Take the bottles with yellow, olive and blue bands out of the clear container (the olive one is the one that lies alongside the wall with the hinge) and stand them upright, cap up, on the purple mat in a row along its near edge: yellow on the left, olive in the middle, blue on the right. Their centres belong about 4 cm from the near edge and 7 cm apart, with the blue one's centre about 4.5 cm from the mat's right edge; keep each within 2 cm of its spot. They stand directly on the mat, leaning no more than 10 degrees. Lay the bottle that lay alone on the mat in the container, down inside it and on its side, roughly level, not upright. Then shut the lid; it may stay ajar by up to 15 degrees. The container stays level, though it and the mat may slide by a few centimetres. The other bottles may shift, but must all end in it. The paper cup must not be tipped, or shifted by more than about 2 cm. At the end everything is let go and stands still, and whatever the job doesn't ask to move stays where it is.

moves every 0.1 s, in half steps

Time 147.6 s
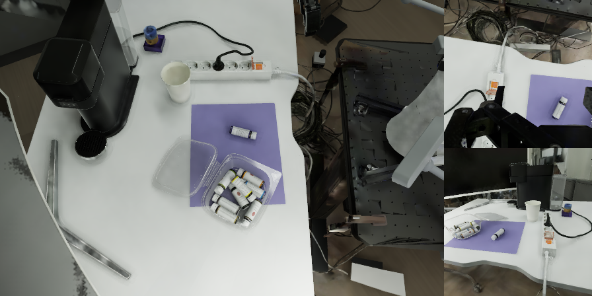C563 R547645401522597512510510401088e644548362

R491478477500500500460
R479456454500500500460
R471458426505508505460
R469466407508516508469
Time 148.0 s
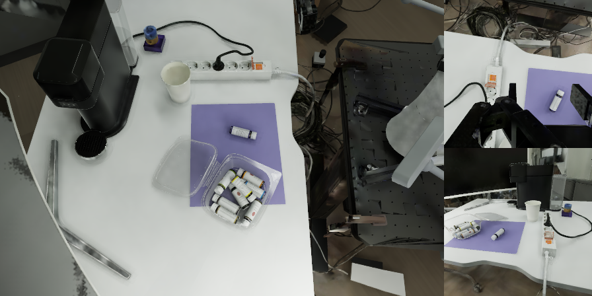C563 R543641396520597514509512401060e644548362

R475482408510518510479
R482496408511522513489
R481504410511524517500
R477512409512526521500
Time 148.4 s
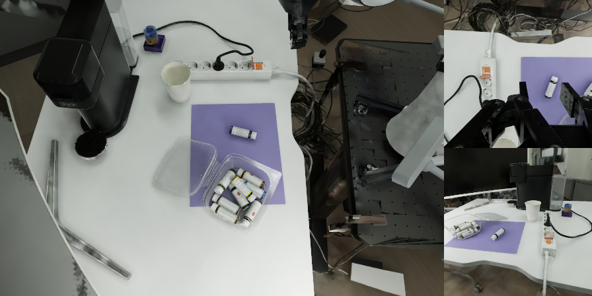C563 R537640382516597519499519402044e644548360

R486512433508520518500
R488524436506520518500
R484530433506520520500
R481538422508522520500
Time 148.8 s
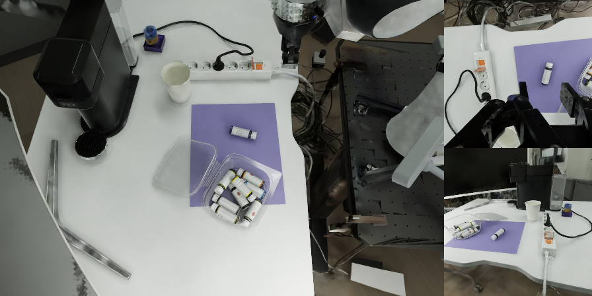C563 R533642372509597522488523404044e644548358

R488534436507518516500
R486542435507518516500
R482548434504518517500
R477556429506520518500
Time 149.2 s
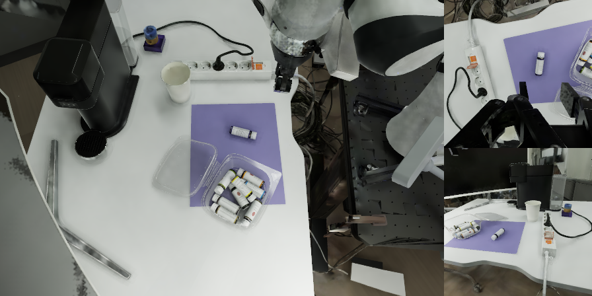C563 R530647362503597526477526406044e642548356

R484548443505516513500
R484554445505516513500
R481558447505516515500
R478566444506518518500
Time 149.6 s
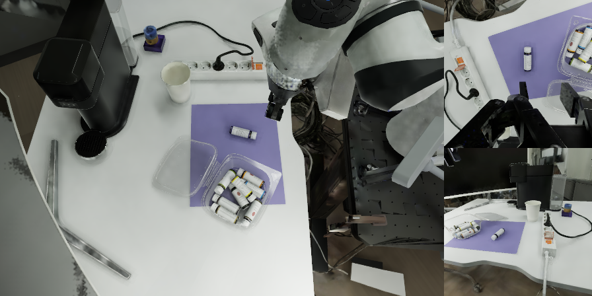C563 R527654352499596527468525409044e638547355

R485554458507514514500
R484558460509512514500
R480562461509514516500
R477572456508516518500
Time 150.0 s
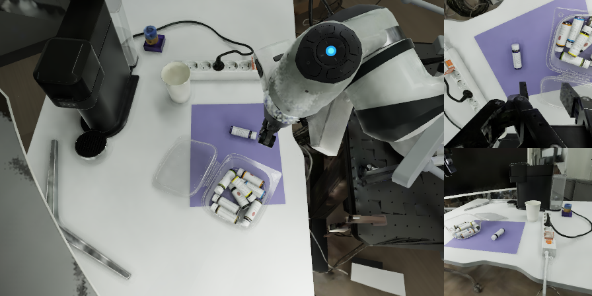C563 R524662343493595531459526412044e631547354

R483560467507512514500
R482566469505514513500
R478570470505514515500
R475578464506516518500
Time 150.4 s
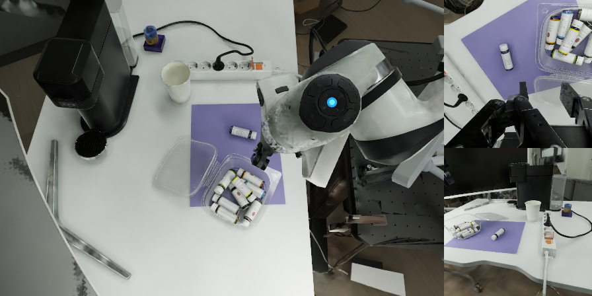C563 R521672337489593534452525416044e623547353

R480564471503512513500
R478570469503514513500
R474572468502516517500
R471580465504516519500
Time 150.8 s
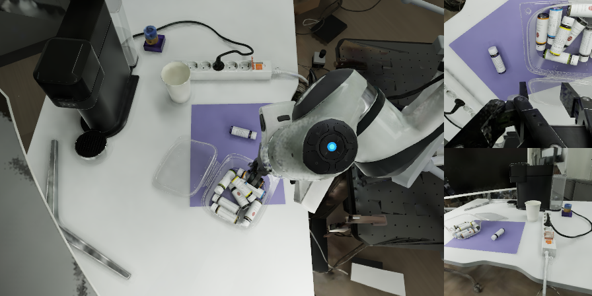C563 R519682333484591539444524421044e612549353

R478568469501514515500
R481566473499514514500
R480556477499512514500
R482550480499512514500
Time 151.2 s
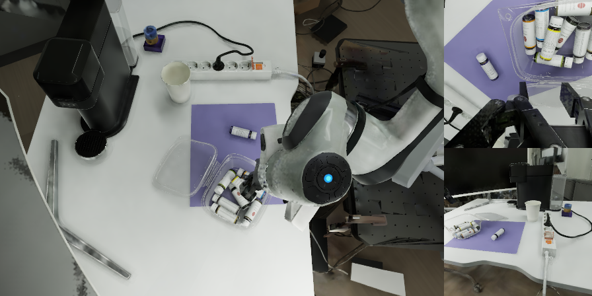C563 R517691330480589541437520425044e600552354

R488544479499510512500
R489538483499508512500
R492530490501508513500
R493526496503508513500
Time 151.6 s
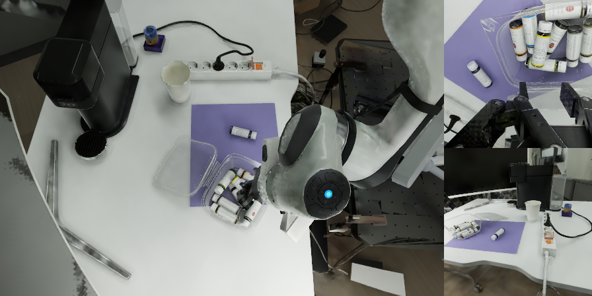C563 R516697327477588541432516428044e594554355

R492522498504508511500
R494516501504506509500
R495514503505504507500
R494514507505504507500
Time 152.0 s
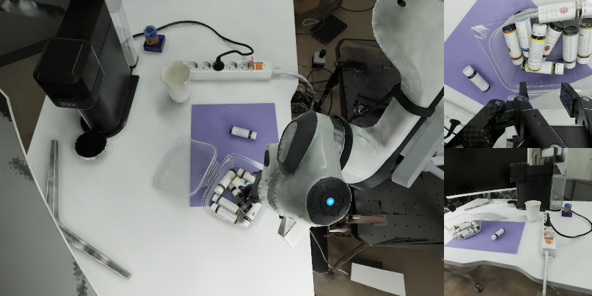C563 R515699326475587541430513430044e591556355

R496512509505504505500
R496508509505502503500
R498504508
R498502508
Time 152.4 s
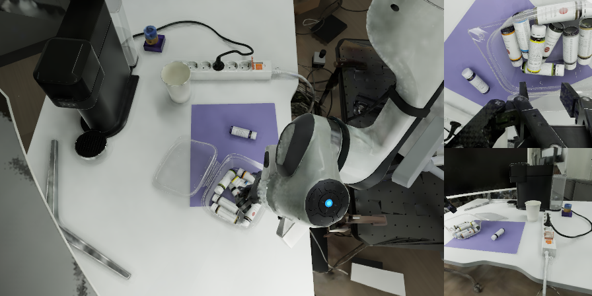C563 R515701326474587542429512431044e589556355

R498500508
R498498508
R499498506
hold
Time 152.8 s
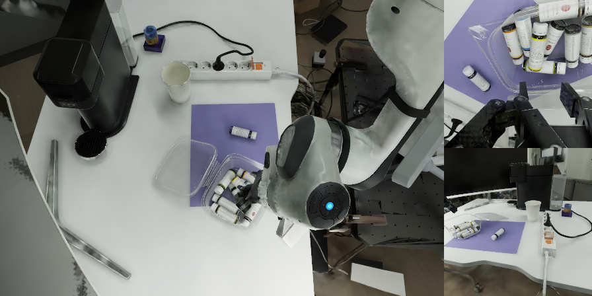C563 R515701327474586543429513431044e589557354

hold
hold
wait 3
R503530497505500505500
R506558493512500509500
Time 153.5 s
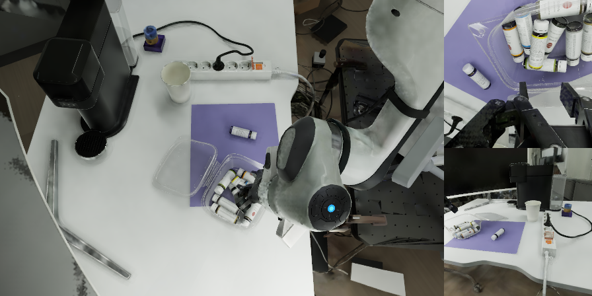C563 R514702328472584545429513431044e588558354

R504582499518502510500
R502590502520502511500
R495582505518504510500
R487568511511504507500
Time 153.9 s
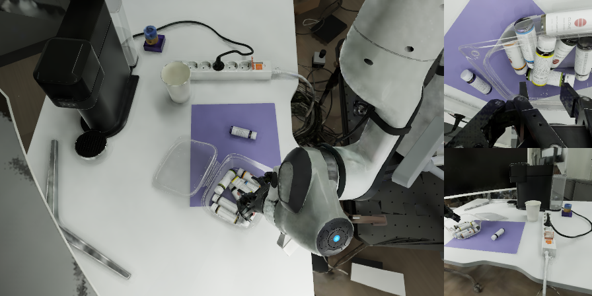C563 R515713329467577554427516433044e578565350

R482552515507502504500
R482536516
R487522511
R494516509
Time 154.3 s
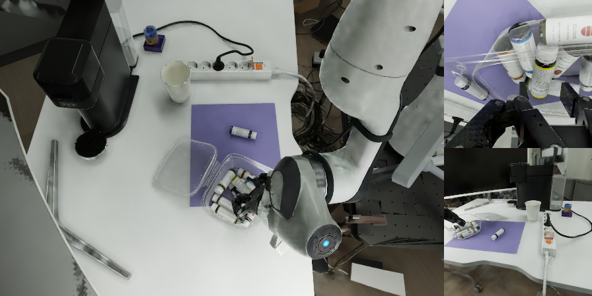C563 R512719332466575556427516434044e572570349

R496514507
R498516508
R498516508
R498518508
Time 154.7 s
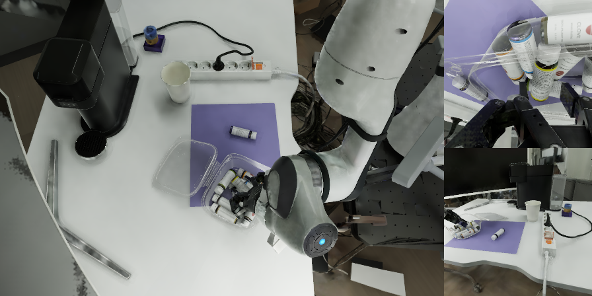C563 R511720333466575557427516434044e571571349

R498518508
R501516504
R504512501
R505508497
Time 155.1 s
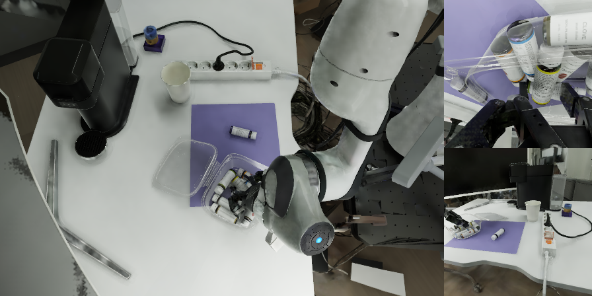C563 R511722334466574557427517434044e570572349

R505506497
R505504497
R505504497
R505504497
R505504497
R505504497
R504502499498500498460
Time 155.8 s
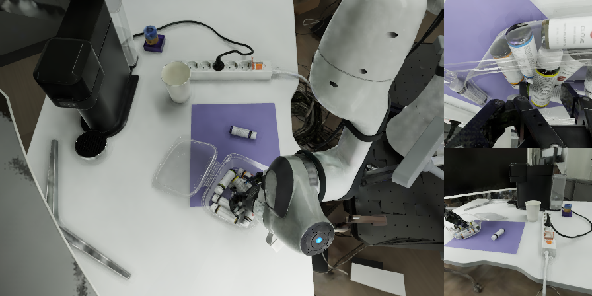C563 R511722334466575557427516434042e570572349

R504502501498500500460
R504500501500500500460
R503500503500500500470
R503500503500500498476
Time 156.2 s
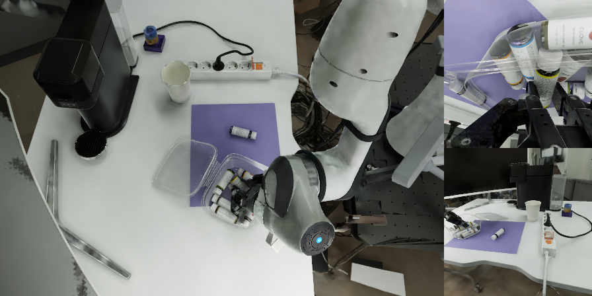C563 R511722334466575556427516434023e570572349

R503500503500500500477
R503500503500500500477
hold
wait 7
R502474502
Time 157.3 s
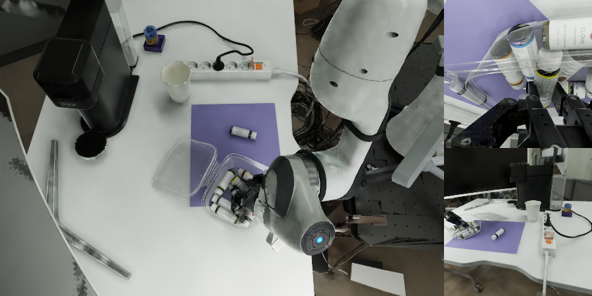C563 R511722334466575556427516434023e570572349

R502450500498502498490
R504438501486504489490
R502430500474506480490
R499424506464504476490
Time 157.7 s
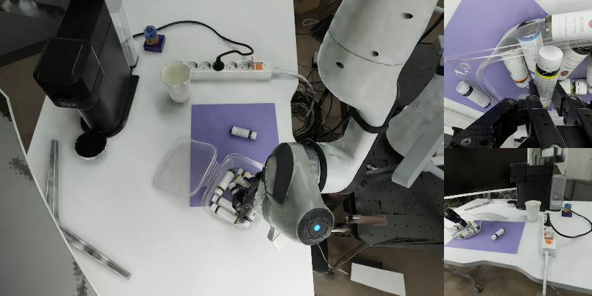C563 R513718333472582550426515434023e575567352

R499422514461504473490
R505424522459504472490
R511428523459504472490
R515432524459504472490
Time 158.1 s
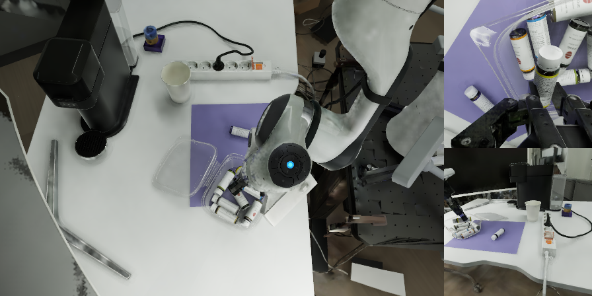C563 R514711337488594531425511435023e583559361

R519436525459502472490
R521442525459502474490
R521448527459500474490
R523456528459500474490
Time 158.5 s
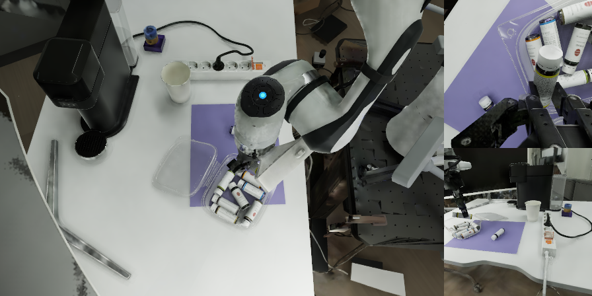C563 R518704342503600508423508437023e591555366

R523464528459500474490
R525472526459500474490
R527478525458500470490
R528484521456500470490
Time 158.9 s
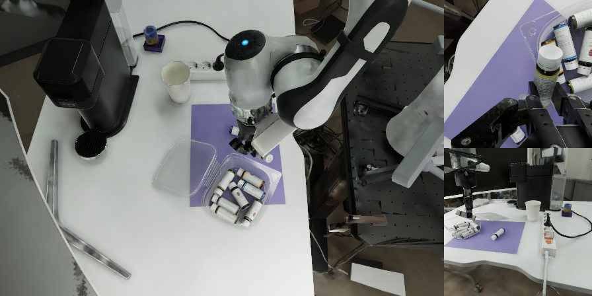C563 R523703349515598488421505439023e594554371

R524488513452498469490
R513496505448500468490
R507504497444500467490
R501512496441502469490
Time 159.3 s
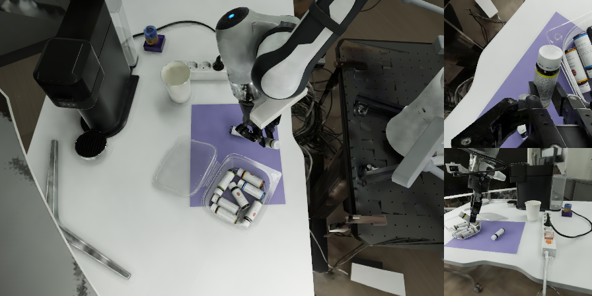C563 R530705356529591470420506440023e591557380

R497518495439502468490
R493524494439504468490
R489526493437506470490
R484528490437506470490
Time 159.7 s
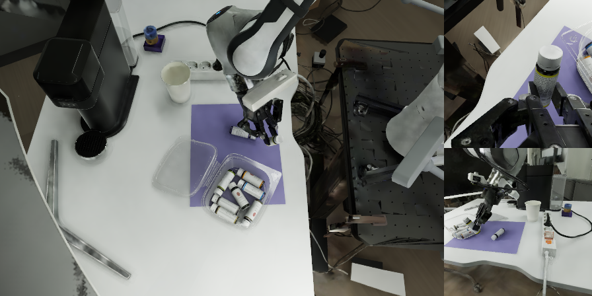C563 R534711360541576450419505442023e583568395

R480528487437506470490
R475526484437506470490
R471522483437508472490
R467520482449506478490
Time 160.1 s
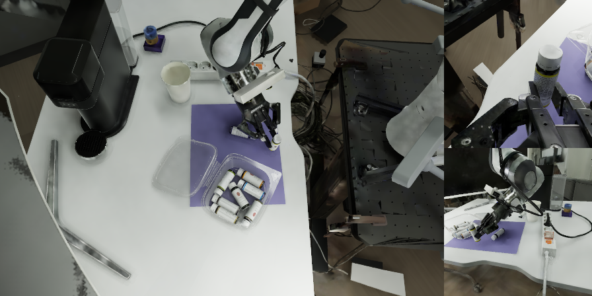C563 R536718360549556433417505444023e575583408

R465516482460504487490
R465502482471502493490
R469494483478500497490
R472488486484498500490
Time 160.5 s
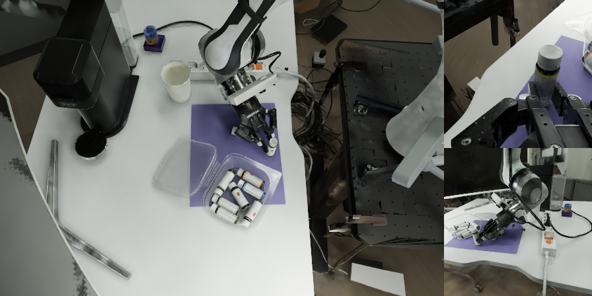C563 R534723359549548427416504446023e572594413

R476488488485498501490
R478488489485498501490
R480492489487498501490
R480498489487498501490
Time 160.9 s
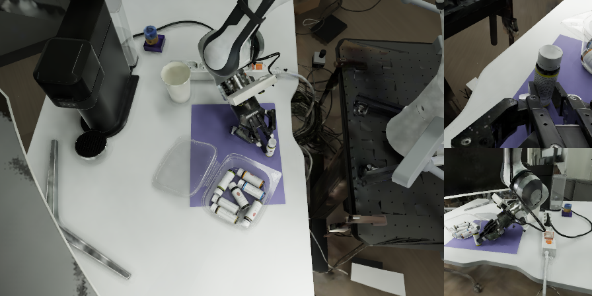C563 R534724359549547427416503446023e572595413

R480500489487498501490
R480500489488498499490
R480500489488498499490
R480500489489498502490
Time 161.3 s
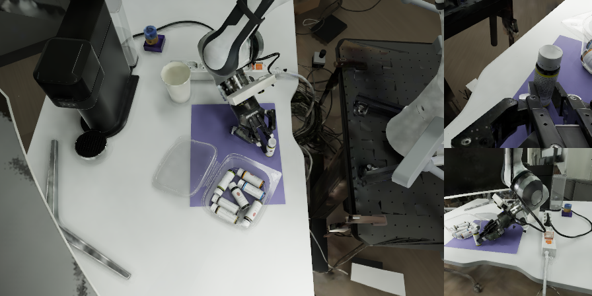C563 R534724359549546426416503446023e572595414

R480500487489498502490
R480500487489498502490
R480500487489498502490
R480500487491498502490
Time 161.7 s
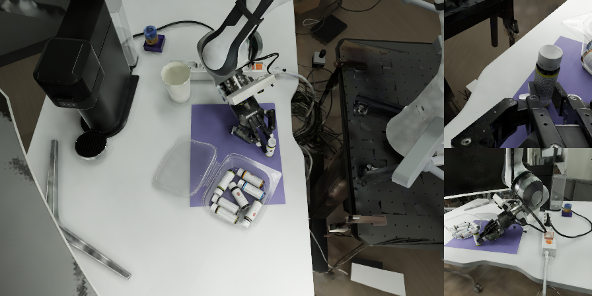C563 R534724360550545426417502445023e571596414

R480500487493500503490
R480500487493500503490
R480498487493500503490
R491498494493500503527
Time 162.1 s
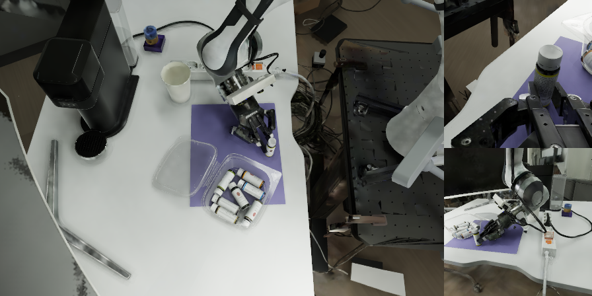C563 R534724360550545426417502445023e571596414

R500498500493500503527
R500498502494500501527
R496494499494500501518
R491488496493500503509
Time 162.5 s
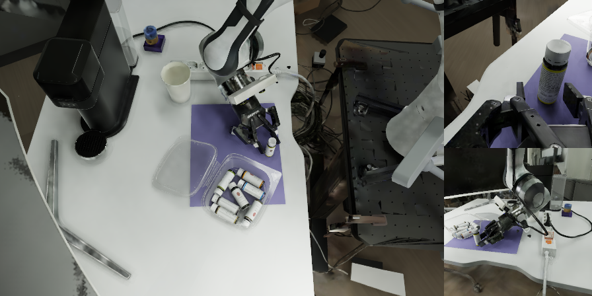C563 R535725361550545426416502445050e571597414

R487484495493500503500
R477466509495498505500
R466450523496496507500
R465442527500490520500
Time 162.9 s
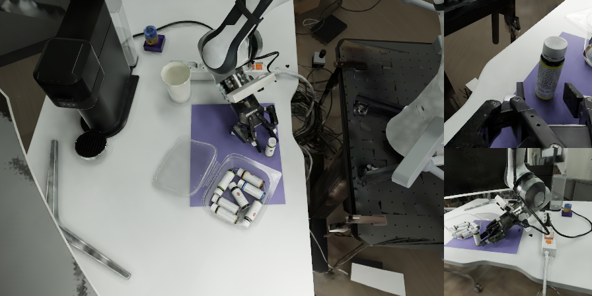C563 R533724362549546426417501445050e571596414

R470436524503482531500
R480428516507474541500
R488428508512470546500
R494428499516466547500
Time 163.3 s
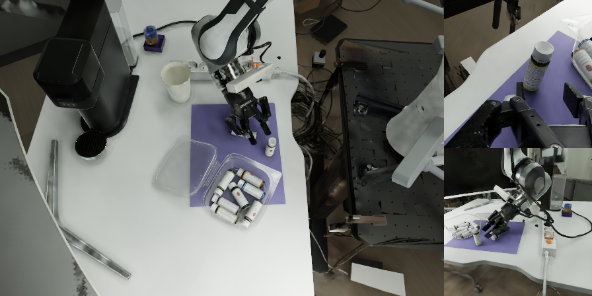C563 R528718365547557432423488437050e574588410

R501426496519466545500
R501426488521464546500
R502426484521462544500
R501428476521460544500
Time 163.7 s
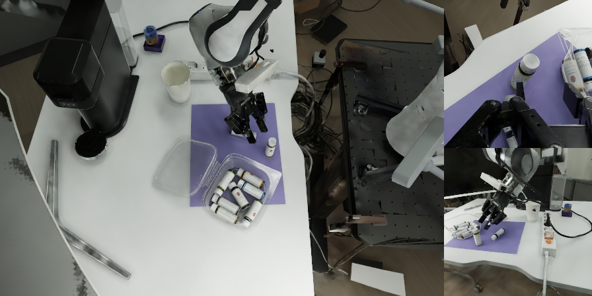C563 R525710362542572445438478424050e579575401

R500430471521460542500
R496434462524458540478
R495436460524458538478
R490442451527456537482
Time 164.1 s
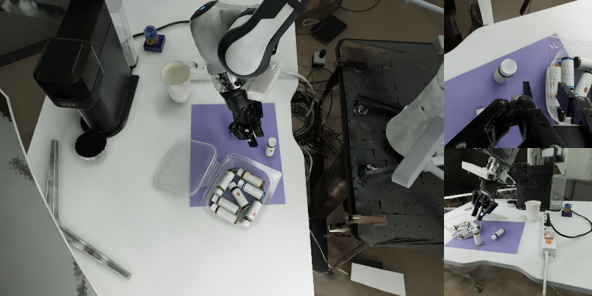C563 R523703355536584459458476413032e585564391

R486444446527456535491
R482450441529454535500
R479454436529454533500
R477460436530452531500
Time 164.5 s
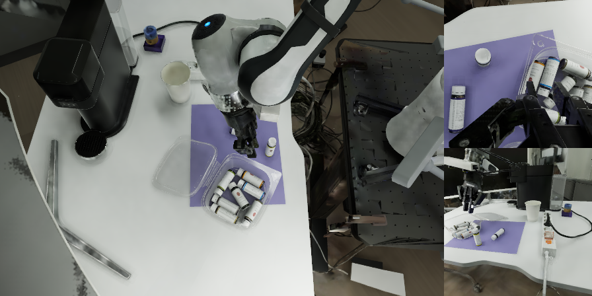C563 R520698344529593476481481404028e588558379

R476464433530454529500
R472470432531456527500
R471476430531456525500
R470482432532458523500
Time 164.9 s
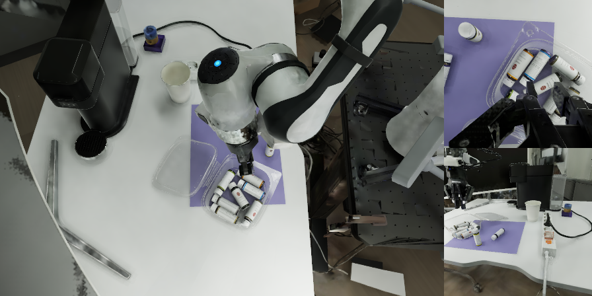C563 R517697334520598496507495400028e589556371

R466486431532458523500
R461490436530458521500
R457494437531458519500
R458504441529460515500
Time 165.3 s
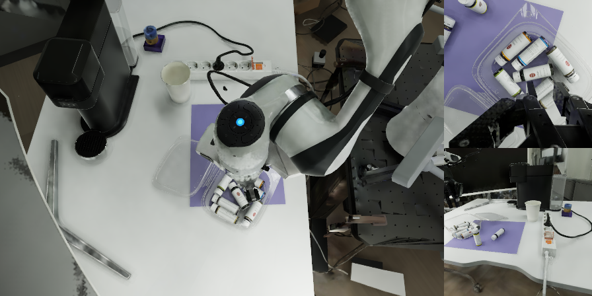C563 R514697324508599515530512405028e587557364

R460510448532460511500
R464516459533462509500
R465518464535462508500
R467520474538464506500
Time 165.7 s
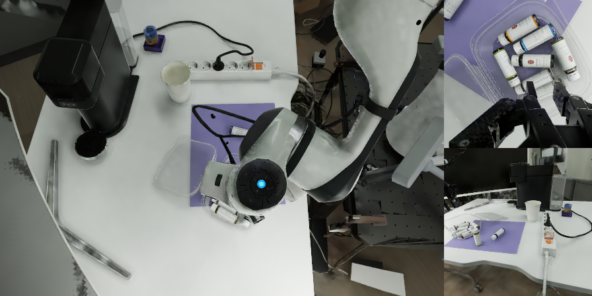C563 R511700319497595531549529417028e581561359

R467520480540464505500
R468520487540464505500
R469520493540466505500
R469518499540466503500
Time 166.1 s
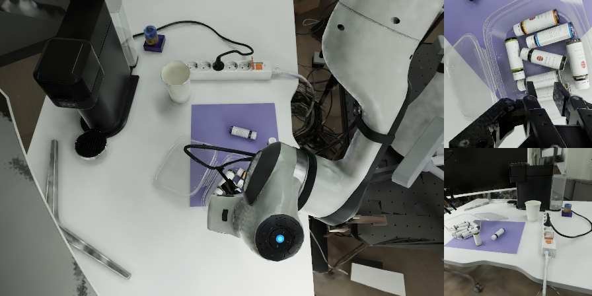C563 R509705318488587547563544436028e575566354

R470516506542468503500
R470522514533476501500
R471524518522486501500
R470524522514492501500
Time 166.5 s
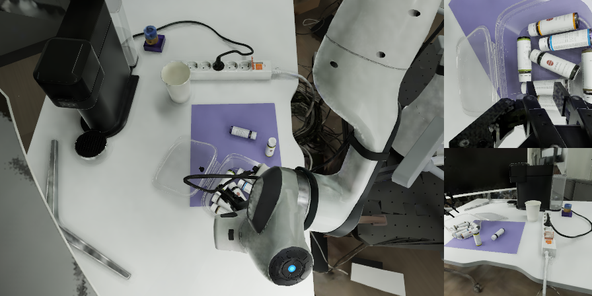C563 R508710320481580557570552451028e571571349

R471514518510496502500
R472510514506498501500
R476506507
R476506505
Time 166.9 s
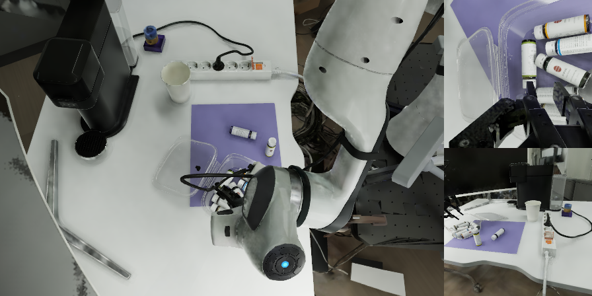C563 R506713324481579559571552453028e569573350

R479506503
R480504500
R480506500
R480506500
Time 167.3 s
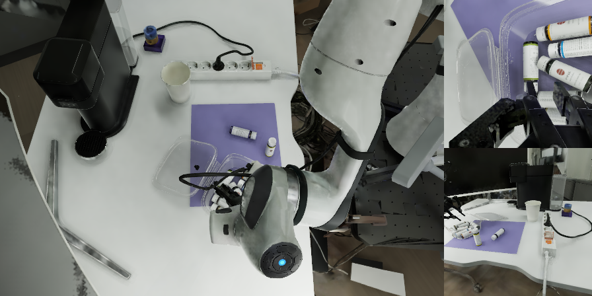C563 R506714325481578559571553453028e568574350

R480508500
R480504498
R481502494
R482498490
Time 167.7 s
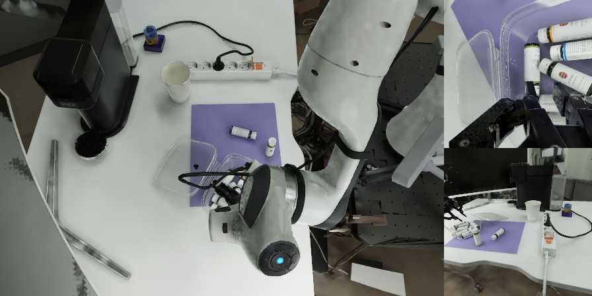C563 R505715327481578560571553454028e567575350

R482498488
R482498488
R486498489
R492500492
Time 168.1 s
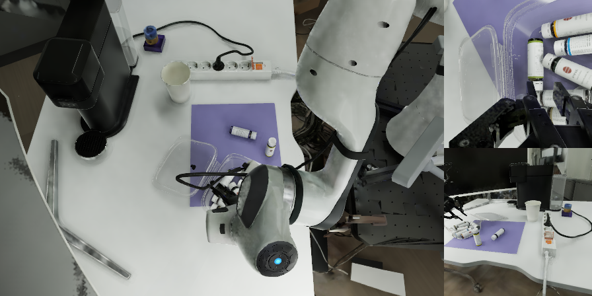C563 R503715326480578559571553454028e567575350

R497500493
R501500496
hold
hold
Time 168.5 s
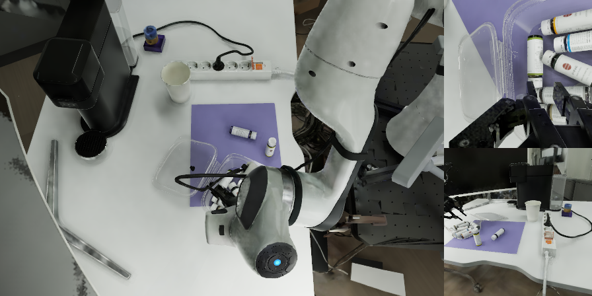C563 R503715325480578559571553454028e567576350

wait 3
R498510510
R496520520502498500500
R494530527
R493536533500496500500
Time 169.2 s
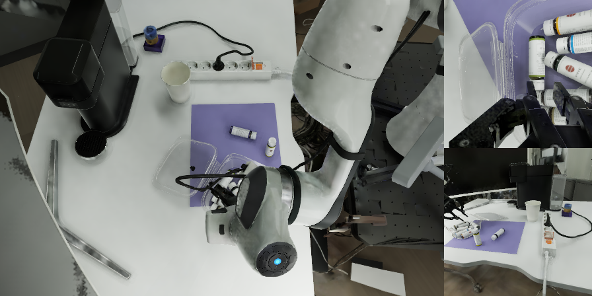C563 R502717327479577560571554455028e566577350

R493538531
R493536529
R497526522
R498522518
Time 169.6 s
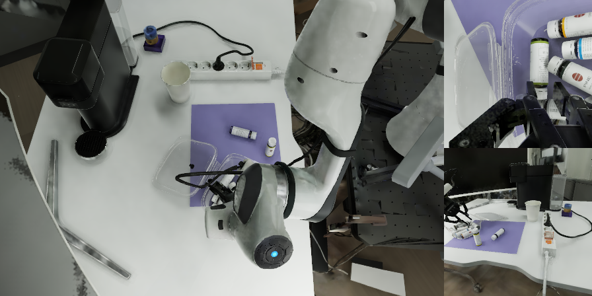C563 R501722330478577560571554456028e564579351

R497518516
R495514513
R495516515
R495516515
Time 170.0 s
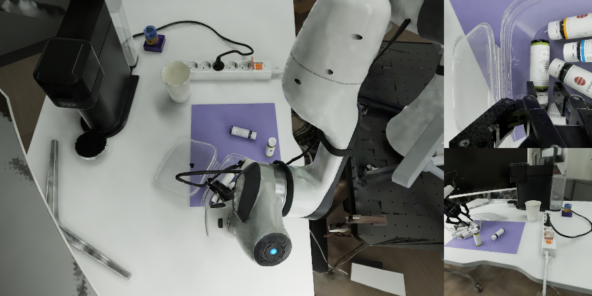C563 R501724332478577560571555456028e563580351

R495518515
R493518515
R494520517
R497518514
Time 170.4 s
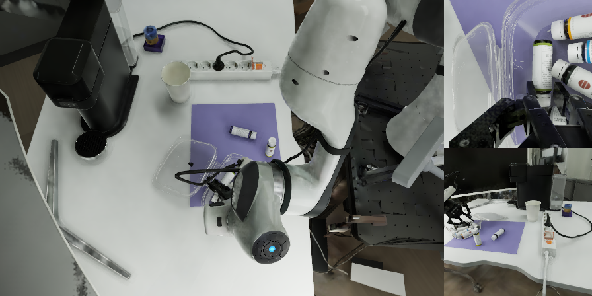C563 R500725333477577560571555456028e563580351

R497516512
R500514508
R500512508
R499508506
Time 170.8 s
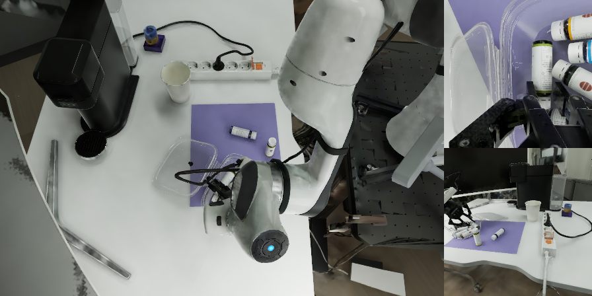C563 R500726333478577560571555456028e562581351

R499508506
R498508508
R498506508
R498506508
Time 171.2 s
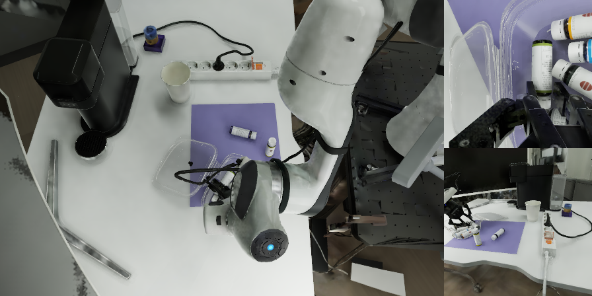C563 R500726333478577559571554456028e562581351

R501506506498500498472
R501506506498500498472
R501506506498500498476
R501506506500500498477
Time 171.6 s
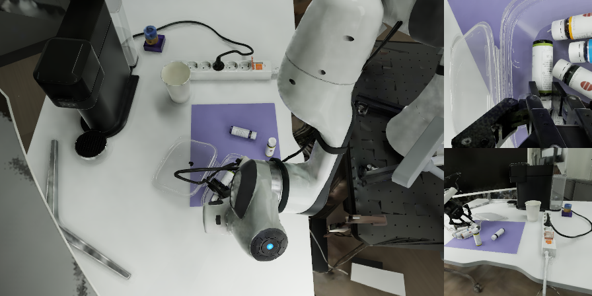C563 R500726334478578559571554456022e562581352

R501506506500500498478
R501506506500500498478
R501506506
R501506506
R501506506
R501506506
R501506506
R501506506
R501506506
R501506506
R501506506
R501506506
R501506506
R501506506
R501478506
R501448506
R504402511
R510360512
R520336519497492495490
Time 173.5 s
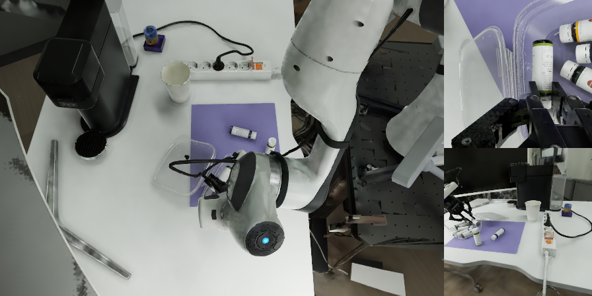C563 R498718334479579558571553454022e566576354

R531330527494484490490
R542354534487474485490
R549378538482466480490
R552400540479462475490
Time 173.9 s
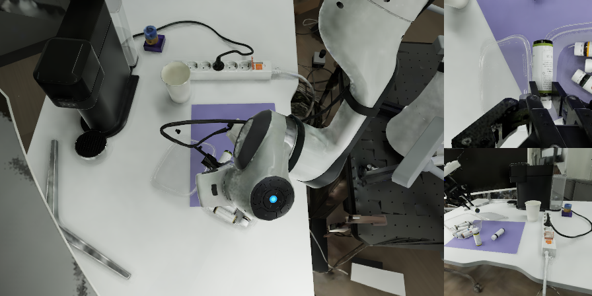C563 R499701337478585547580543459022e580562358

R554410541477460474490
R552416540477460474490
R551420540477458476490
R551424540479458477490
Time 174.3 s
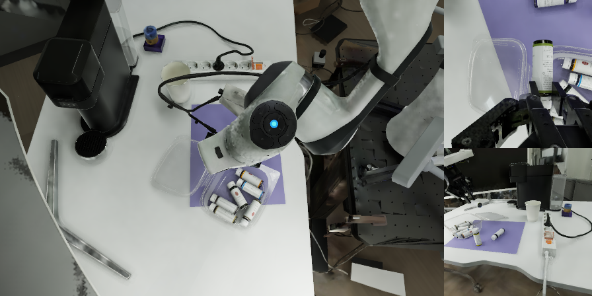C563 R502692342484594529592525470022e594554362

R552430540479458477490
R552436540478456479490
R553442538478456479490
R551450538478456479490
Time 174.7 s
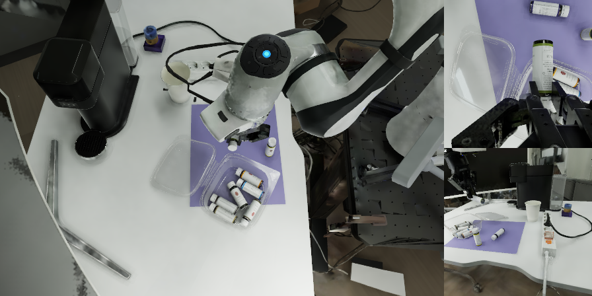C563 R507685349492599513599510487022e604550360

R551456540476456478490
R555464539477456476490
R556470535475456474490
R557476531474456472490
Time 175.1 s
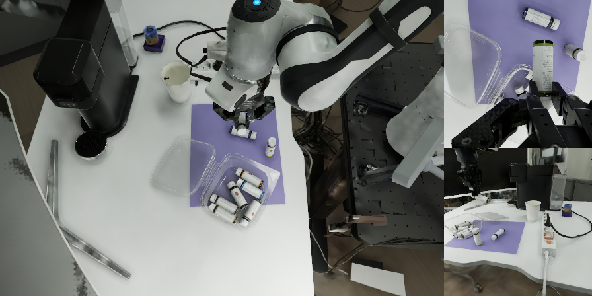C563 R512683358501600500600499506022e609549361

R552480524470456471490
R545484520468454470490
R540490515466454470490
R535500510464456469490
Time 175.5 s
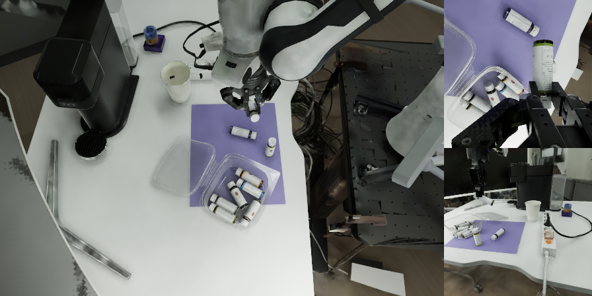C563 R519682366516598490595487527022e607549364

R531508507462456469490
R528514504462456469490
R524518503460456469490
R520522502462456469490
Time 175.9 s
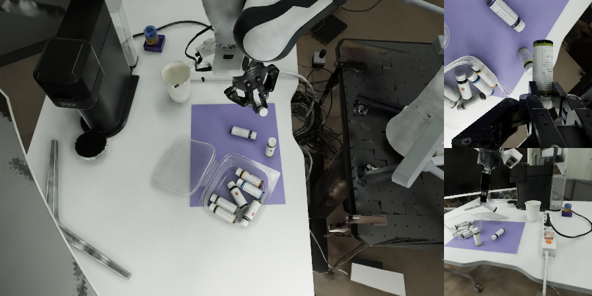C563 R524686370532593481586480548022e598552370

R520524504462456469490
R517528506464454469490
R517530506464454467490
R514532503464454467490
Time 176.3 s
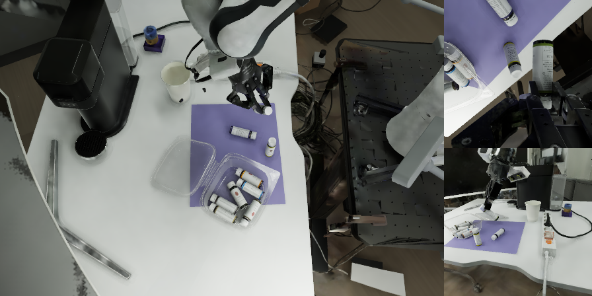C563 R527693374549584476571478567022e586559378

R512532503462454467490
R508532500462456467490
R506532499462456467490
R503530497462456469490e420600556
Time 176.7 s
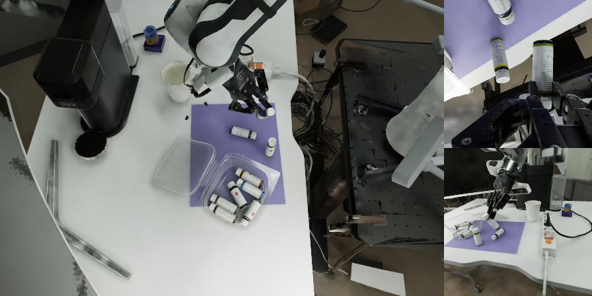C563 R530700377565572476553480582022e574570385

R502528492462456469490e424608555
R499524487462456469490
R497522487460456467490
R495516487460456467490e436626537
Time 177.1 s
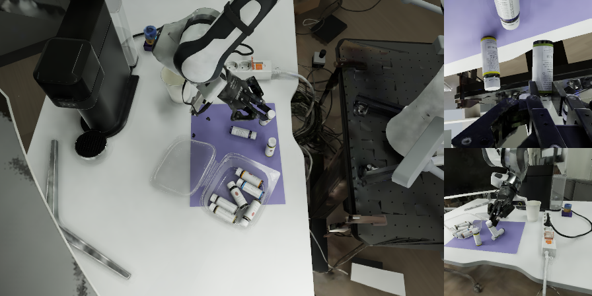C563 R532707378579559481532487594022e564585392

R493512484460456467490e442630532
R490512481467468474490
R489512483474478480490
R493500486481488485490
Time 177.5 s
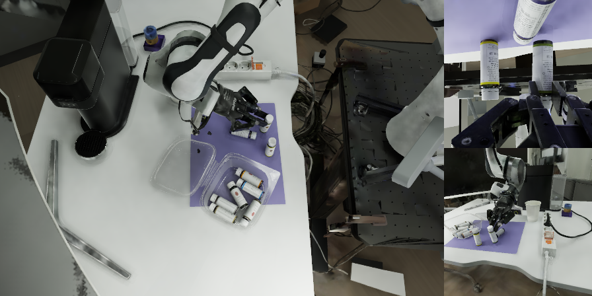C563 R531713378587548488517494598022e558599395

R494492488486492491490e497552532
R496486489487494493490e504542538
R499486487489496493490
R501486488492498492490
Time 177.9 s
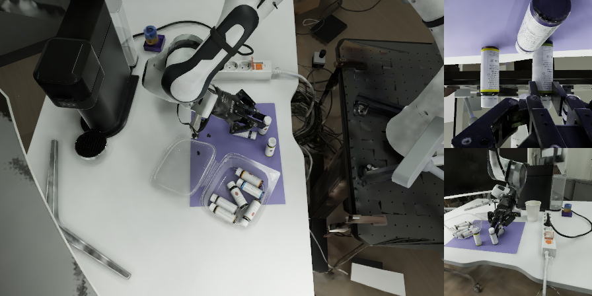C563 R530716378587547488515498599022e558605400

R501490486493498492490e504538530
R501496486495496493490e504542530
R503500486495498495490
R503500486495500495490
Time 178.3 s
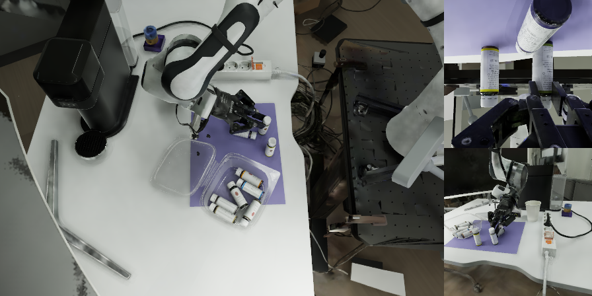C563 R530716378588546488514498599022e559609403

R503500486495498495490
R503500486497498495490
R503498486497496497490e499518506
R503498486497496497490
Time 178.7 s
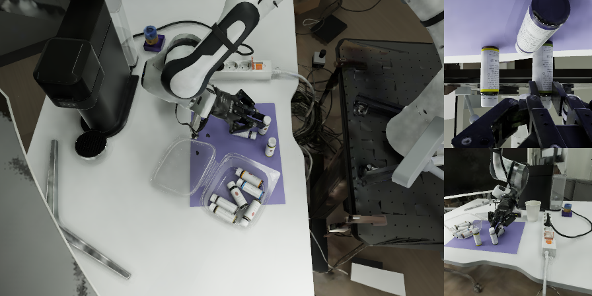C563 R530716378588546488515498599022e559610404

R503498486497496497490
R503498486495498497490
R503498486495498497490
R503498486495498497490
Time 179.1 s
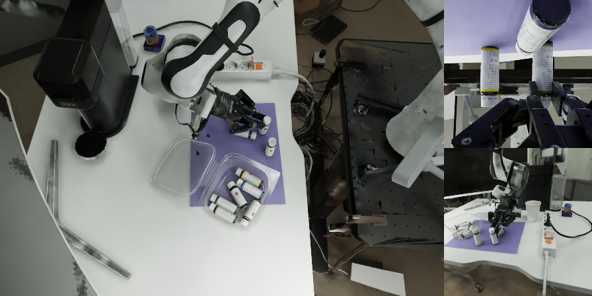C563 R530716378588546488515498599022e559611405

R503498486495498497490
R503498486497498497490
R503498486497498497490
R501498494497498497528
R500500502495498497528
R498498502495498497528e504532519
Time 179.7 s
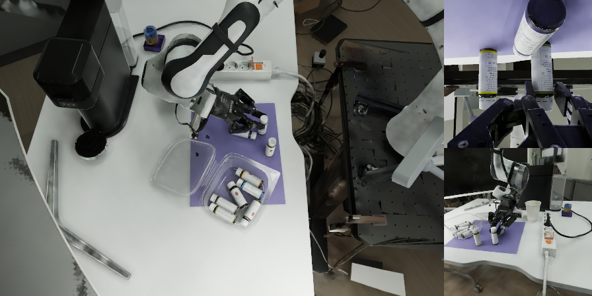C563 R530717379588546488514497599035e559612405

R499494496495498497519e507534524
R498484489495498495510
R498474489493498492500
R481452492497498495500
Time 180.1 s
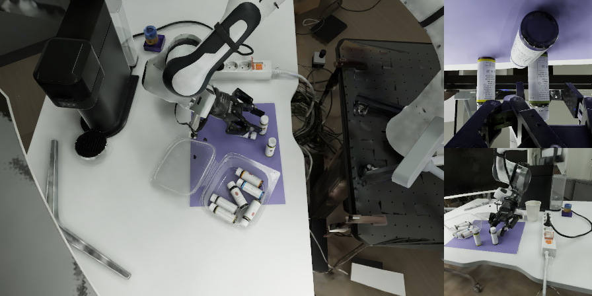C563 R529719379587547487515498599050e560615408

R462434494499498496500e497514497
R448404476511504507500e504480499
R442382456519510515500
R448374429524512520477
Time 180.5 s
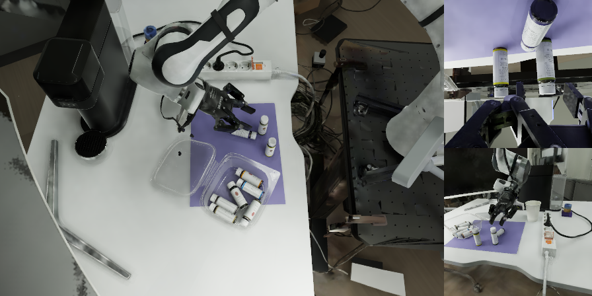C563 R520710376584553486521493598048e561613408

R458370415528510521477
R470390405526508520481
R483412400525506518491
R491432402521506515500
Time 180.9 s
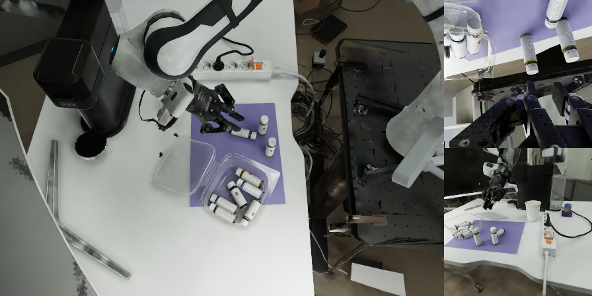C563 R511697363576565488529483594027e561605405

R502452429514504509500
R502466427514504509500
R499474422516508510500
R494478408518508512500
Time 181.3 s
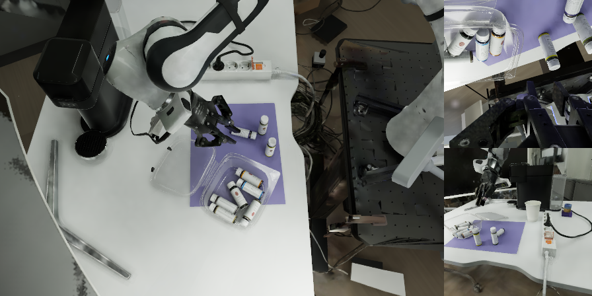C563 R508695353570570491535478591027e561600401

R500476426514504509500
R500486424516504512500e499450451
R500500424519506515500
R500512418523508517500
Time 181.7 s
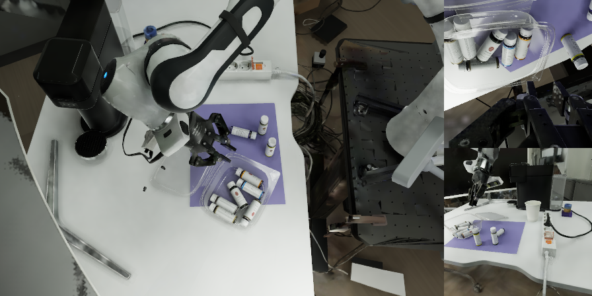C563 R505697341564576492541474587027e559599397

R505504440520506511500
R513520452524506513500
R515532460529508519500
R517534471528506521500
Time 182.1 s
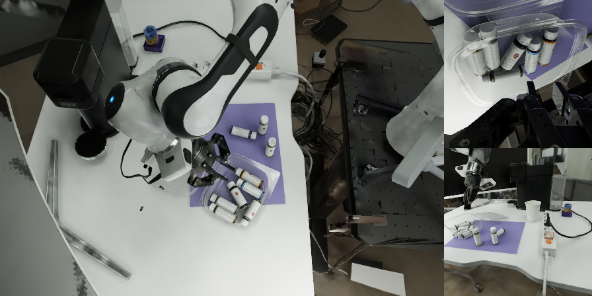C563 R504704332558581495549469581027e558598392

R530534484523502515500
R536526496516498510500
R538522506513498507500
R531512509511498505500
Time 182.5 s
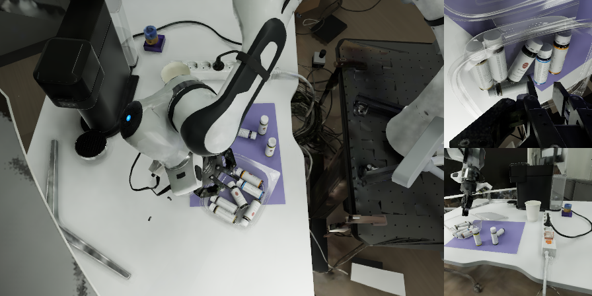C563 R507711330554584499553467578027e557597391

R529506508509496504500
R527500508507496504500
R525498508505494503500
R525496508506496501500
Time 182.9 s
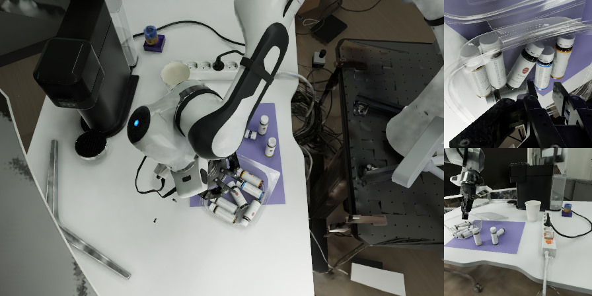C563 R510714330554584500553466578027e557597392

R521492509506496501500
R521492507506496501500
R521494505505496503500
R521496505505496503500
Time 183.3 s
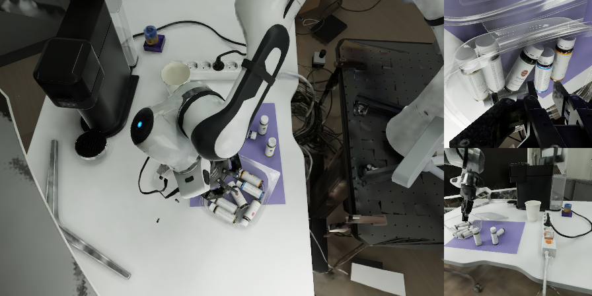C563 R511716331554584500553466578027e558597392

R520492504506494501500
R517488506506494501500
R514484503504496501500
R512482503503496503500
R512482503503496503500e510466484
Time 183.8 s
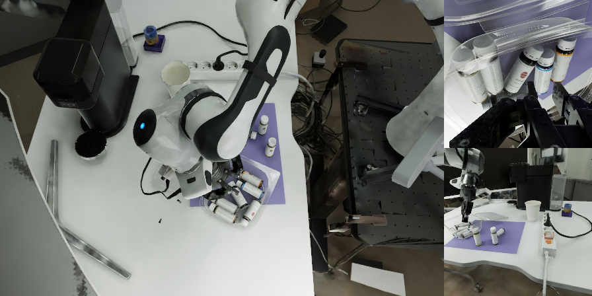C563 R512717331554584500553466578027e558597392

R512482503504496501500e510466484
R512482503504496501500
R510484502
R507488497
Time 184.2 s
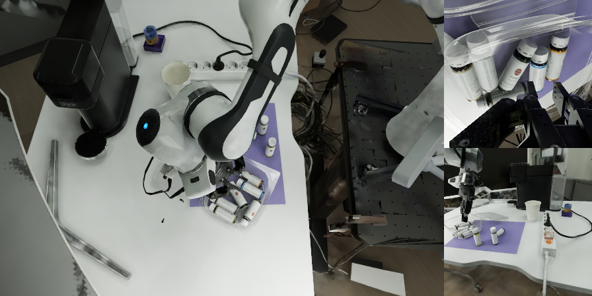C563 R513715332553585503552465578027e559594391

R503494497
R499500496
R499502496
R499504496
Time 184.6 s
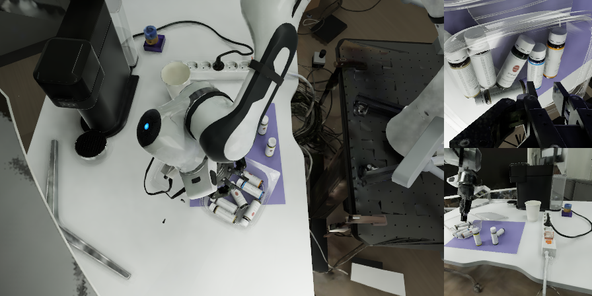C563 R513714332553585503552465578027e559592390

R498504498
R497502497
R497502497
R497502495
R497502495
R497502495
R497502497
R497502495
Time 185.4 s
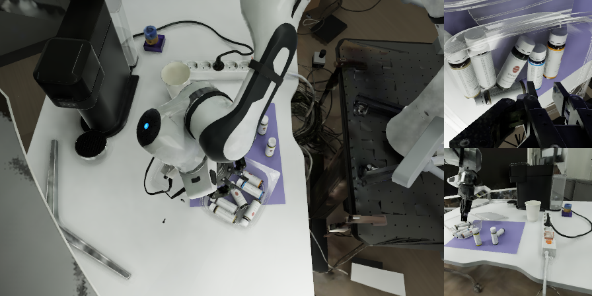C563 R513714332553585503552465578027e559592390

R499502496
R501502496
hold
hold
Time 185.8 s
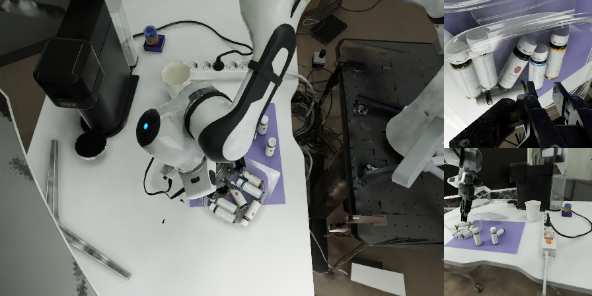C563 R513715331553585502552465578027e559593390

hold
hold
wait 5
R510510502502498498500
R518522502
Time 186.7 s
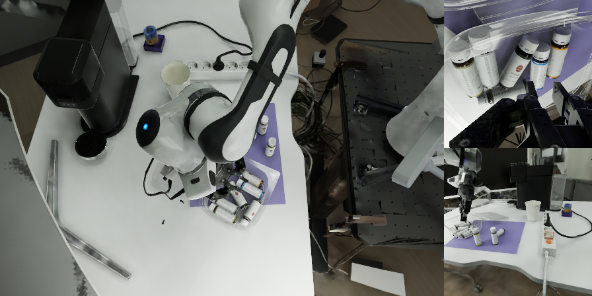C563 R513715331553585502552466578027e559593390

R526532502505498497500
R533540501507498497500
R532544503508496500500
R528544504510498502500
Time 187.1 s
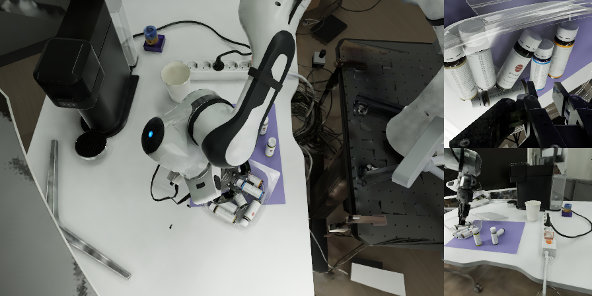C563 R518719330556583503549464579027e558595390

R518536504509498504500
R513532505507500506500
R511530507507500506500
R507526508507500508500
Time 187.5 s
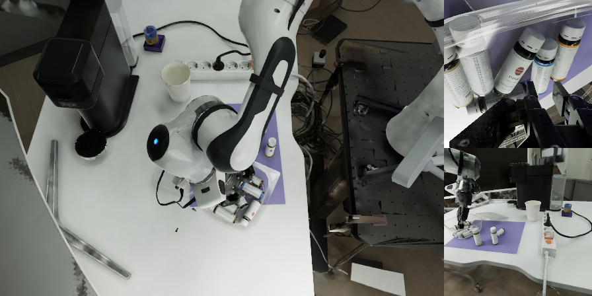C563 R520722330557582504549462579027e557597390

R507528508507500508500
R507528508505500507500
R508528508505500507500
R509530506505500507500
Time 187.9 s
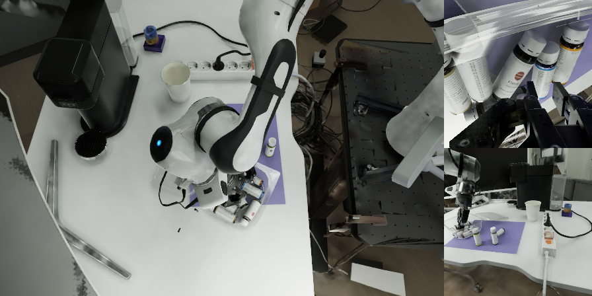C563 R521724330557582504549462579027e557597390

R511530507505500505500
R509526506505500505500
R505520505505500507500
R501516504507500508500
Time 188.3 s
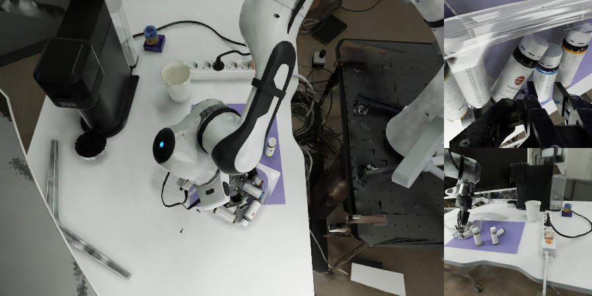C563 R522726330557582504548462579027e557598390

R501514504507500508500
R501514504507500508500
R501514504505500507500
R501510504505500505500
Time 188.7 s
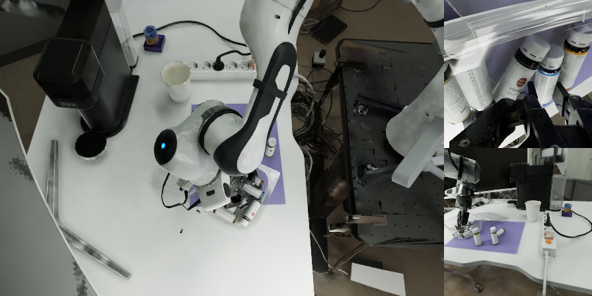C563 R522726330556583505549462578027e557598390

R503508505
R503508505
R503508505
R503508505502498502473
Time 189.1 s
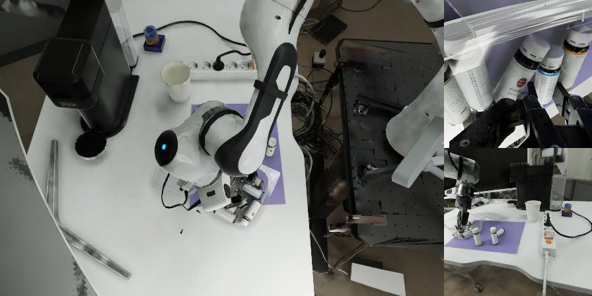C563 R522726330556583506550461578025e557598390

R503508505502498502473
R502508502500498502476
R502508502500500502477
R502508502500500502477
R502508502
R502508502
R502508502
R502508502
R502508502
R502508502
R502508502
R502508502
R502508502
R502508502
R502508502
R502508502
R495480503
R491452502
R489406512
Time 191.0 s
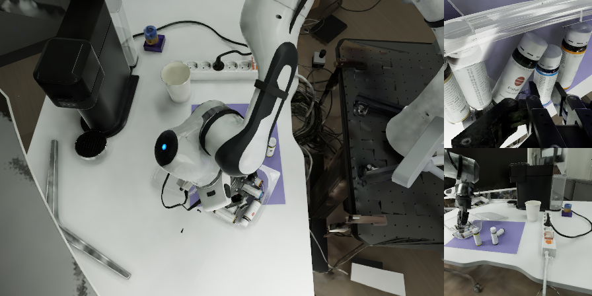C563 R521725330555583506550462578023e557596390

R491362521
R502352537506512501490
R514362548509524504490
R522394550513538505490
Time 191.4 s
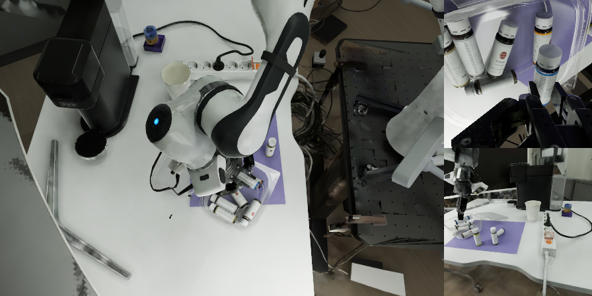C563 R518709333552585503557463573023e563587392

R529420545516546503490
R526440539515550505490e572414498
R522448531513554507490e570418491
R518450529513554507490
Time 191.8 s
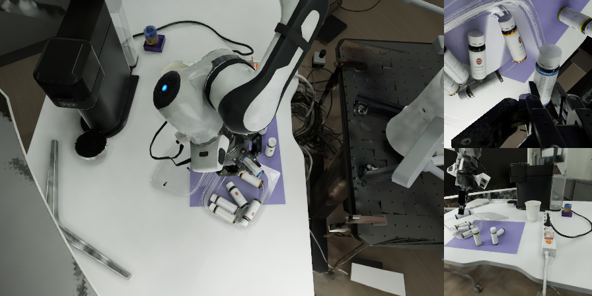C563 R520702338550586496574460554023e572577394

R515448532515556507490
R515448534515556507490
R515448534515556507490
R515450536513556507490
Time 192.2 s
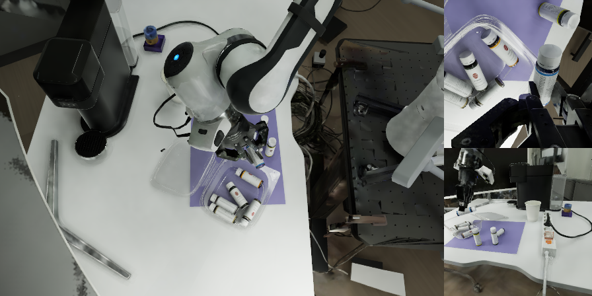C563 R521697342546588488587459529023e580569394

R514452538513556505490
R514454538512556503490
R514456538512556503490
R514458538510556502490
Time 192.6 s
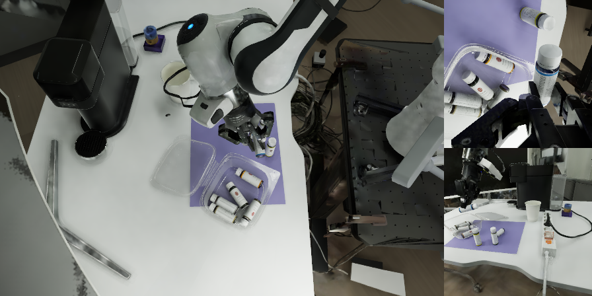C563 R523693348541589480591459501023e588563392

R512460539510556502490
R513464542510556500490
R511466541510556500490
R511470541509556498490
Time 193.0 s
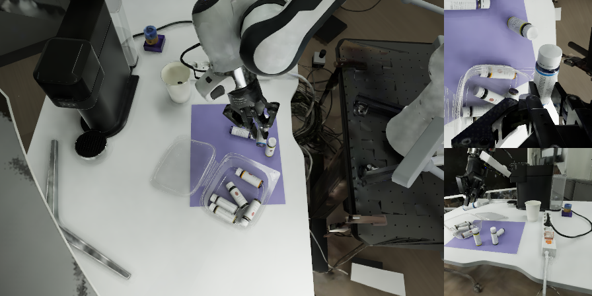C563 R524690354534589471587458474023e596557389

R509472541509556498490
R509474541507556495490e543464428
R507476541507556495490
R507478541508556493490
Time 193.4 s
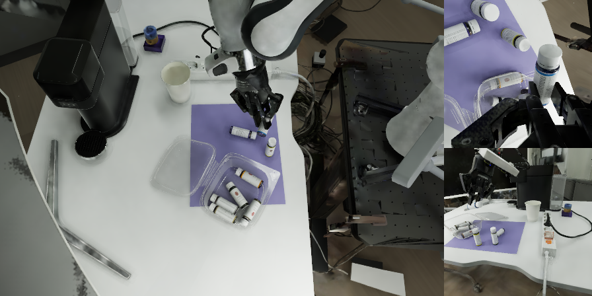C563 R526688360528589463574455449023e601553384

R507480543508556493490
R505482542504554491490
R505484542502554490490
R503488540500554490490
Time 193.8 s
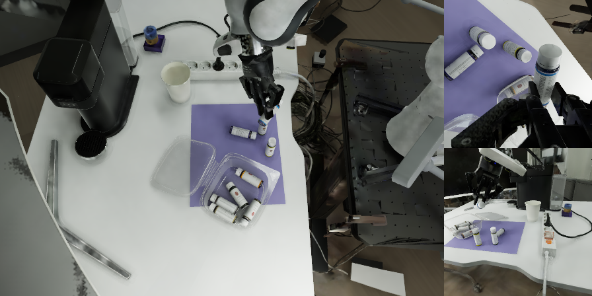C563 R528688367522588457554453430023e604551380

R502490537498556489490
R502492535498554489490
R500494535496554489490
R499494533495554487490
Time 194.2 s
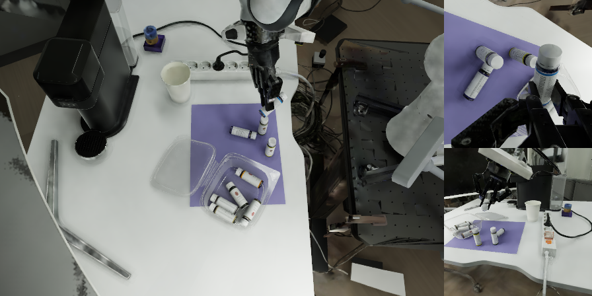C563 R529689373515586451529449419023e605551380

R499496531493554486490
R498498528491554486490
R496500526489554485490
R493504523487552483490
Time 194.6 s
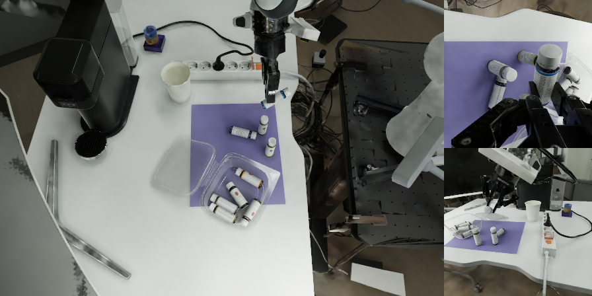C563 R531691380508584447501447415023e606551383

R491506521485552484490
R488508516483552484490e498514545
R486510515481552483490
R487512513479552483490
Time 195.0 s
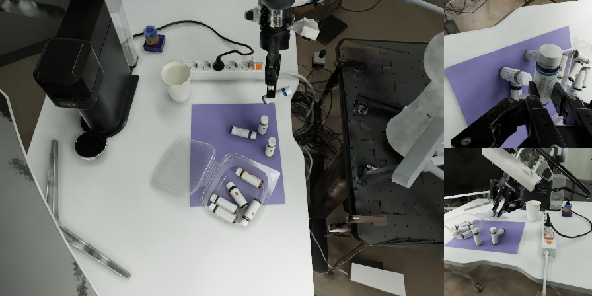C563 R533694385501581442474444421023e606553388

R485514513478552481490
R483516511478550481490
R481516510476550480490
R478514507476550480490
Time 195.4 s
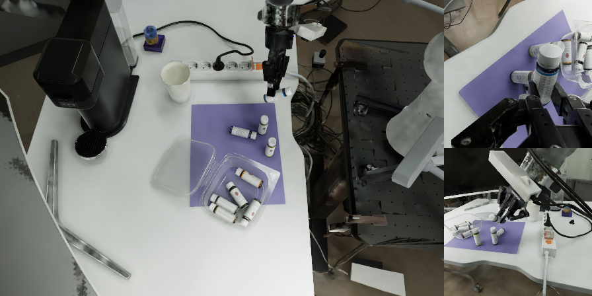C563 R534698388495577437449443435023e607556396

R475514509474550480490e494528554
R474514508474550480490
R472514508474548480490
R470516506472546479490
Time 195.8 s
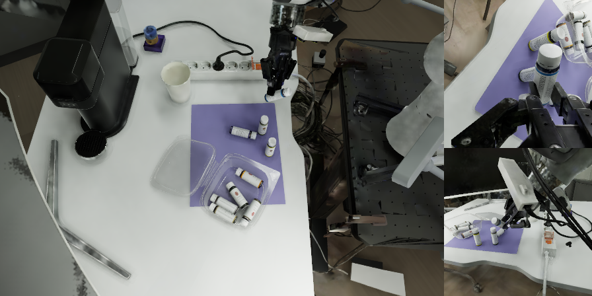C563 R535703391487572432428446456023e606559402

R469516503470546477490
R469518501470546477490
R467518501468546477490
R467518499468544477490
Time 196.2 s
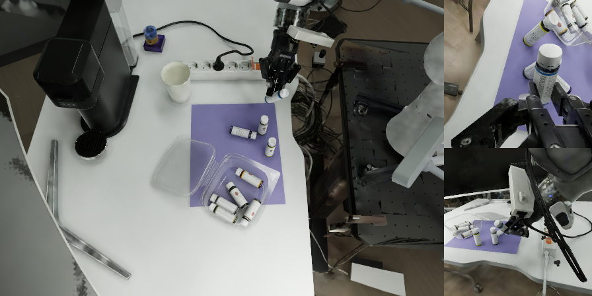C563 R535707393480566428414453481023e606564409

R467518499468544477490
R467516499467542474490
R468516497465542474490
R466514497465540474490
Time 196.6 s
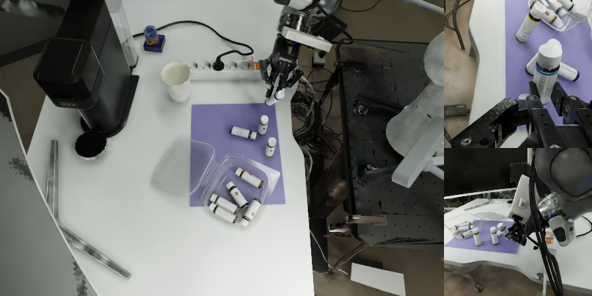C563 R535712395473561425406465506023e606569416

R466510495462540475490
R467508493461538475490
R467504491459538474490
R467500491457538474490
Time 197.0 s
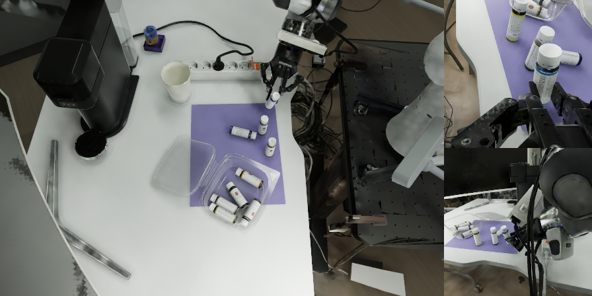C563 R535716395467555423406482528023e606574421

R467496491457536474490
R467498491463528482490e484536525
R467500491470520489490
R467494491477512495490
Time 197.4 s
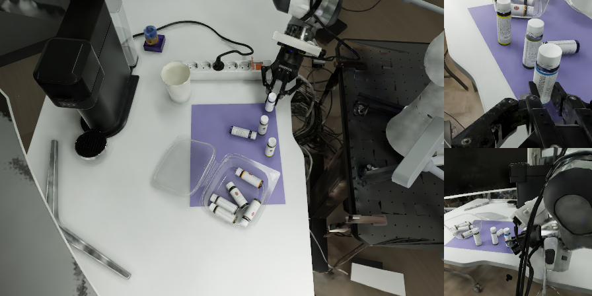C563 R535720395462550422410497543023e605578425

R466494488482506500490
R467492491485504503490
R469494491487502505490
R471494492487502505490
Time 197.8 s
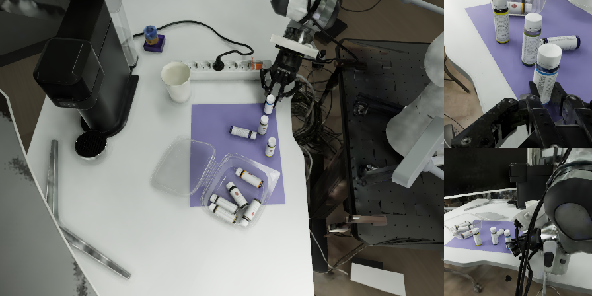C563 R534722395462549422410500544023e604581426

R471496492487502505490
R471498492488502506490
R473496492488502506490
R473494492490502506490
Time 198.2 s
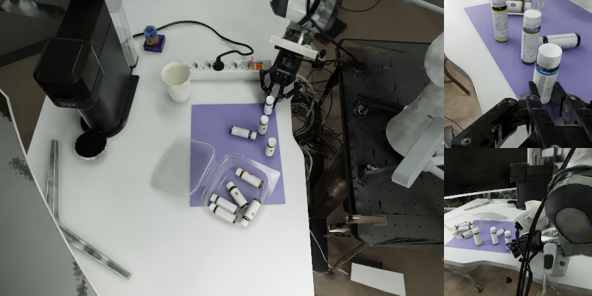C563 R534723395461548421410500544023e604582427

R473494492490502506490
R473494492490502506490
R473494492490502506490
R473494492490502506490
R473494492490502506490
R473494492490502506490
R473494492490502506490
R486496497490502506527
R500498500490502506527
R500498502490502506527
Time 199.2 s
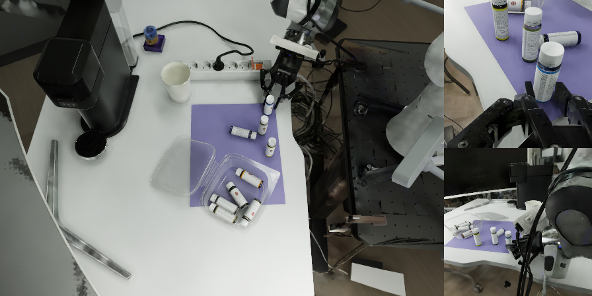C563 R535724396461548422411501545036e604582427

R496492499490500506518
R487484495490498508509
R483478494492498508500
R490460510493496511500
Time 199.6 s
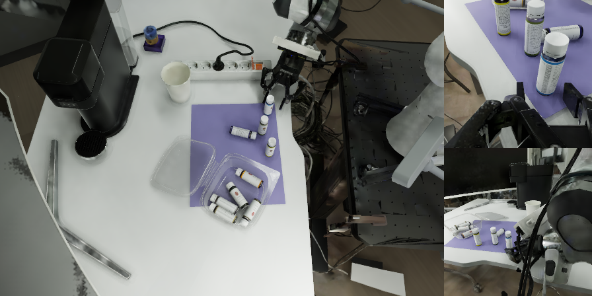C563 R536725396461549422411501546050e604583428

R497444524495494511500
R500428529508486518500
R504414528519480525500
R501400515528472529500
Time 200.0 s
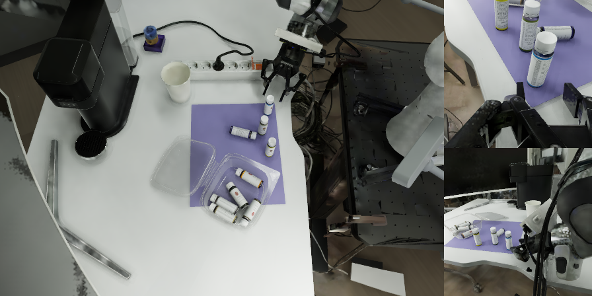C563 R536721402461552424409492541050e605578425

R500388498532468530500
R498382483535464528500
R497380475537464527500
R495384468539462525494
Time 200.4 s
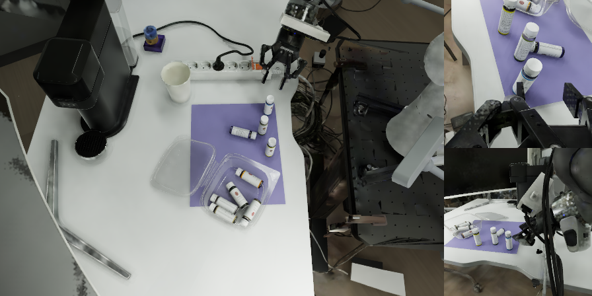C563 R534708403465560428406473523049e607566413

R491388465539462525494
R484398462540462523500
R477406458538464523500
R470420452538462523500
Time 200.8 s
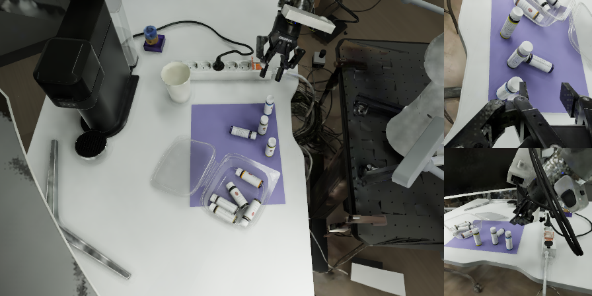C563 R531695399471571435408461499044e608555395

R465430447538462523500
R459446444536460520500
R456456441536458520500
R454472441535456518500
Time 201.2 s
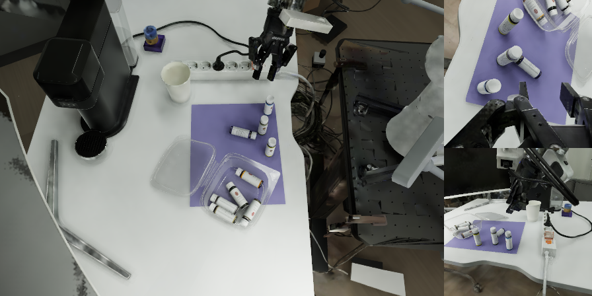C563 R525689393476580445414456473044e607551381

R454484441535456518500
R457500443533454516500
R462512449532452513500
R467524454530450511500
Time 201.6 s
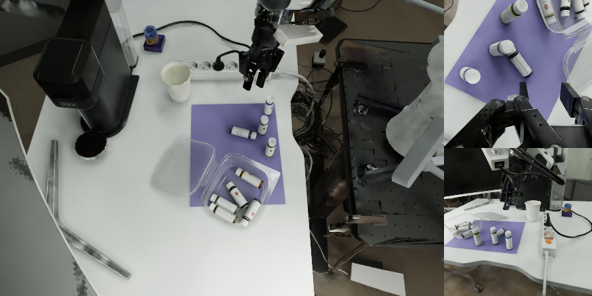C563 R519690387481588456426458447044e606550376

R467534456528448510500
R468546458527448508500
R470554459523448507500
R477542464513462505500
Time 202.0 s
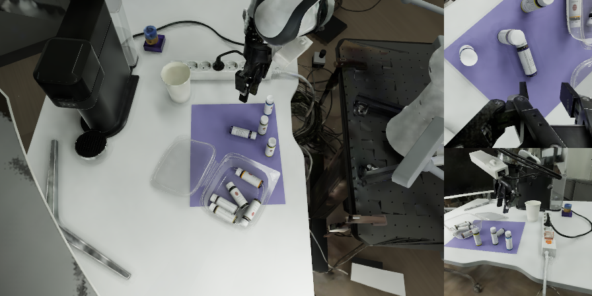C563 R516697384487594468444467424044e603551378

R480540469510466502500e464520535
R485538476512468501500
R486536480512470501500
R484532478510472500500
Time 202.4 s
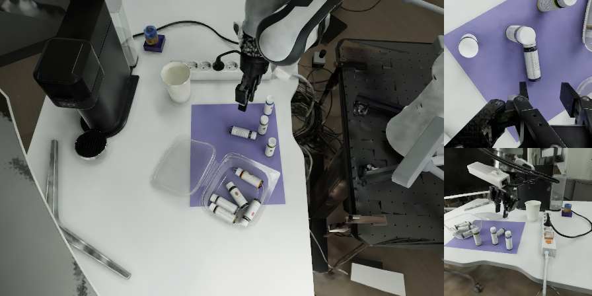C563 R516703382491596475457473414044e598554382

R488528479509474498500
R489524483509476498500
R489522485507478497500
R489516485504484499500
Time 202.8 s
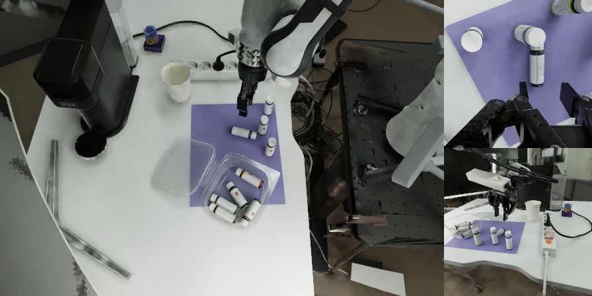C563 R516706381494598480468479408044e595555383

R489514485502490498500
R489516485500492498500
R491516486500494498500
R490512488
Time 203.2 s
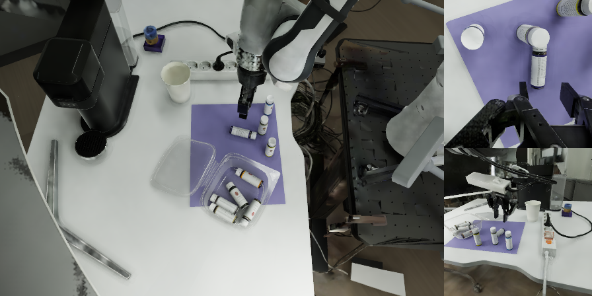C563 R516708381494598481472480406044e594556383

R490508488
R490504490
R490502490
R490502490
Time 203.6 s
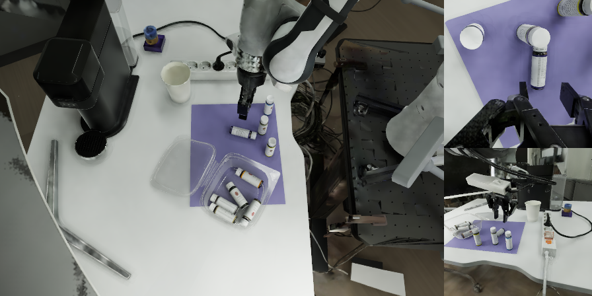C563 R516709381494598481473481406044e593557384

R492502490
R495502493
R499502496
hold
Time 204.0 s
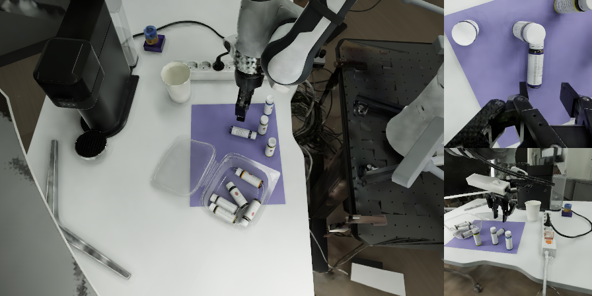C563 R514709380494598481473480406044e592557385

hold
R504498499
R504498501
R504498501
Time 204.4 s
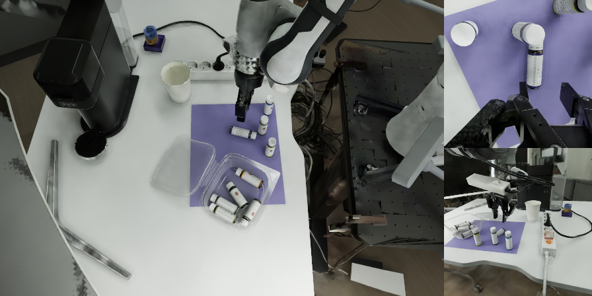C563 R514709379495598480473480406044e592557385

hold
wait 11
R509522496498498502500
R518546492494498501500
R518566485491498502500
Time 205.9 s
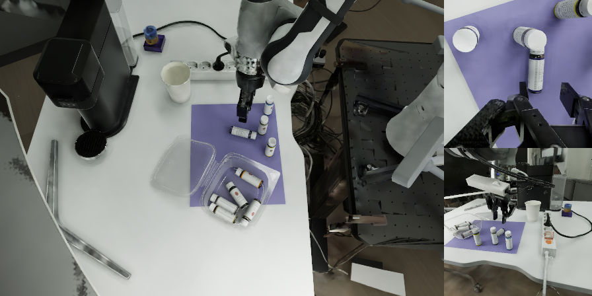C563 R516711379496598480472479406044e592558386

R512578482488498506500
R502578482488498508500
R494572482490498508500
R489560483494498507500
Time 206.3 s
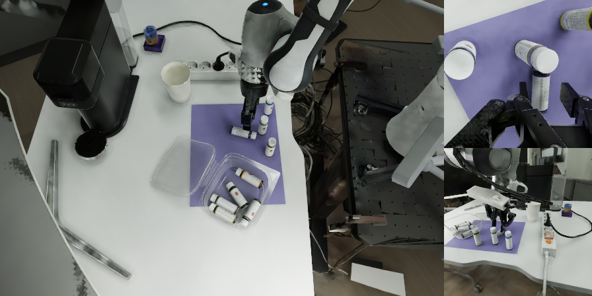C563 R519719377497597475472476407044e587562391

R485550486496498507500
R481542485498498508500
R480538487498498508500
R482536488499498506500
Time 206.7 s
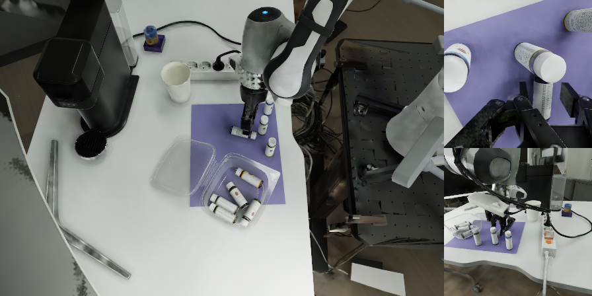C563 R519724376496597475472475407044e584565393

R484532490499498506500
R483532492499498506500
R483532492499500506500
R485528493499500506500
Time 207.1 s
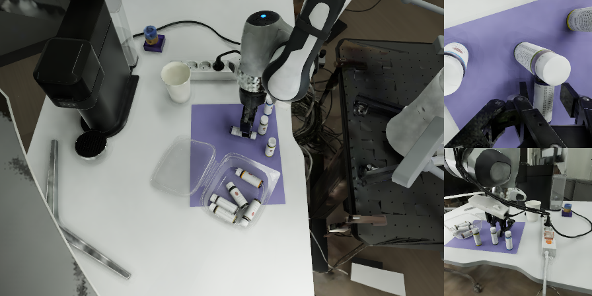C563 R518726376496597475473475407044e582567394

R487524493
R487522493
R487520493
R487518493
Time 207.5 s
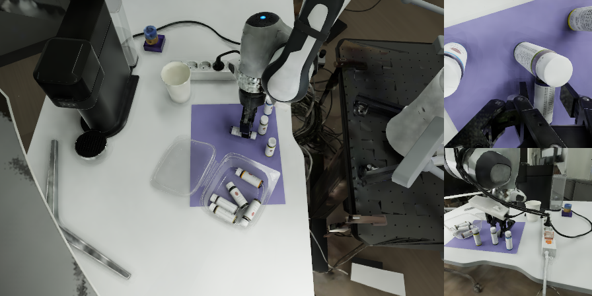C563 R518726376496597475473474407044e582568394

R489518493
R491516494
R495512497
R496508499500498502460
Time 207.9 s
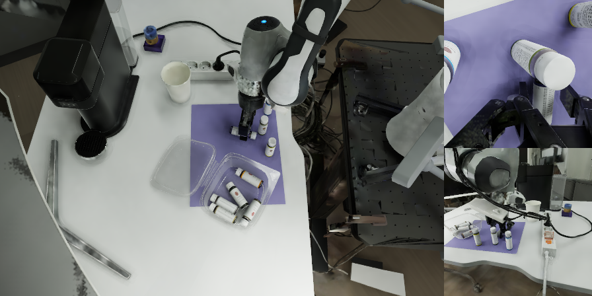C563 R517728375494596474473474407042e580569395

R498502502500498502460
R500498502500498500460
R500498500500500500470
R502498500500500500476
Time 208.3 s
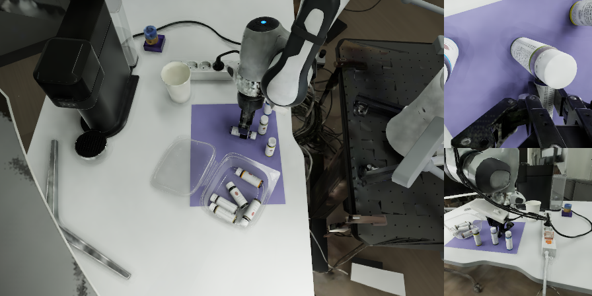C563 R517729375494596474474473407023e580570396

R502498500500500500477
R502498500500500500477
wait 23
R502470500
R500442498502502498490
R502402484514508493490
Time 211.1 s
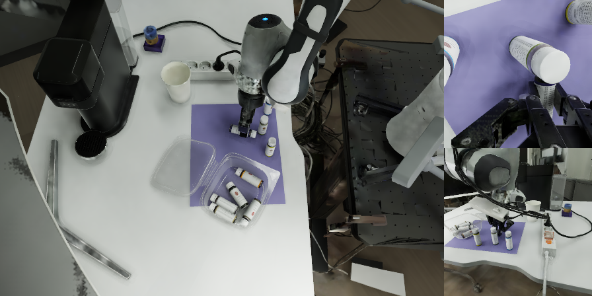C563 R516725375493596474473473407023e582567394

R505372468523512487490
R507354440531518482490
R509346416533520483490
R511362396536520484490
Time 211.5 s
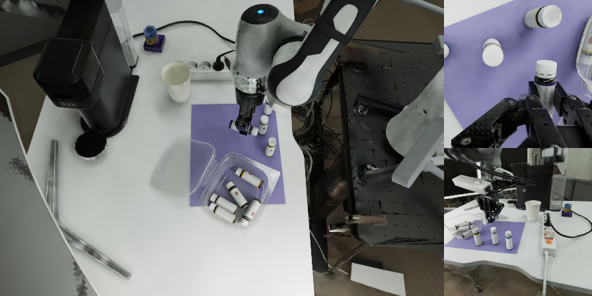C563 R516708366498599485465486407023e592556377

R513380388538522484490
R513424396536520485490
R507460405532520487490
R497488411527518488490
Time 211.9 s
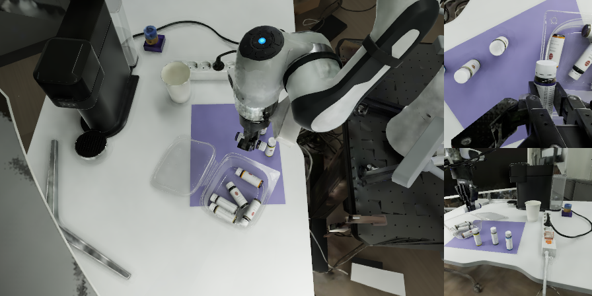C563 R519696349505600502457504410023e601551363

R489500440519514490490
R482522441519514490490
R481542438519514490490
R479560428521514488490
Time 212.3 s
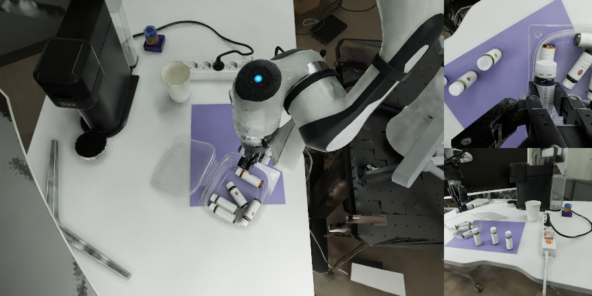C563 R521698341509599512452514413023e597552362

R479554438515512489490
R477566446517514489490
R475578457521516488490
R476588460523516489490
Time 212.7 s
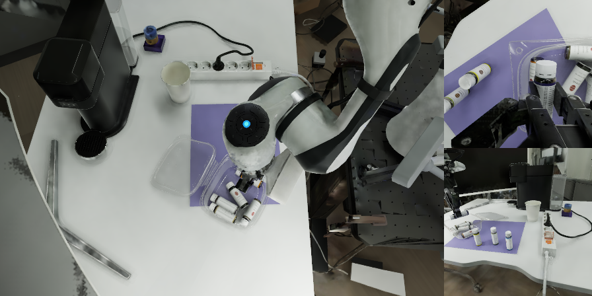C563 R522706333515597518448524418023e586558362

R475576466519512490490
R476576478516510493490e415564479
R477570493513508495490e431558478
R479564502513506497490
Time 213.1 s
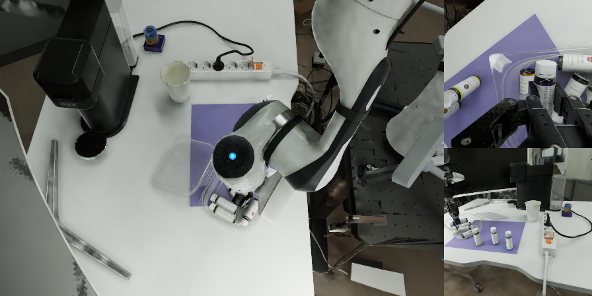C563 R522715330520595522445529422023e576565360

R481552504513504499490
R483546504512502501490
R483542504510502500490
R483538502508502502490
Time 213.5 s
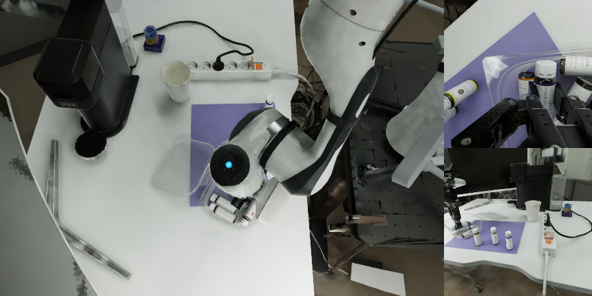C563 R522719330521595524445532423023e573568360

R483538502508500502490
R483534502508500502490
R484536500505500503490
R484536498505500503490
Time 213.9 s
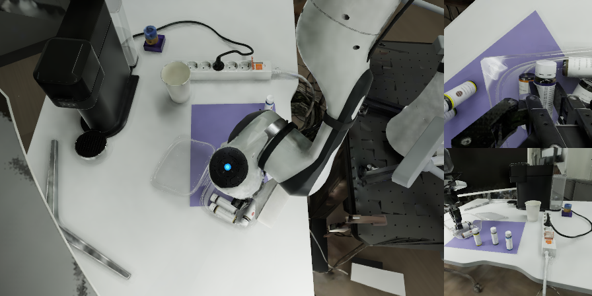C563 R522722331522594525445533423023e571569360

R484536498505500503490
R482534496505500503490
R483530494505500503490
R483528494505500505490
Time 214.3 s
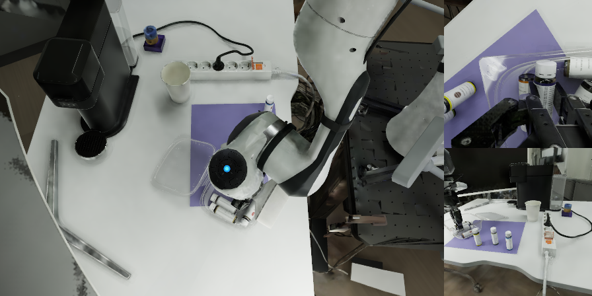C563 R522723332522594525445533423023e570570359

R483526494505500505490
R482524496
R482524496
R485522495
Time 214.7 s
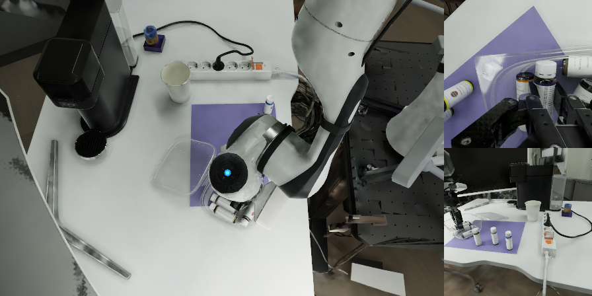C563 R521724331521594527445534424023e569571359

R489516495
R492508498
R496502501
hold
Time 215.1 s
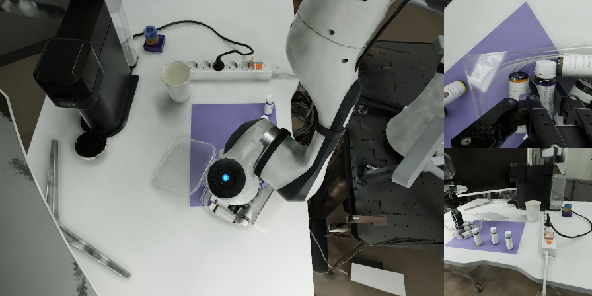C563 R520727331520594527445534424023e568573358

R500496500
R502496500
R502496500
R502496500
R502496500
R502496500
R502496500
R502496500
R502496500
R502496500
R502496500
R502496500
R502496500
R504496501
R504498501
R504498501
R504500501
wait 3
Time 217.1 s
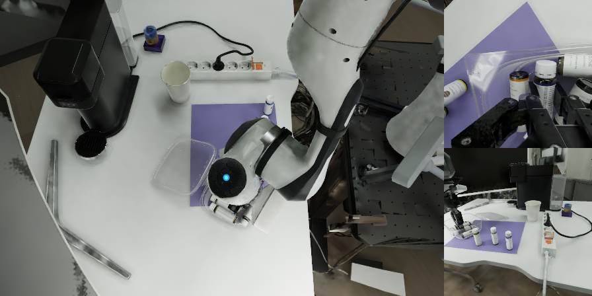C563 R520726331520594527445534424023e568573358

hold
hold
R500500500498502500514
R500498500498502500508
R500498500498502500508
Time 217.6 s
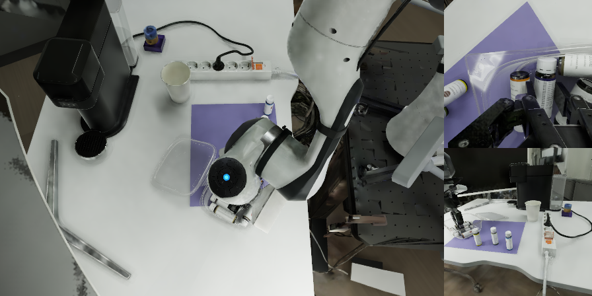C563 R520726331520594527444534424030e568572358

hold
R501498496
R501496496
R500470492
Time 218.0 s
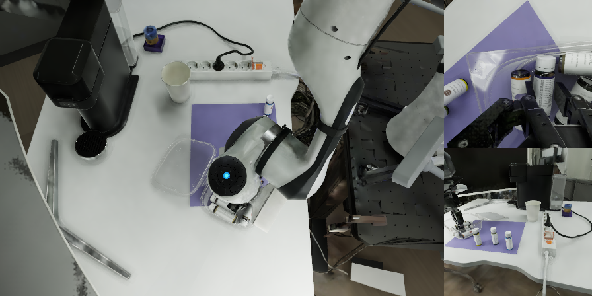C563 R520725331520594527444533424030e569572359

R496444489
R495428493493510496500
R498420500487518495500
R498426520479528495500
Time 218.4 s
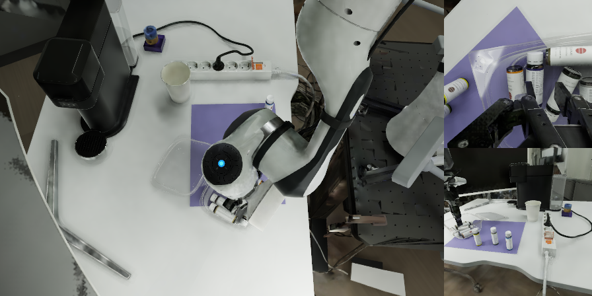C563 R517717328520596519438528426030e573568361

R498434536475534494500
R494446554470536495500
R490456561468538497500
R485466568466540498519
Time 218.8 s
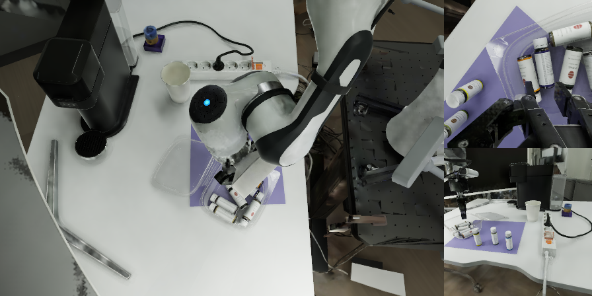C563 R515709336524597501424519437032e579563368

R480474571465540500519
R477482575465538500516
R475490576465538500506
R480494551473526500500
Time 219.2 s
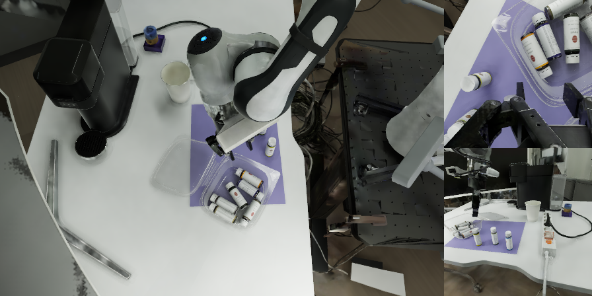C563 R512706350522595480412511453050e582561376

R477504548473526502500
R472512545471530502500
R475516529475524501500
R469528540471526500500
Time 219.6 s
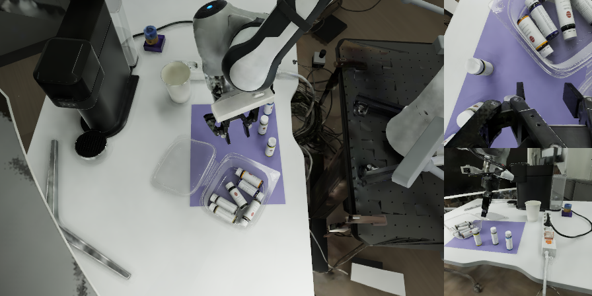C563 R510706359518593467406506466050e583562383

R461536545467532501500
R460530530471524502500e470540553
R458540534469528501500e466552562
R453548535467532501500
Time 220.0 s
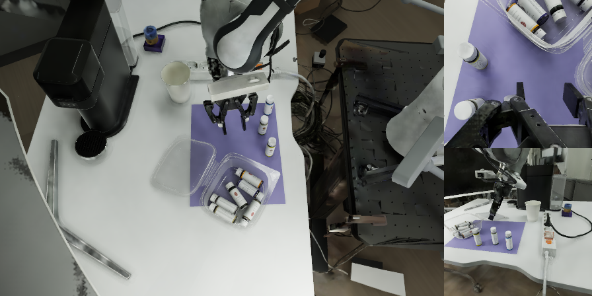C563 R508710367511588454402502480050e582566391

R452556530463536502500
R453562528461538501500
R459552518469528503500
R461550500470528504500
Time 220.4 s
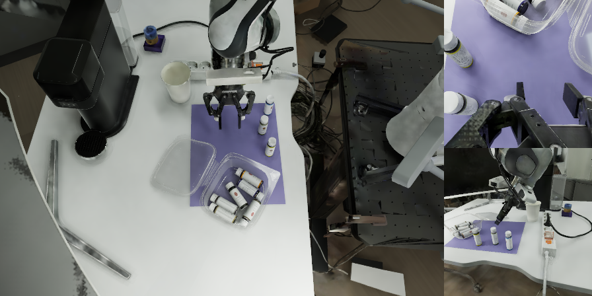C563 R505717373502580441400501498050e579573400

R459546483470526504500
R462536475475522503500
R464532476481514502500
R468528479487508503500
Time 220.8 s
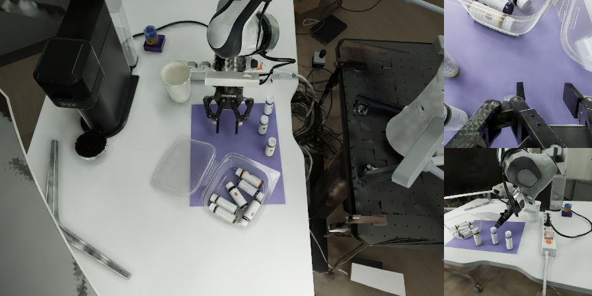C563 R503722371495575434400501508050e578579406

R468524479491504504500
R470522477493502503500
R473518482493502503500
R475520482493502503500
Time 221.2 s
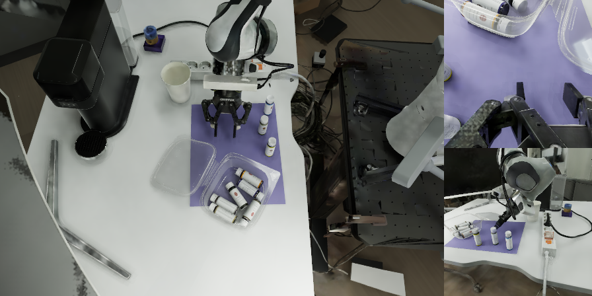C563 R501724369494574433400501509050e577581407

R475522482495502503500
R476522480
R477520483
R479516485
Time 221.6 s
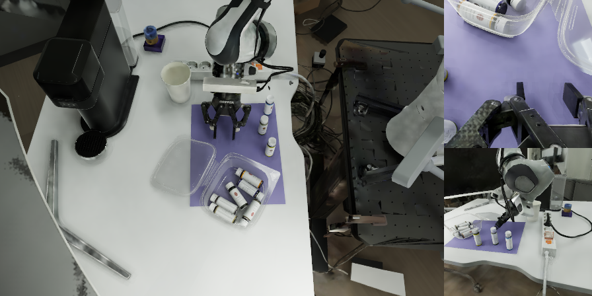C563 R501725368494574433400500509050e576582408

R480514487
R480512487
R480512487
R482510490
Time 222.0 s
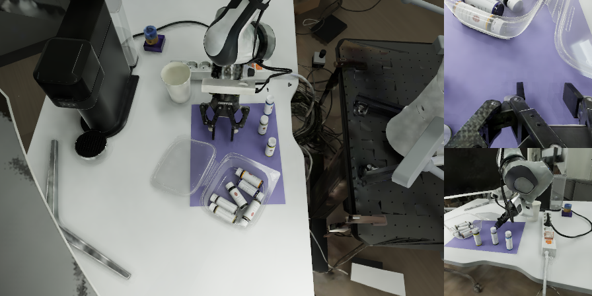C563 R499725367493573432400499510050e575583408

R489510493
R494506499
R501504504
R503500505
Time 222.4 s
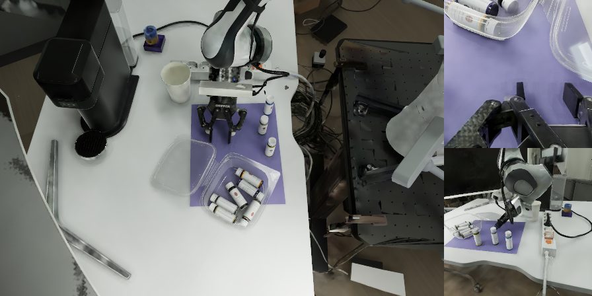C563 R498727367493573432400499510050e574585408

R503498503
R504496501
R504496499
R504496499
R504496499
R504496499
R504496501
R504496501
R504496501
R504496501
R504496499
R504496499
R504496499
R504496499
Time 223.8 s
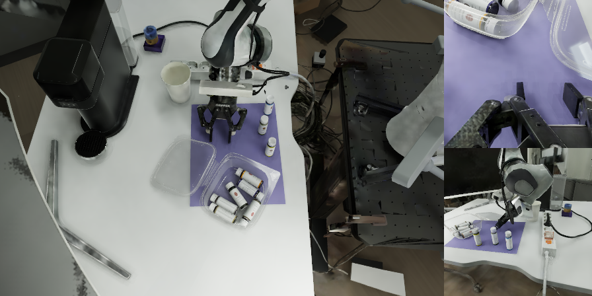C563 R498727367493573432400499510050e574585408

R504496501
hold
hold
hold
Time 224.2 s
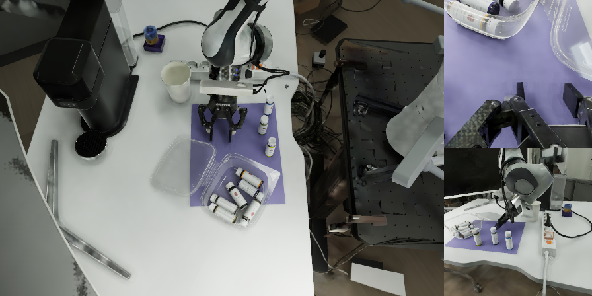C563 R498726367493573432400499510050e574585408

hold
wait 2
R494502488
R489502477
R483502467
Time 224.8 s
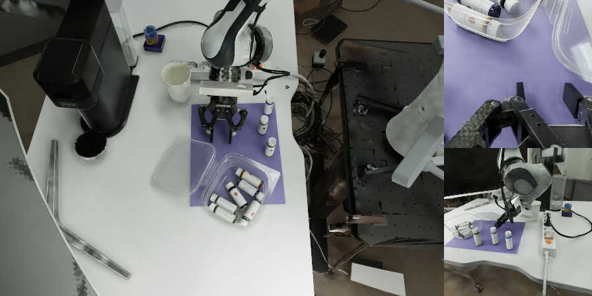C563 R498726366493572431400500509050e574584407

R480504461
R476504460500504500500
R471504463
R458488478502506500500
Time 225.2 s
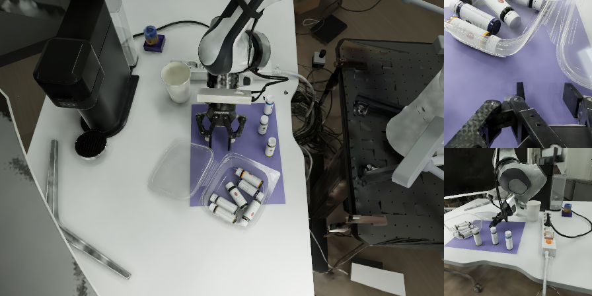C563 R497726360495572431400500508050e572584405

R446470492504506501500
R448448503506508501500
R458430505510510500500
R480418498511518498500
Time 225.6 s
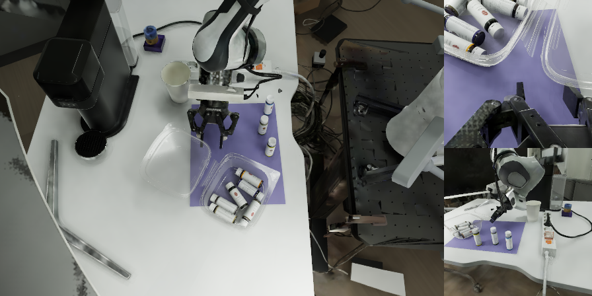C563 R491719359492574433401499511050e573581402

R500414490511528496500
R522420482513540495488
R534428485515548495488
R553440485518544494487
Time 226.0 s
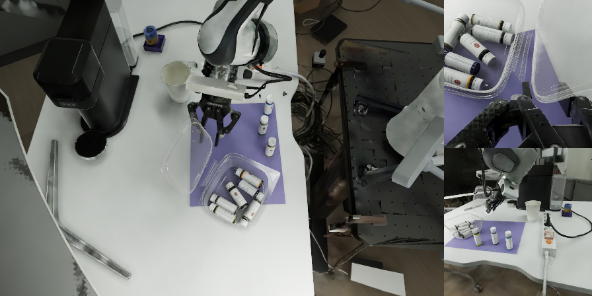C563 R491707355481576437404500529037e580570395

R564448488520538494495
R569478495520540492504
R570502499520544492506
R567526505518548492513e517478471
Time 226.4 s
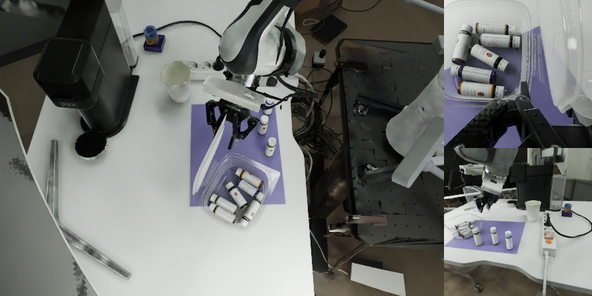C563 R501704353472581449412501548040e587561386

R560542507516550491508e497502497
R546546516512540494510
R533548520509528496505
R517538526504516499500
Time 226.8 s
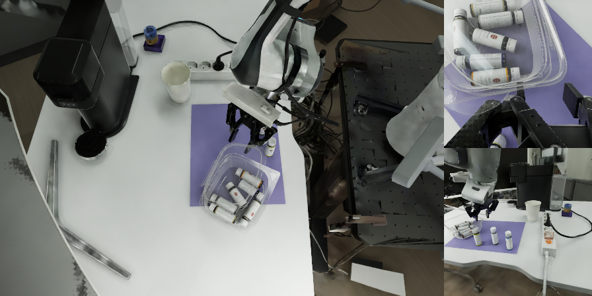C563 R511711355466586461424500565050e587560385

R507530534500508500500
R500506537
R497488540
R497454532497498503511
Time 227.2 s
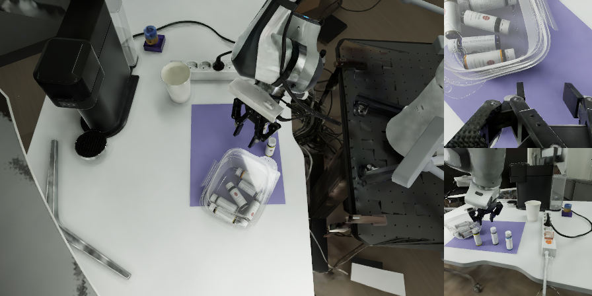C563 R513713362465586463426500568051e588561388

R499422522497498503511
R502386517498498502526
R509364516500498500519
R514392511504498499517
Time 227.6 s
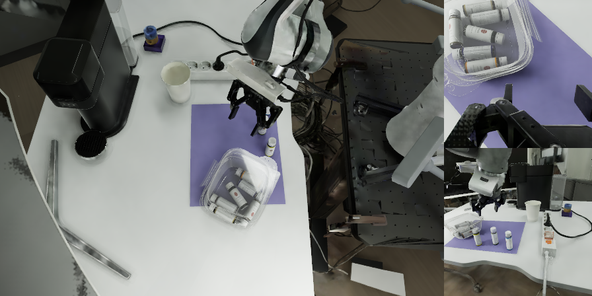C563 R511700365463584459426500568077e597554379

R519430506507498497507
R518468500505498495500
R511488496501498494500
R503496495
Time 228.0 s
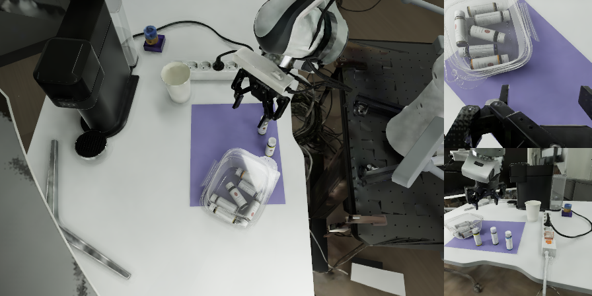C563 R514694366463585463427498568080e605549367

R495496493
R493494494
R491494496
R490494498
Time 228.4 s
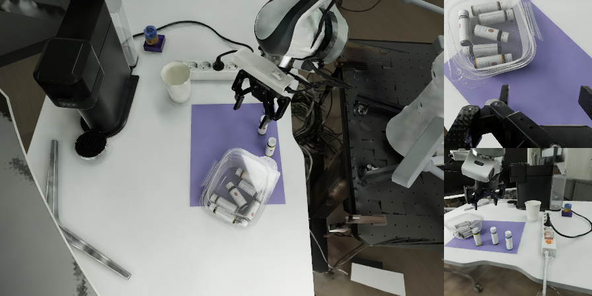C563 R515694366465586462426500567080e605549367

R490494500
R492496500
R494498501
hold
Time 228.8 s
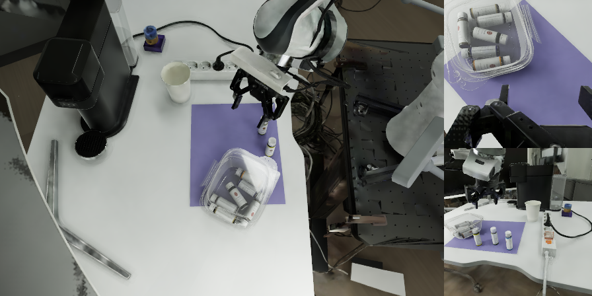C563 R513694366465585462426500567080e605549367

hold
hold
hold
hold
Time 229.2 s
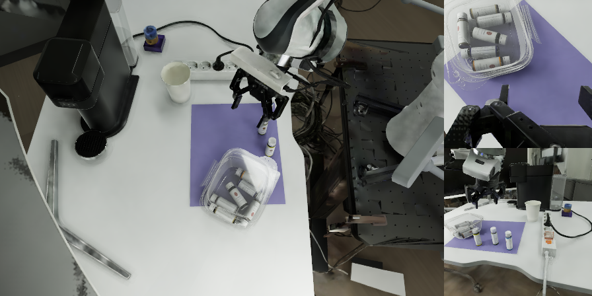C563 R513694366465585462426500567080e605549367

hold
hold
hold
hold
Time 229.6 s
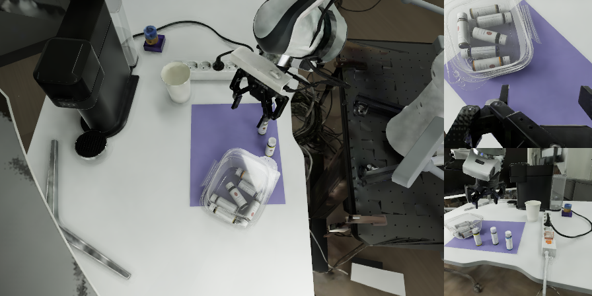C563 R513694366465585462426500567080e605549367

hold
hold
hold
hold
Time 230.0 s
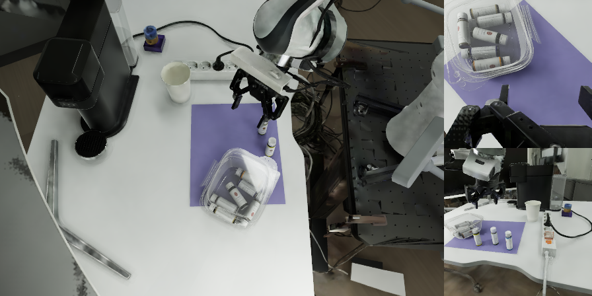C563 R513694366465585461426500567080e605549367

done
